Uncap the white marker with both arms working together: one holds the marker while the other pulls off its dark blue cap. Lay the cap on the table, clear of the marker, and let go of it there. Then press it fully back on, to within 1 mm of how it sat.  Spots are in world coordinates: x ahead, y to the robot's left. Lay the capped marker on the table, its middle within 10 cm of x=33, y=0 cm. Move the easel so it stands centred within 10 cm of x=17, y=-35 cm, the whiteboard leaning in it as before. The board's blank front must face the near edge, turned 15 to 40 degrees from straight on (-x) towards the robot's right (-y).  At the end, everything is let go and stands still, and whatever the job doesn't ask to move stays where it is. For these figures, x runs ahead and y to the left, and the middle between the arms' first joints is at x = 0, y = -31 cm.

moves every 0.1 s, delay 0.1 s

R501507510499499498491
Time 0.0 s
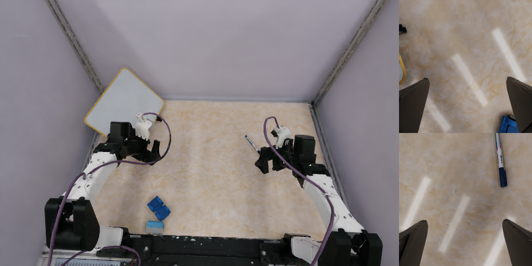C556 R565703354458563565590518540095 L447705363545571553584486448094

R502515520499497495491
R505529539498494491475
R507532557500492487481
R509525569504490485472
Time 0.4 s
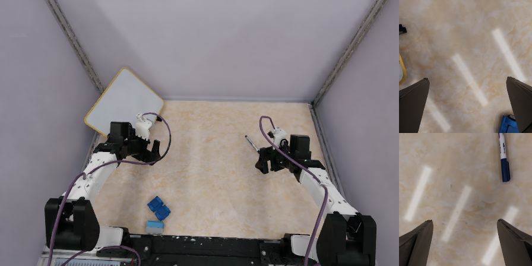C556 R565713356458571557589520540075 L447705363545571553584486448094

R509520572507490484484
R506512561509490486481
R504507552509491488491
R502499535508493491494
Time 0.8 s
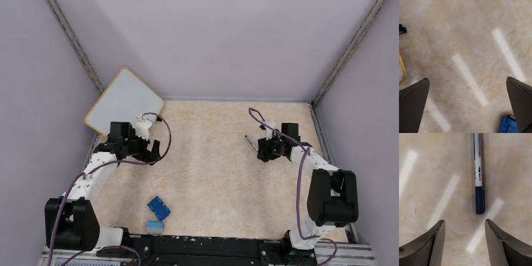C556 R569724373463577551588511547049 L447705363545571553584486448094

R501492525507495494500
R499488517507497497500
R498487515507497498500
R497488514506498498500
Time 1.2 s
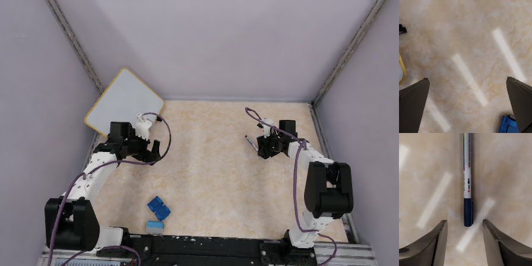C556 R570726377465579551587506550046 L447705363545571553584486448094

R497488514506498498500
R497489513505498499500
R498492509504499500500
R500497504
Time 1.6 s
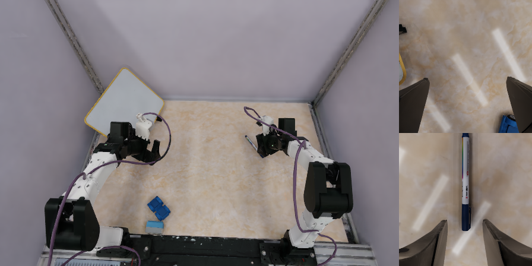C556 R569724380465577554586503551046 L447705363545571553584486448094

hold
R500502499
R500502498
R500502498
R500502498
R500502498
R500502498
R500502498
R500502498
R500502498
R500502498
R500502498
R500502498
R500502498
R500502498
R499502498
R500507496
R501513494
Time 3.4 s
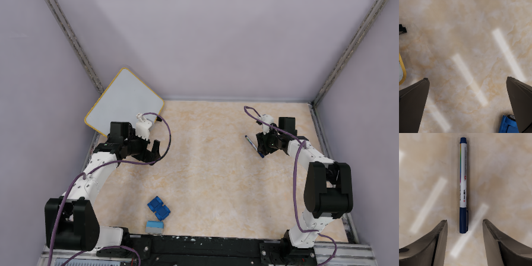C556 R569723380465576555586502552046 L447705363545571553584486448094

R502520493499501500490
R502521494500502500490
R503518496501502500493
R503510500
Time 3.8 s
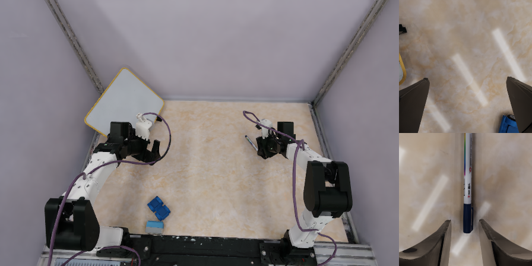C556 R569729377465577553586503552036 L447705363545571553584486448094

R503506503502502500500
R503505504502502500500
R503508502
R503508500
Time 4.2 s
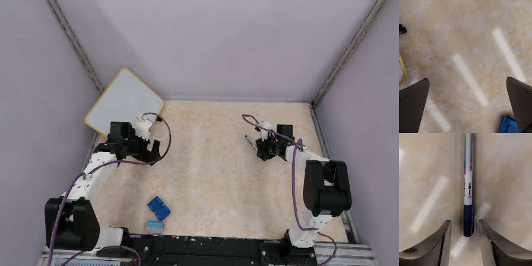C556 R569732377465576554586502552036 L447705363545571553584486448094

R503508500
R503507501
R503508501
R503506501
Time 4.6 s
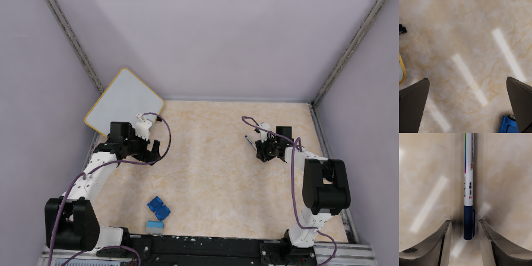C556 R569734377465576554586502552036 L447705363545571553584486448094

R503505500
R503506498
R503506497
R503506496
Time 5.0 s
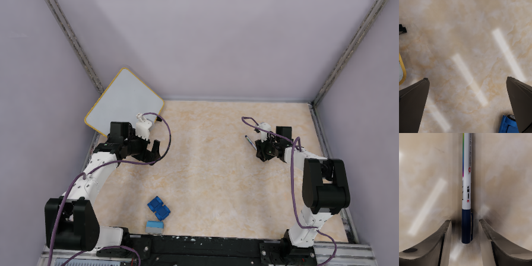C556 R569734378465575556586501552036 L447705363545571553584486448094

R503505496
R503505495498502500500
R503505495498502500500
R502502497499501500463
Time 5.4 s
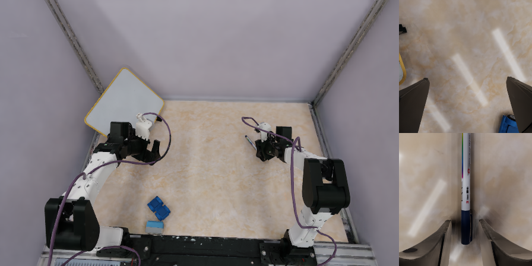C556 R569734379465575557586501551036 L447705363545571553584486448094

R500500499499499500463
R499500498499499500476
R498500498499499499488
R498500498499499499488
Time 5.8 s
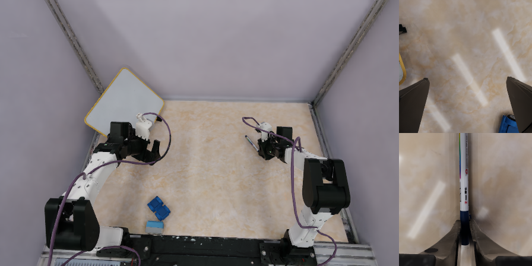C556 R569734379465574558586501551012 L447705363545571553584486448094

R498500498499499500488
R498494498
R498489498
R492479496498495499490
R485470495498490499490
R471464491499480499490
R457459491502470500490
R445454491505461500490
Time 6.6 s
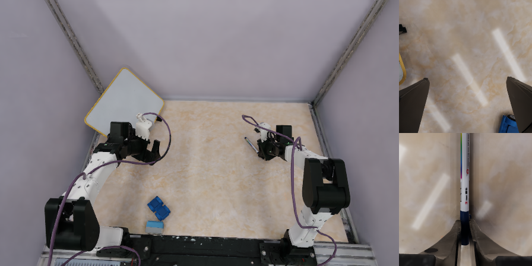C556 R567733376463578550583504555012 L447705363545571553584486448094

R439451491506457501490
R439453492507456502490
R441459490506456502490
R441471486505456502490 L511503498504504498493
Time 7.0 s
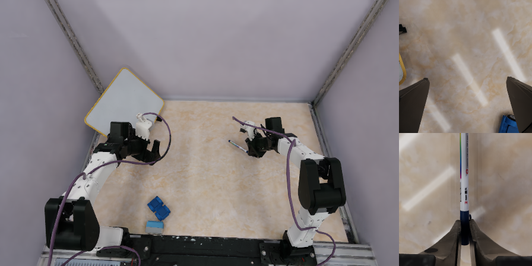C556 R552724374447577535559504581012 L447705363545571553584486448094

R441482482502456502490 L522506496507508495493
R441490480501455502490 L543511493514516491480
R441491480501455503490 L563510491521523486485
R441493480502456504490 L576504493528527482475
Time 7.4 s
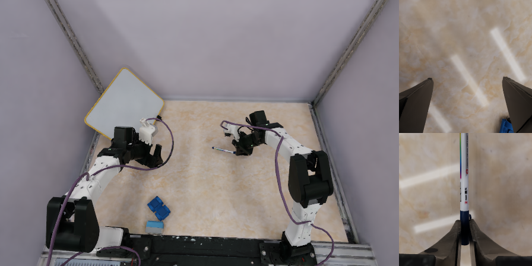C556 R536723372438578512524504597012 L451711360550570552580485442079

R442495478502456504490 L580498497532529479485
R445495478502458504490 L576492502533527479478
R449495479502460505490 L573489505532526479488
R458493481501467505490 L561488504527522481485
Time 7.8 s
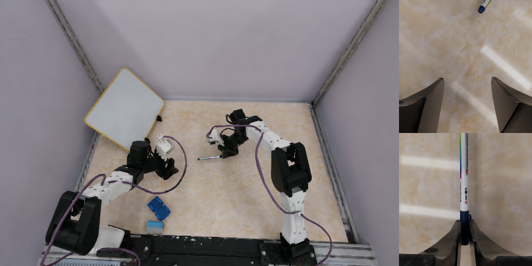C556 R520727369438578488486504599012 L472719354572551547560488421053

R466491482500472505490 L551486503524519483493
R478487485500481505490 L534480503519513487495
R486483488500487505490 L522478503515508490500
R491481490500492505490 L513481501510505493500
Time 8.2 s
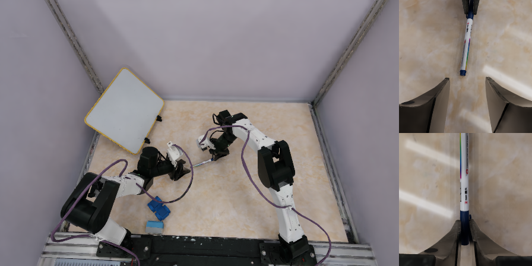C556 R512730367442578474464504593012 L484720355584534542546495412042

R491480493500494505490 L509487499506504495500
R490481496501495505490 L507492496503504496500
R490481497501496505490 L506495494501504497500
R490485496501497505490 L505497494500503498500
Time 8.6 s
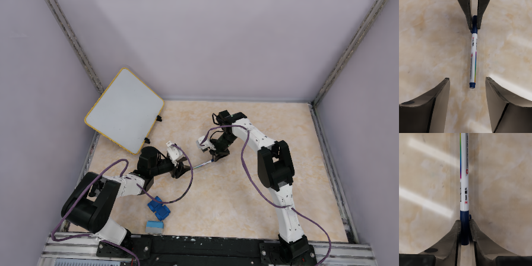C556 R512728366443577472461504592012 L486717356586528543545499411042

R493490495500497503490 L504499496
R496493496 L502500498
R498494499
R500496502
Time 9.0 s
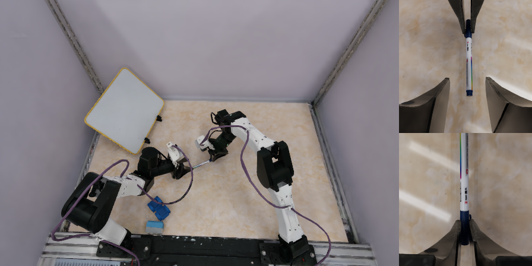C556 R510726364441575470458504590012 L487716355588526541542499409042

R501498502
R501499502
R501499502
R501499502
R501499502
R501499502
R501499502
R501499502
R501499502
R501499502
R501499502
R501499502
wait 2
L502506501
L505511502
L507516503500499500491
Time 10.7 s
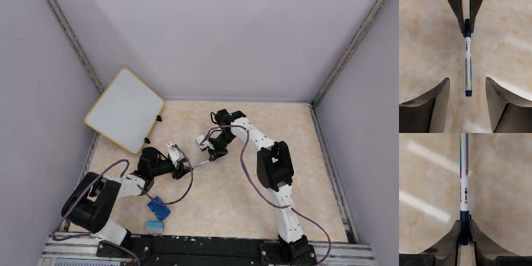C556 R509725364441575470457503590012 L487717354587527540542498409042

L508514504501499499491
L508509505503499499493
L507504506504499498500
L506499505504499498500
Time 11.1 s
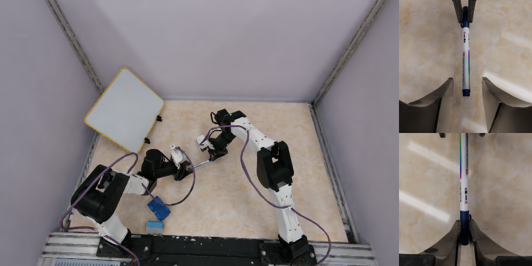C556 R509725364441575470457503590012 L489723354587529540542496410034

L505499504504499498500
L504500504504499498500
L503503503503499499500
L502505502
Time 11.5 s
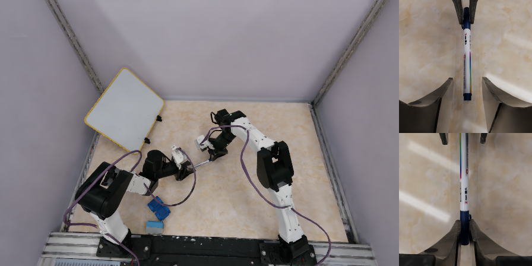C556 R509725364441575470457503590012 L490725355587528540543497410034

L502502502
L503498502503500498500
L503497502503500498500
L503497501
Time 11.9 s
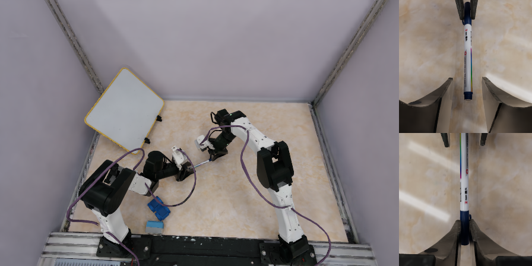C556 R509725364441575470457503590012 L490727355587528541543497410034

L502496501
L502496500
L502497500
L502498500
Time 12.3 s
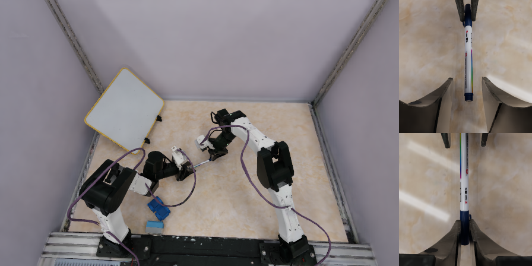C556 R509725364441575470457503590012 L490726356587527541543498410034

hold
hold
hold
hold
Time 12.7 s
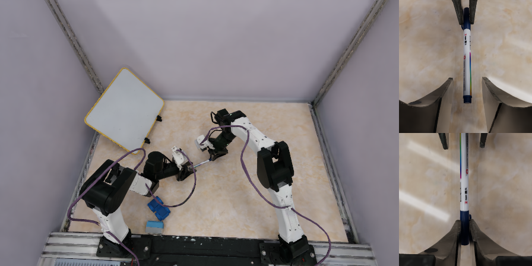C556 R509725364441575470457503590012 L491725356588526541543499410034

L499501500500500501466
L499501500500500501466
L499501500500500501478
L499501500500500501492
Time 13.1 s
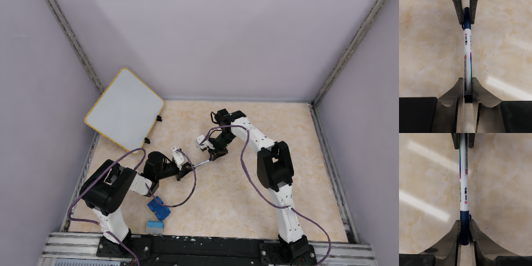C556 R509725365441575470457503590012 L491725356587526541543499410009

L499501500500500501492
L499501500500500501492
R503501501500501499490 L498503499498499501492
R507502504501501498490 L497505498497499501491
R510504506502502496490 L496508498496499502491
R513505507502502495490 L494510497496498502491
R516506510503503494490 L493512496495498503491
R519507511503503493490 L492514495494498503491
R522508513504503492490 L491516494493498504491
R525508515504504491490 L490518493492497504491
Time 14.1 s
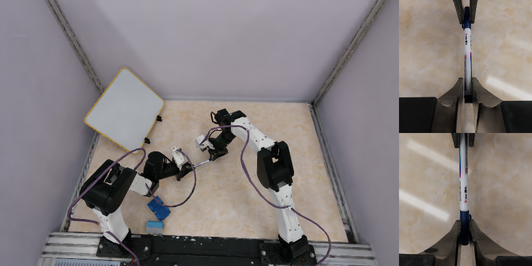C556 R510725365442576470457502590012 L491726356587526541543499410009

R527509517505504490490 L489521492491497504491
R529509518505505490490 L489522492490497504491
R524503514501502497490 L494512495495499502491
R519498509499499503490 L500501499499501500491
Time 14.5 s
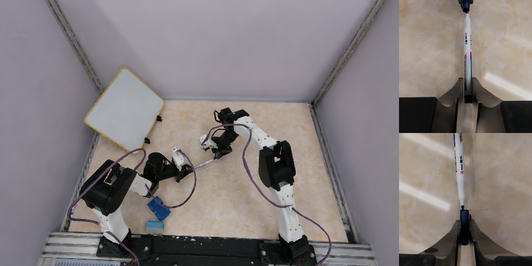C556 R516727368447581475460502592012 L489729354586530542545496411009

R518494506496497507490 L504492503503502498491
R518494503494496510490 L507485506506502497491
R517499501493496509490 L506485507506502497491
R517508499492496506490 L505485507506502497491
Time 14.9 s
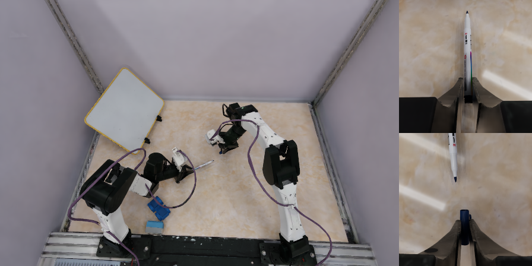C556 R523722373444580478460498592012 L489729354586531541545495411009

R518519499491497504490 L505485506506502497491
R520527501490497503490 L505485507506502497491
R516537498490498502490 L505486507506502497491
R510541496491498502490 L505486506506502497491
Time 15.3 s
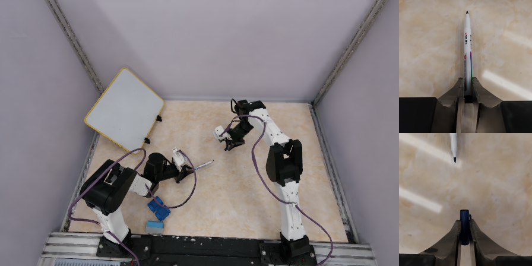C556 R529721376442578477459496591012 L489729354586531541545495411009

R503536492491498502490 L505486506506502497491
R498536490492498502490 L504489505504502498491
R497539490492499502490 L503492502503501498491
R496538489491499502490 L501496501
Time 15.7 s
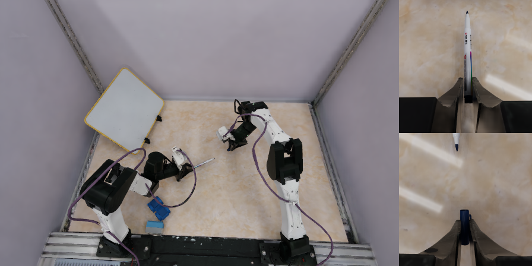C556 R532725377442578476458497591012 L490727356587527542544498410009

R496533490492499502490
R496527492493499502522
R496525491492499502522 L499502498
R497525490492499502520 L499502498
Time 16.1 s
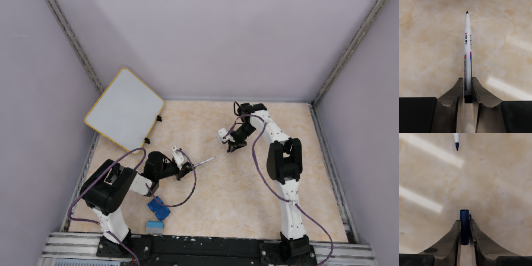C556 R531727377442578476458497591022 L491725356587525542543499410009

R497525489491499501500 L499502498
R497524490492500501500 L499502498
R498517491494500501500 L499502498
R500503495497500501500 L499502498
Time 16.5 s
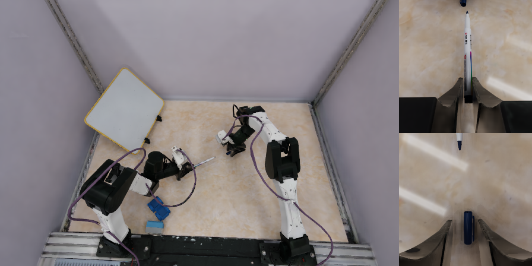C556 R531733375441576471458501591033 L491725356587525542543499410009

R500490500 L499502498
R502490501 L499502498
R502487501 L499502499
R503485502
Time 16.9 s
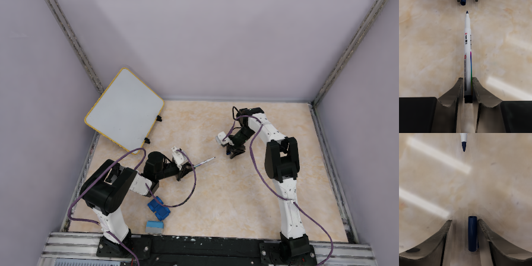C556 R531734374440574470457503590033 L491726356587526541543499410009

R503482503
R503480504
R503481505
R503484504
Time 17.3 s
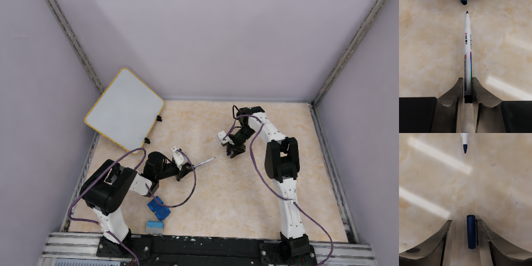C556 R531732374441574469457503590033 L491726356587526541543499410009

R503486504
R503489503
R503490503
R503490504
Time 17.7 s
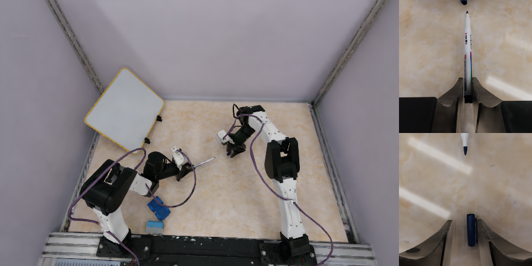C556 R531731374441574469457503590033 L491726356587526541543499410009

R503490504
R503491504
R503494502
R502496501
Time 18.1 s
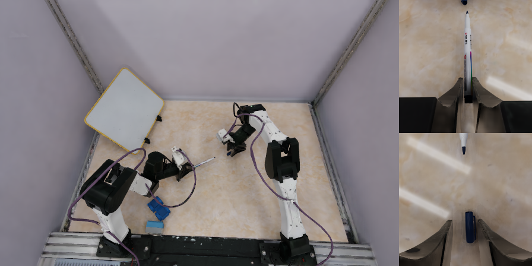C556 R531729375440574470457502590033 L491726356587526542543499410009

R501497501
R500497501
R500497501
hold
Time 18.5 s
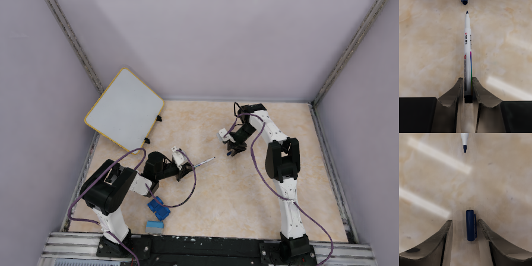C556 R531729375440574470458503591033 L491726356587526542544499410009

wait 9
R503503505
R506506508
R506507509
R507513507
R507520503497500498500
R506526500495499498500
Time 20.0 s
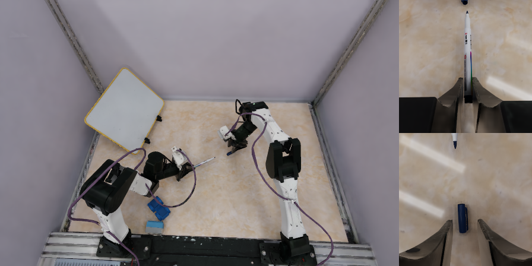C556 R532726378439575474458498591033 L491726356587526542544499410009

R505526499495499498500
R505528498495499498500
R505528496495500498500
R505529497495500498500
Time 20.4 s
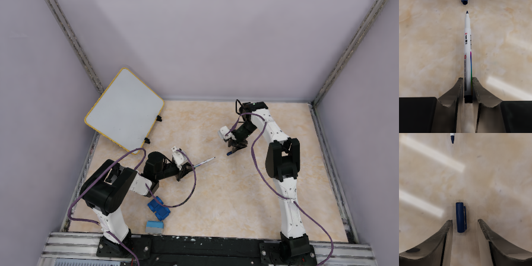C556 R532728379440575473458498591033 L491726356587526542544499410009

R505529496495500498500
R505529496495500498500
R505529495495500498500
R505528495495500498500
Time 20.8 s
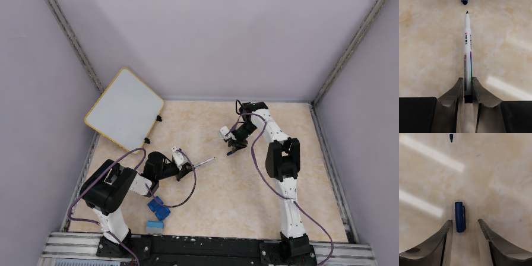C556 R532728379440575474458498591033 L491726356587526542544499410009

R505527495495500498500
R504525496495500498500
R504523496495500498500
R503518497496499499500
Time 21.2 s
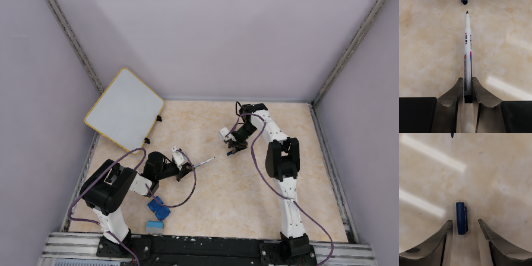C556 R533732378440575472458500591033 L490726356587526542544499410009

R501508498
R500504498
R500504498
R500504498
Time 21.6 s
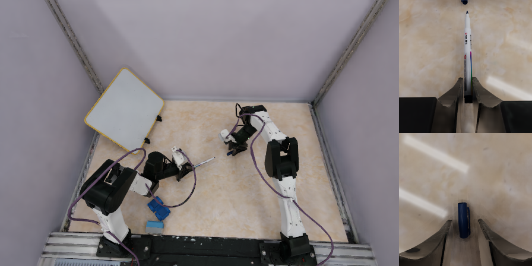C556 R533734378440575471457501590033 L490726356587526542544499410009

R500504498
R500502499499500500466
R500499500500500500466
R500500499500500500478
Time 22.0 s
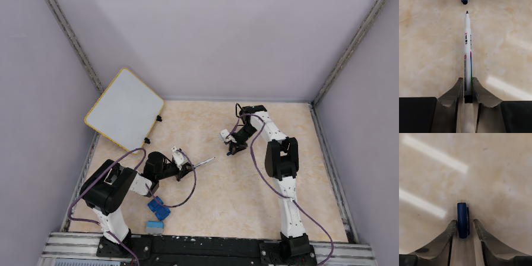C556 R533734378440574471457500590017 L490726356587526542544499410009

R500500499499500499488
R500500499499500499488
R500500499499500499488
R500494499
R501487499
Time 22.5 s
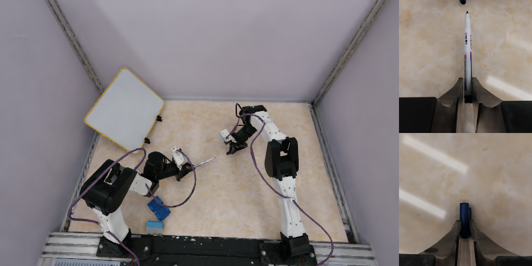C556 R533734378440574471457500590012 L490726356587526542544499410009

R498480497
R496472496
R488470492500502500490
R482469490501503501490
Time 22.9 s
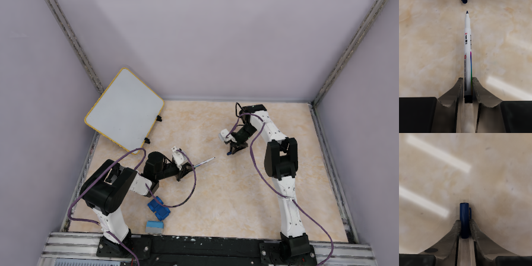C556 R534733378441575469457503590012 L490726356587526542544499410009

R482472490501503502490
R478469490502503503490
R476467493504504503490
R476466495505504504490
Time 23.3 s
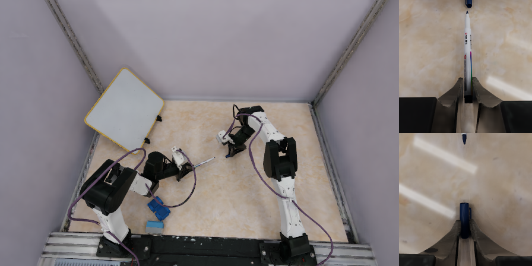C556 R532734374442574467458508591012 L490726356587526542544499410009

R476466496505504504490
R479466500506503505490
R481466500506503505490
R482466500506503505490
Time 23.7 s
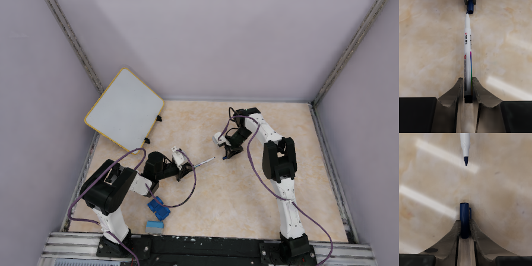C556 R528734372442575467460509591012 L490726356587526542544499410009

R481466499506502505490
R478465498506502505490
R479466498506501506490
R482465500506502506490
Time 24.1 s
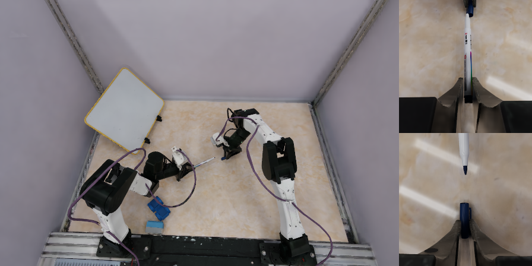C556 R526734371442575468461509591012 L490726356587526542544499410009

R486465502506502506490
R487465503506502506490
R488465502506501506490
R488465502506501506490
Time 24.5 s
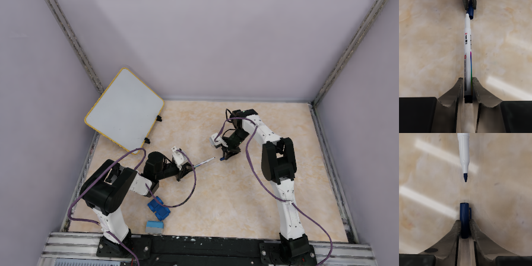C556 R525734370442575468461509592012 L491726356587526542544499410009

R488467502505501506490
R490472502504501505490
R493481501503501504490
R497492501
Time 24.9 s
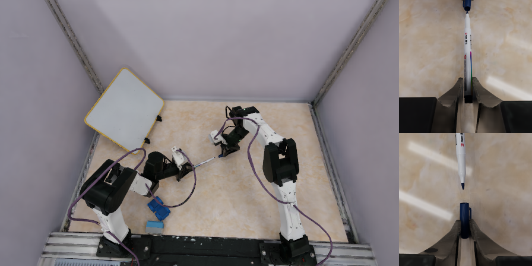C556 R523726371439574472461504592012 L491726356587526542544499410009

hold
R501503500
R502504500
R502504500
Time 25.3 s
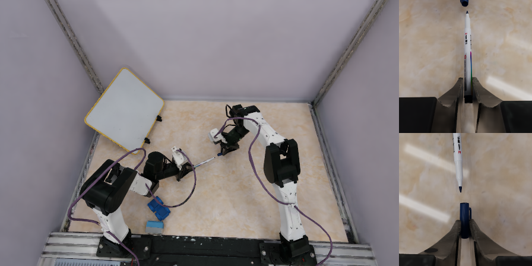C556 R522724371438574473462502592012 L491726356587526542544499410009

R502504500
R502504500
R502503500
R501502501
R501502501
R501502501
R501502501
R501502501
R501502501
R501502501
R501502500
R501502500
R499502499
R498502498500499499490
R496502497
R495502497500498499490
R494502496
R492502495500497499490
R491502494500497499490
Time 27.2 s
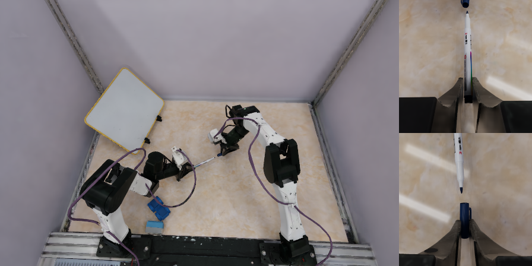C556 R521725371438574473462502592012 L491726356587526542544499410009

R491502494500497499490
R492502494500497499490
R492502494500497499490
R492502494500497499490
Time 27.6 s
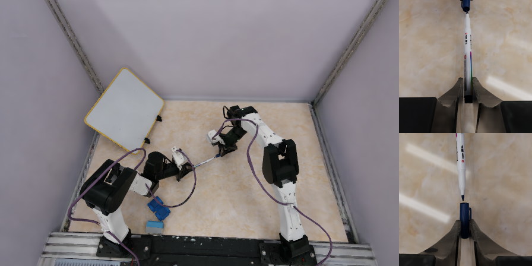C556 R519725370439574471460502592012 L491726356587526542544499410009

R492502494500497499490
R489502493
R487502493
R484501492500499500490 L500499500
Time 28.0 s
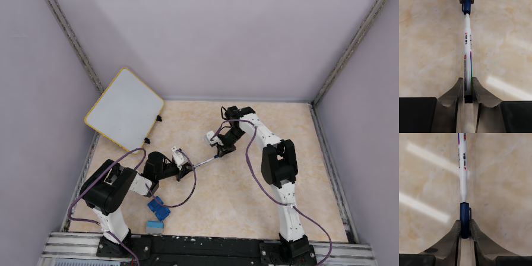C556 R518724369439574470458502591012 L491726356587526542544499410009

R483501492
R483501490498500500490 L501498500
R483498490498500501490 L502496501501501500491
R482496489498500502490 L503494502502501499491
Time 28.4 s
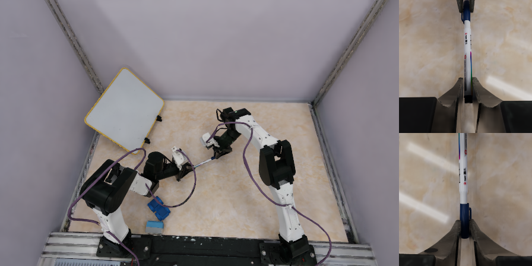C556 R514725367440574469457502590012 L490726356587526542544498410009

R481495489498500504490 L505491502503502499491
R483495490498500504490 L505491502504502498491
R481493489498499505490 L506489504505502498491
R479490488498498506490 L507486505506502497491
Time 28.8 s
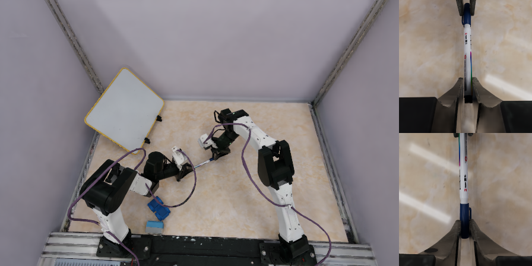C556 R512726366440574469458504590012 L490727355587528541544497410009

R477489487498498507490 L508484505507502497491
R477489487498498507490 L508484505507502497491
R474489485498497508490 L508483506508503497491
R473488483497497508490 L509481506508503496491
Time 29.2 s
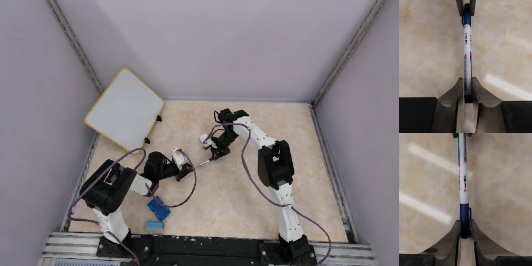C556 R512726366440574469458504591012 L490727355587528542544497410009

R470486482497496509490 L510479506509504496491
R471486482497496509490 L511479507509504496491
R472486482497497509490 L511479507509504496491
R475486484497497509490 L510480506509503496491
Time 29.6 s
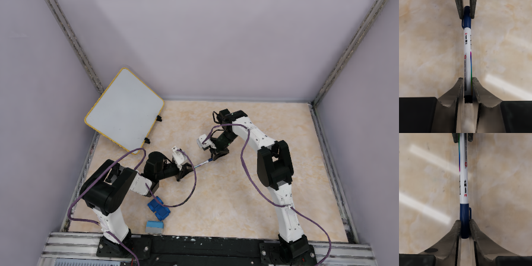C556 R511726365440574469457504590012 L490727355587528542544497410009

R475486484497497509490 L510479506509503496491
R475485485497497509490 L510479507510503496491
R475485485497497509490 L510479507509503496491
R475485485497497509490 L510479507509503496491
R475485485497497509490 L510479507509503496491
R490489494499499504490 L506487504506502497491
R504494503502501500490 L501495501502501499491
R504493503501501500528 L501495501
R503493502501500500528 L501495501
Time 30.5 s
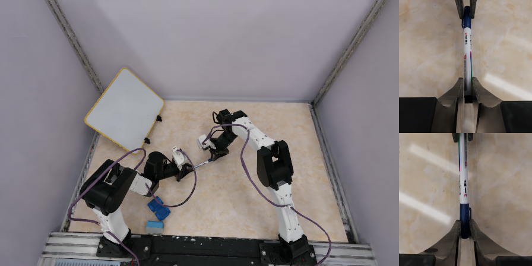C556 R511727365440574469457504590013 L490727355587528541544497410009

R501493501501500500526 L501495501
R501493501 L501497500
R503488502 L495496497
R506482503 L490495494
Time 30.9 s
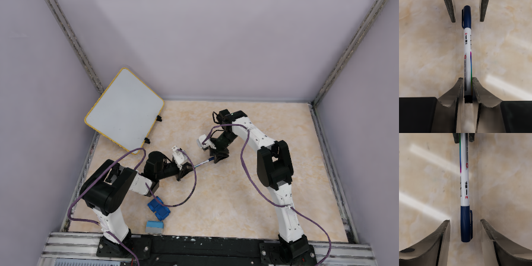C556 R511727365440574469457504590039 L491726356587527541544498410009

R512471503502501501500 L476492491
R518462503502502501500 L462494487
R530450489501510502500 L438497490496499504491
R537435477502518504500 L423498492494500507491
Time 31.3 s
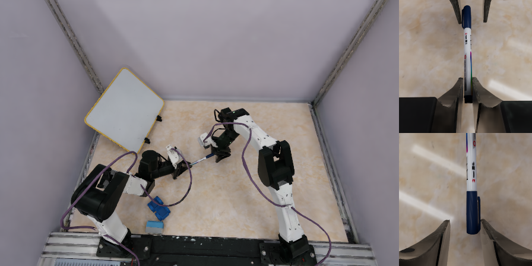C556 R513723365440574468459506591039 L485719356588522543544501410009

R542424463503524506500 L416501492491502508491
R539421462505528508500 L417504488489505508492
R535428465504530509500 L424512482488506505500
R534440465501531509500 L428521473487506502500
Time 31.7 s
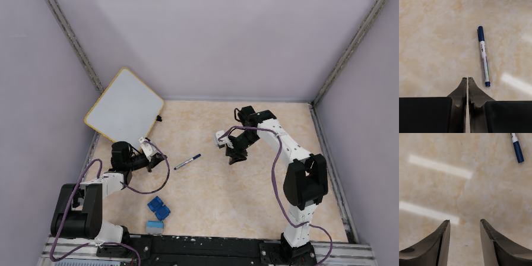C556 R527702352434573483478502598039 L457712363583527550549508413000

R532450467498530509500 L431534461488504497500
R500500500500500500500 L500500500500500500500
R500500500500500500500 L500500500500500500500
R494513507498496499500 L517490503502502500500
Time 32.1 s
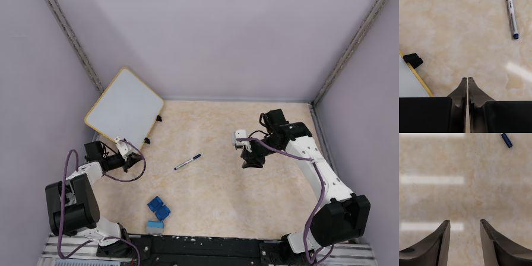C556 R536687344428570501499497600039 L438714363580532551551509414000

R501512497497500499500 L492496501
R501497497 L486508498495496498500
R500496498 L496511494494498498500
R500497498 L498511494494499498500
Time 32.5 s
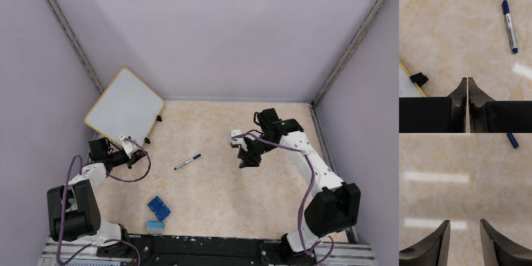C556 R534691345429571496497502600039 L440710365580530552550515415000

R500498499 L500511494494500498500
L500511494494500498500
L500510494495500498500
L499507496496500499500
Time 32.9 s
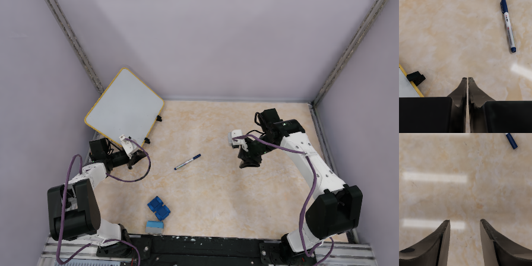C556 R535690344429570497497500600039 L440711364580531551550512414000

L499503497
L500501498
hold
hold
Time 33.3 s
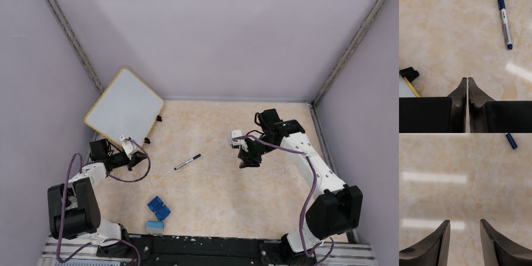C556 R535691344429570498497500600039 L440713363580532550550509414000

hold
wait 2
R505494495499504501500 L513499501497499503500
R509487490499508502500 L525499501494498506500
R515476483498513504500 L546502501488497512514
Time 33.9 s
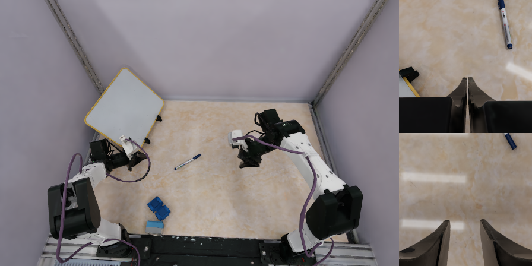C556 R535691344429570498497500600039 L441713363580533550550508414000

R520467480498518505500 L562502501484495517506
R519468482497519506500 L558507503483492519521
R516474483495517506500 L546512506483488519513
R508487488493511504500 L530518507484485518529
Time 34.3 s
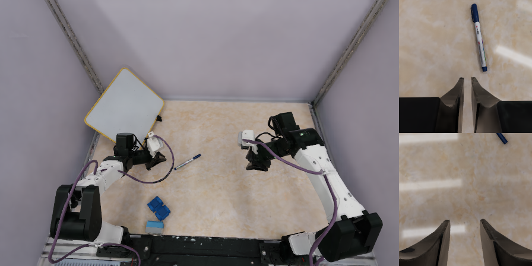C556 R540681339427567511512496599039 L462714361578549539542504410014

R503497493492507503500 L524525506485485517517
R500503495492503502500 L519525504486487515520
R500504497494502502500 L516521503489489513510
R500503497494502502500 L506510504494490509507
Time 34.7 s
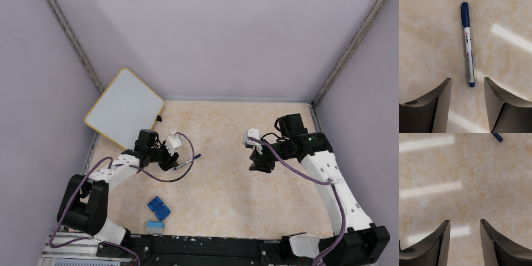C556 R542678337427566515518498598039 L472720361567565535547499412041

R499503497495502502500 L500504505498491506500
R499502498495501501500 L497501504500493504500
R499502499497500501500 L498499505501494503500
R499502500 L499499504501495502500
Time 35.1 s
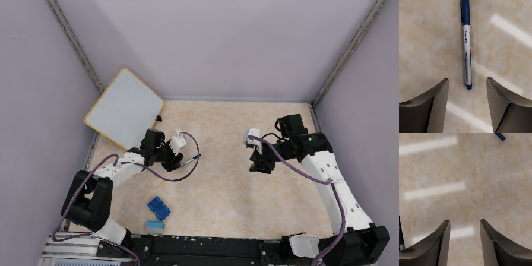C556 R542679336426566514520501598039 L473722361562570535551498414045

L500498504501496501500
R500501502 L501498503501497501500
L501497503
L501497503
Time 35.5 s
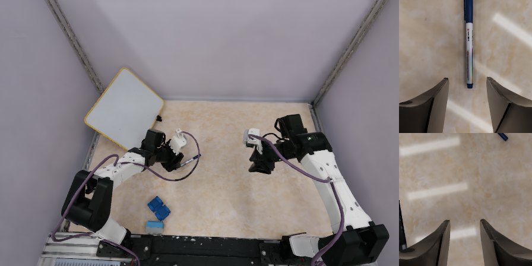C556 R542679336426566513520503598039 L473723361560571537554498416045

L501496503
L501496503
L501496503
L502496503
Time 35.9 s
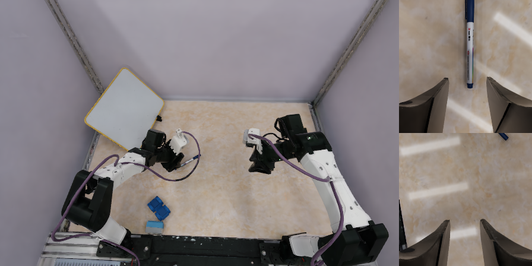C556 R542679336426566513520503598039 L473723361559572537555498416045

L501496503
L501497502
L501498501
hold
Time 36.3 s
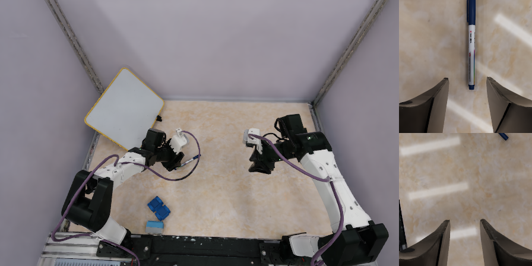C556 R542679336426566513520503598039 L473722362559571538555499416045

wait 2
L501506499
L502512499
L503520498500502500491
L503528495499502500491
L502535490496502501493
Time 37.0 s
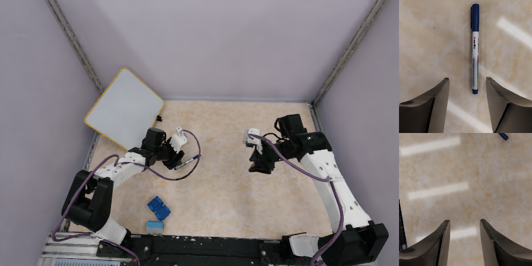C556 R542679336426566513520503598039 L474721364560568541555502416040

L500533488495502501500
L500528489495502501500
L500524491497502501500
L500526490496502501500
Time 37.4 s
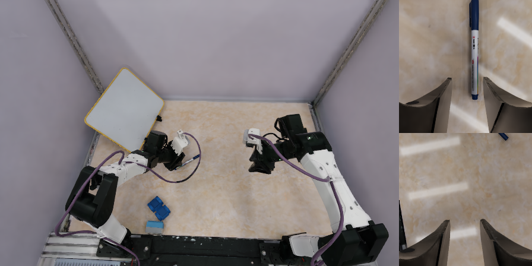C556 R542679336426566513520503598039 L475726364560569540554502416037

L499526488495501501500
L499527487495501501500
L499526487495501501500
L499527488495502501500
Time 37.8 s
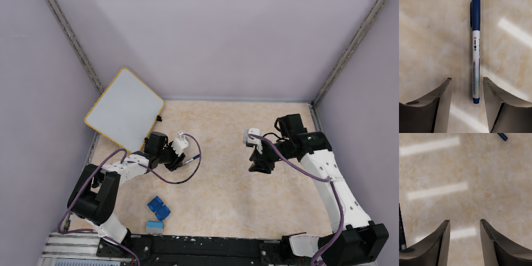C556 R542679336426566513519503598039 L475728364561568541554502416037

L499525488495501502500
L498522487495501502500
L498519486495501501500
L497518487495501501500
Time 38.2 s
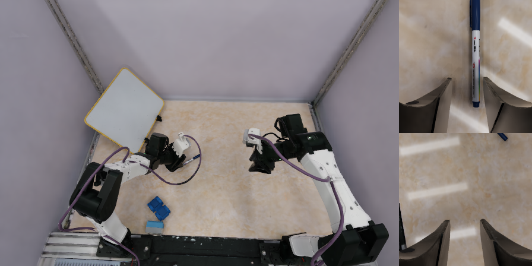C556 R542679336426566513519503598039 L475730364561568541554502416037

L497518487495501502500
L497518487495501502500
L497516488495501501500
L498512492496501501500
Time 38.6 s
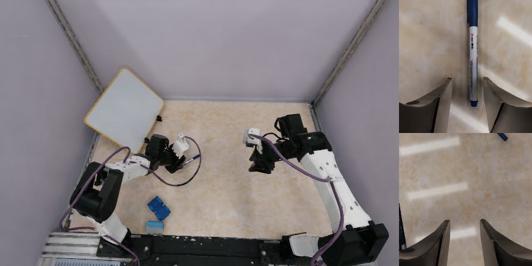C556 R542679336426566513519503598039 L475733363560569539554501416037

L500505496
hold
hold
L500502499
L500503499
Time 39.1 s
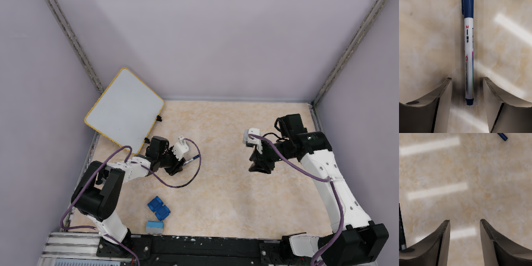C556 R542679336426566513519503598039 L474735361560571537554499416037

L500503500
L500503499
L499503499
L499503499
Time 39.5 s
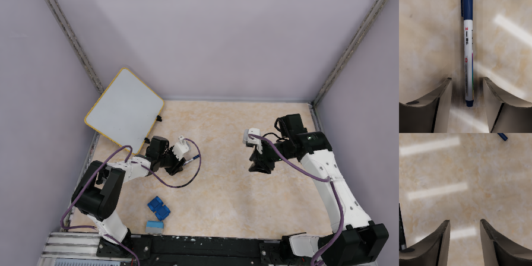C556 R542679336426566513519503598039 L475735362561570537553499415037

L498503499
L498503499
L498503498
L498503498
L498503499
L498503498
L498503498
L499501500500500500463
L500499501501500500463
L500499501501499500475
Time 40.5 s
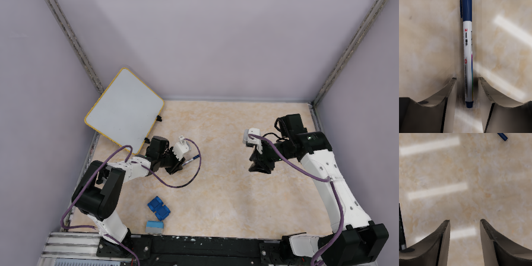C556 R542679336426566513519503598039 L475735362562570537552499415017

L499499501501499500492
L499499501501499500492
L499499501501499500492
L499493501
L499487501
L488477499
L477467496
L454460491
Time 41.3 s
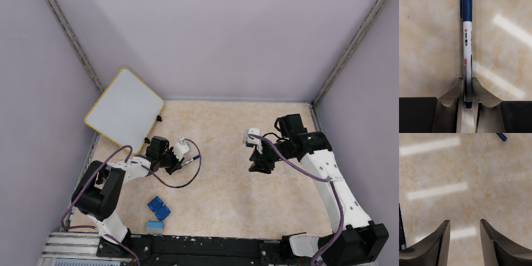C556 R542679336426566513519503598039 L474734361561570536552499415009

L436455490502499499491
L426463486
L425475479501502499491
L429491474500504498491
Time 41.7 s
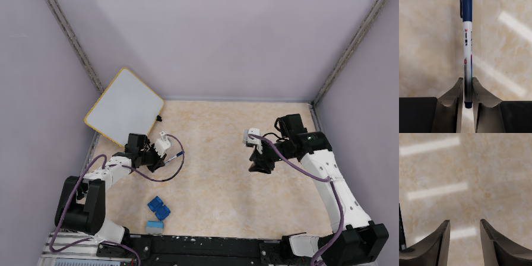C556 R542679336426566513519503598039 L454725360557571541557500418009

L431501473500506498491
L437508475501507497491
L442514478502507497491
L465513486503508497491
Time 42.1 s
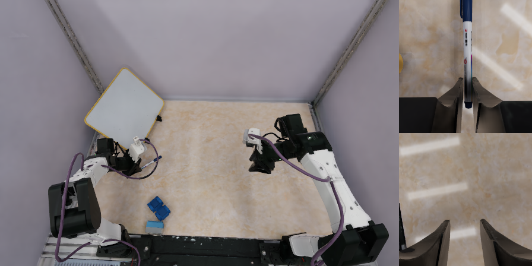C556 R542679336426566513519503598039 L429728353556573539560498420009

L483505496505508497491
L498497505508507498491
L501498507506505499491
L501500506504502499491
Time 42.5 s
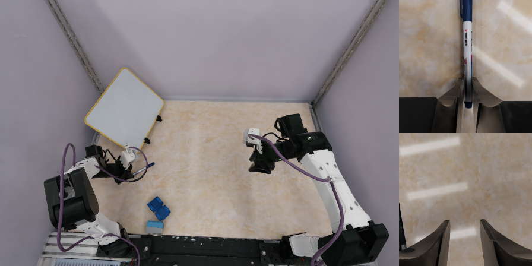C556 R542679336426566513519503598039 L421734350559572537556497417009

L500502505503501498491
L500500503
L499499502
hold
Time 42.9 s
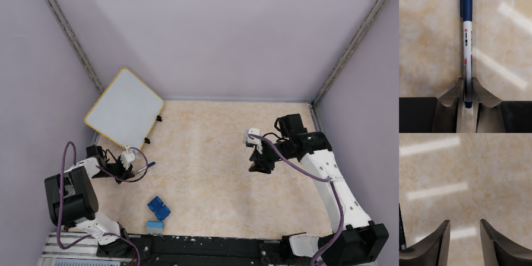C556 R542679336426566513519503598039 L422734351560571538554499416009

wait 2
L500498501
L500498501501500500529
L501498501501500500529
L500498500500500499526
L501499499
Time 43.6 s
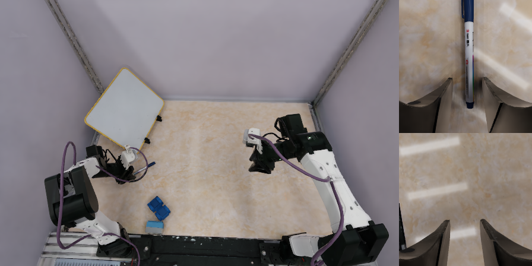C556 R542679336426566513519503598039 L422734351560570538554500416036

L500499498
L501499499
L501499499
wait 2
L499492499
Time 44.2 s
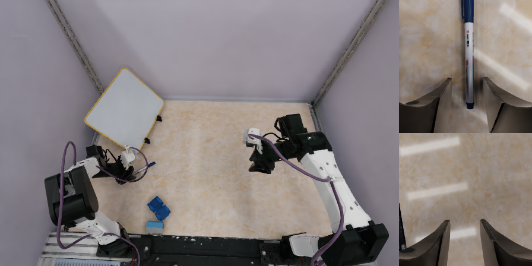C556 R542679336426566513519503598039 L422734351560570538554500416037

L498485498
L496473501500500501500
L495461505502501503500
L499455521503511510500
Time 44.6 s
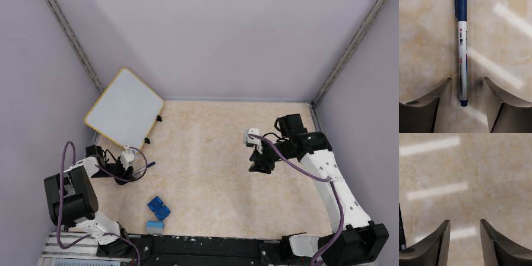C556 R542679336426566513519503598039 L422733350562570535553495416037

L504454533502520517500
L510462541500527523500
L516473540496530526500
L514485534493529527500
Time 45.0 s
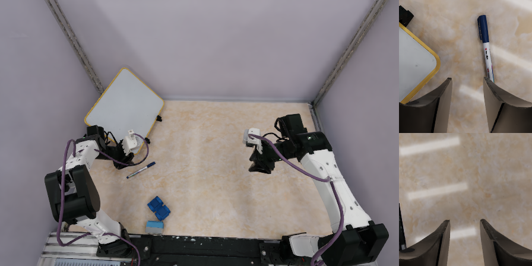C556 R542679336426566513519503598039 L424718363558576529537507407037

L510489532493529529500
L508492536494529529506
L508495538494530530506
L507499536495529529508
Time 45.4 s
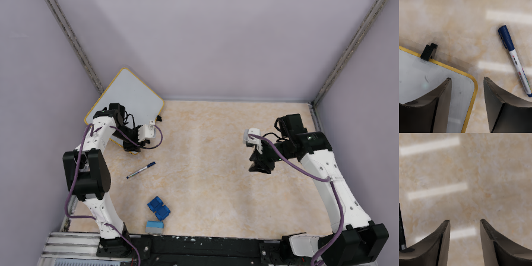C556 R542679336426566513519503598039 L431715378544589511506509401040

L506502533495528528500
L502501522495523524500
L499497517496519521500
L495495505497512515500
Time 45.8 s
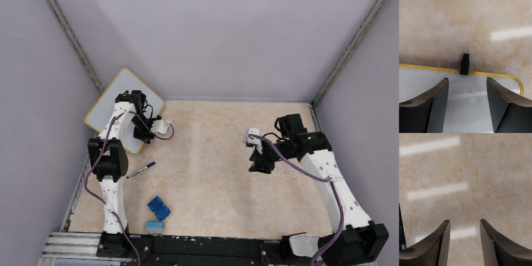C556 R542679336426566513519503598039 L436718391526597500478506403045

L493492498497507511500
L493492494498504507500
L495491497500502506500
L497493499501502505500
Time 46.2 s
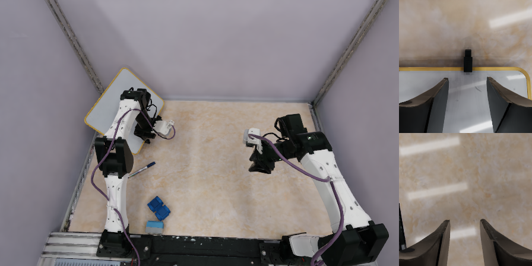C556 R542679336426566513519503598039 L436718392519598495471501404045

L497493500501501504500
L498494500501501503500
L500494501
L501495501
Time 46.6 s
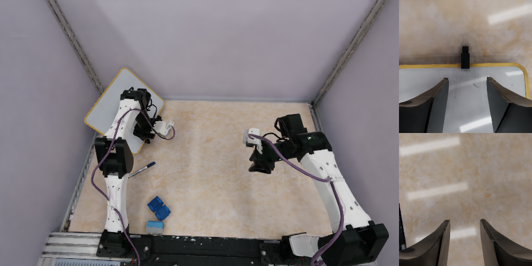C556 R542679336426566513519503598039 L435718391515599495470500405045

L501496501
L501497501
L500497501
L500497501
L500497501
L500498500
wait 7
L501509500
L502519501501501500500
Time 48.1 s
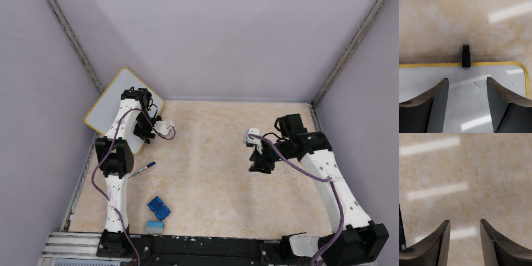C556 R542679336426566513519503598039 L435717392514599495469500405045

L503527502501501500494
L503529505502501500494
L504525508503501500495
L504520509504501500500
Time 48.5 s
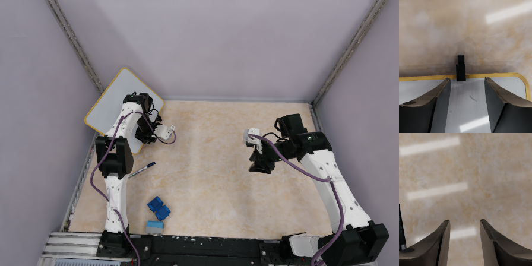C556 R542679336426566513519503598039 L435724390514599493469498405040

L504515508503502500500
L503513507503501500495
L501512506502501500495
L500514504
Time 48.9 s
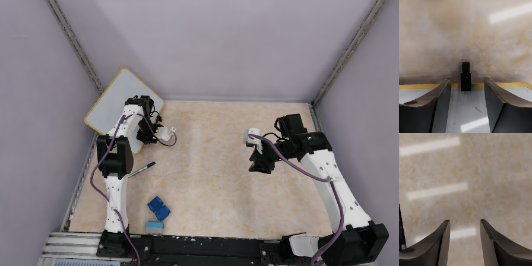C556 R542679336426566513519503598039 L435728392515599495469500405037

L498513503
L497515503
L497514501
L497512501
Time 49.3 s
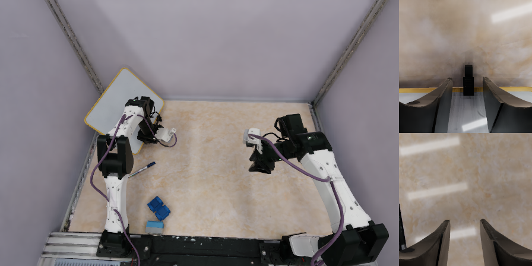C556 R542679336426566513519503598039 L435730392515599497469502405036

L498511500
L498509500
L498509500
L497509499
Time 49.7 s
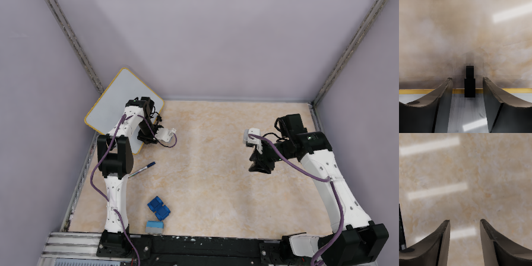C556 R542679336426566513519503598039 L435730393515599497468502405036

L497509499
L499509499
L499508499
L499507499
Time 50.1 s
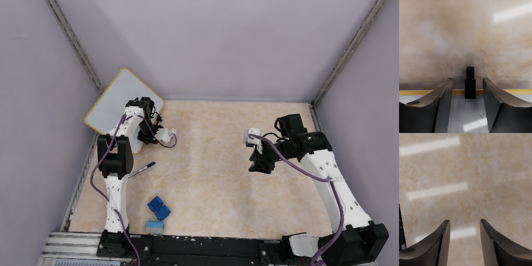C556 R542679336426566513519503598039 L435731393515599498468502405036

L499507499
L499506498
L499504499
hold
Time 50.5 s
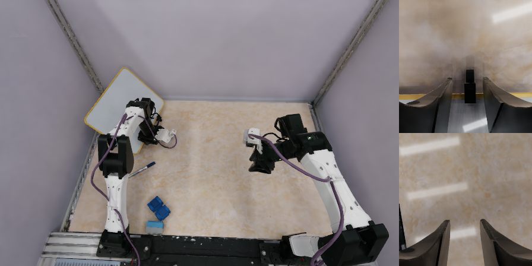C556 R542679336426566513519503598039 L435732393515599496468501405036

hold
hold
hold
L499499499500500500464
L499499498500500500464
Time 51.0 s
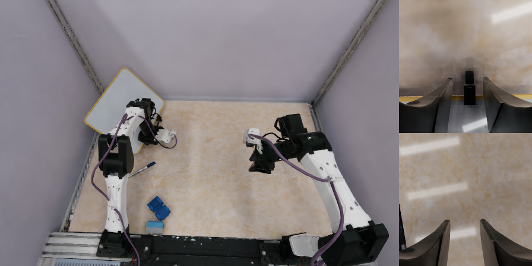C556 R542679336426566513519503598039 L435733393515599496468501405030

L499499498500500500476
L500499499500500500487
L500499499500500500487
L500499499500500500487
L501493498
L503488497500501500490
L511487491500503500490
L518485486500506500490
L529486477500509500490
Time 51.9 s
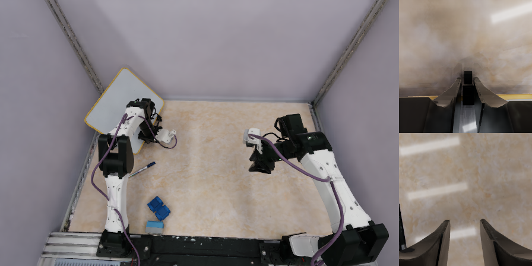C556 R542679336426566513519503598039 L435733392514599496467501405013

L539486471500511500490
L539486474501511500490
L542486475501512499490
L542487475502512499490
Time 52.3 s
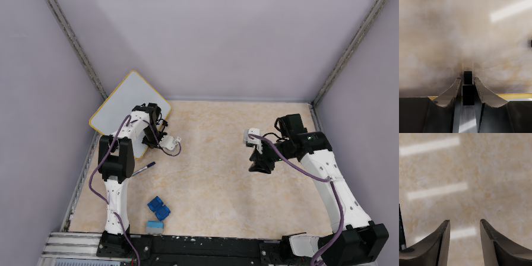C556 R542679336426566513519503598039 L442733384513599493460498408013

L541487473502512499490
L544487469502512499490
L545487468501513498490
L544488469501512498490
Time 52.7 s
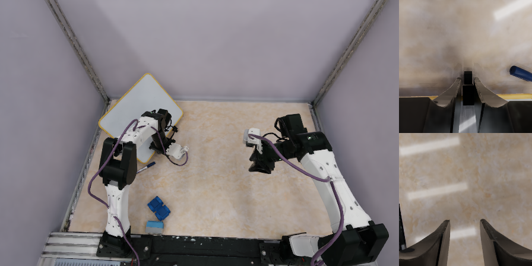C556 R542679336426566513519503598039 L452732376511599492450498413013

L542487469502511498490
L542488468502511498490
L541488467501511498490
L541488466501511497490
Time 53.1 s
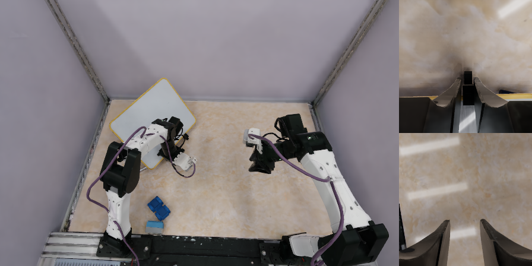C556 R542679336426566513519503598039 L463732366509599490440498420013

L540488465501510497490
L538489465501509497490
L539488463501509497490
L539489462501509497490
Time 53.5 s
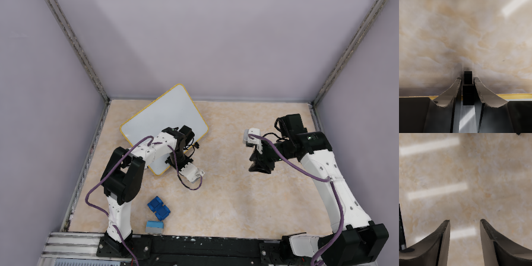C556 R542679336426566513519503598039 L472732356508599489431498428013

L537489462501509497490
L536489461500508497490
L536489461500508497490
L534489461500507497490
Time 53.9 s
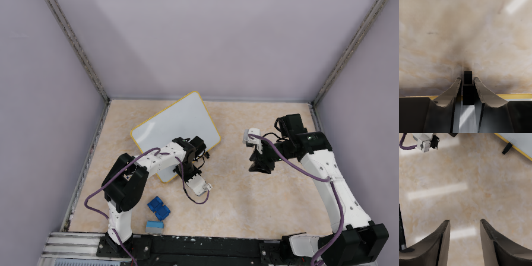C556 R542679336426566513519503598039 L482732345507599488424497435013

L533490459500507497490
L533489457500507497490
L531490458500507497490
L531490457500507497490
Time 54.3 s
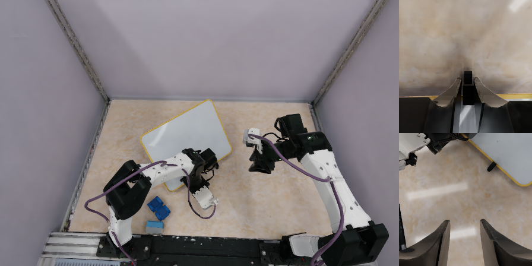C556 R542679336426566513519503598039 L490732334505599488418497443013

L530490456500506496490
L528490456500506496490
L527490455500505496490
L526490454500505497490
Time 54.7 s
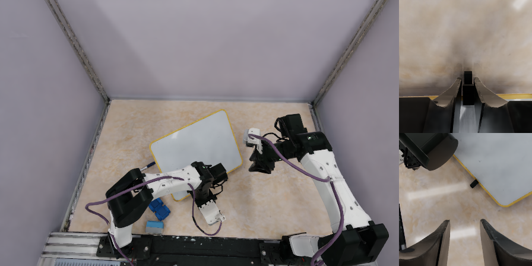C556 R542679336426566513519503598039 L497732322504599488413497450013

L525490455499505497490
L525490453499505496490
L523490452499504496490
L518490463499502496490
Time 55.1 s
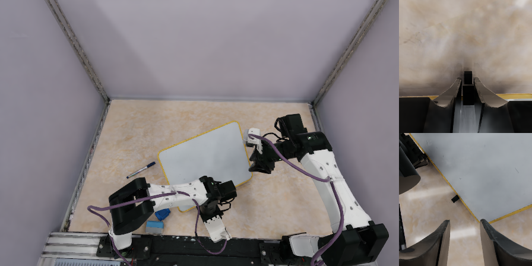C556 R542679336426566513519503598039 L503732309503599488410497457013

L515491468499501496490
L512493474499500497490
L510497481499499497490
L508500485499500497490
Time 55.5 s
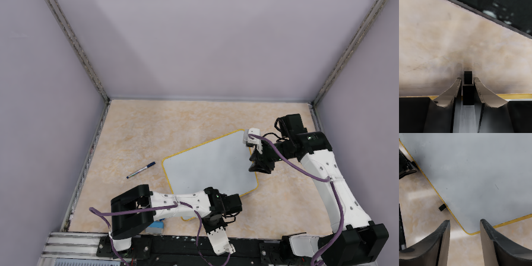C556 R542679336426566513519503598039 L506732301503599488409497459013

L507502490499500497490
L505502492499500497490
L505501492499500497529
L504500492499500498529
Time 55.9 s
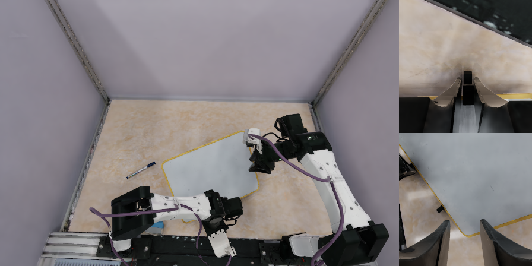C556 R542679336426566513519503598039 L507733300504599488409499459013

L504500492498500498527
L506497493
L507489492
L508481491
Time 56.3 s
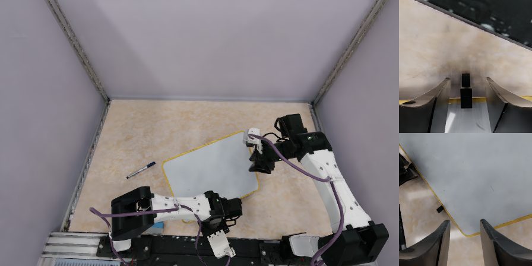C556 R542679336426566513519503598039 L506733299504599488409498459041

L508469490
L508457492
L509449492500499497500
L506447491
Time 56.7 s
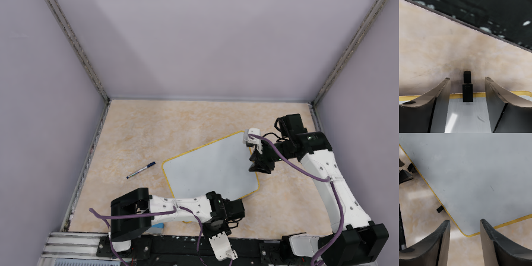C556 R542679336426566513519503598039 L508728297504599487408499460041

L501460492
L497475494
L495486496
L497490497
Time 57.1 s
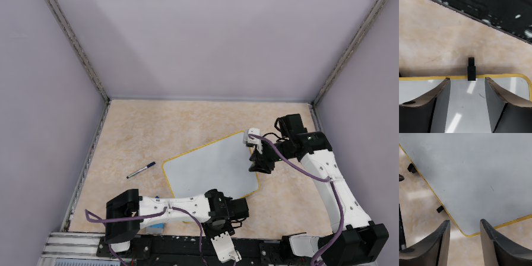C556 R542679336426566513519503598039 L510719295505599488408500461041

L500490498
L501490499
L502490499
L503491499
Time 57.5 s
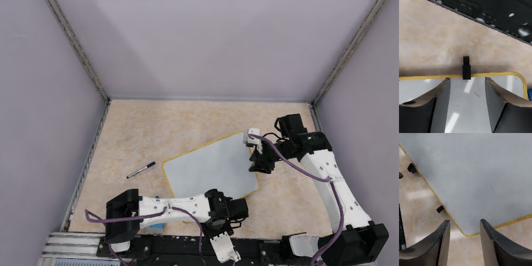C556 R542679336426566513519503598039 L508719295504599487408498460041

L502494499
L501497499
hold
hold
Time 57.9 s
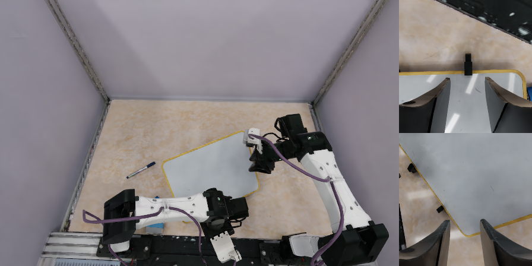C556 R542679336426566513519503598039 L509716295506599487409500459041

hold
hold
hold
hold
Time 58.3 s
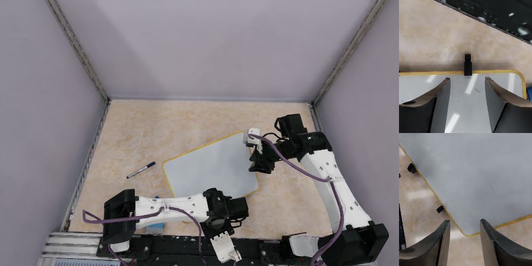C556 R542679336426566513519503598039 L509716295506599487409500459041

hold
hold
hold
hold
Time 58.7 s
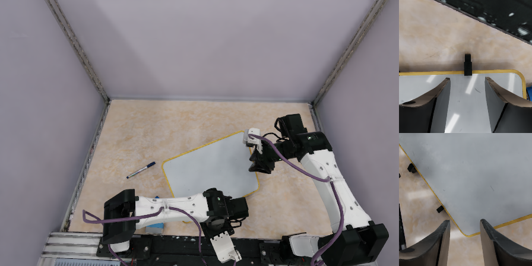C556 R542679336426566513519503598039 L509716295506599487409500459041

hold
hold
hold
hold
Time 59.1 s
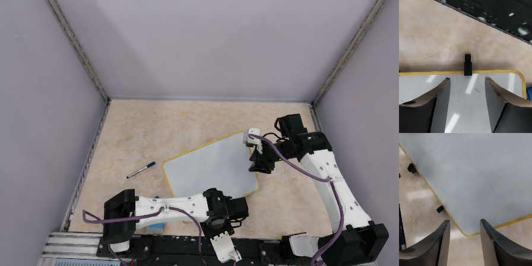C556 R542679336426566513519503598039 L509716295506599487409500459041

done
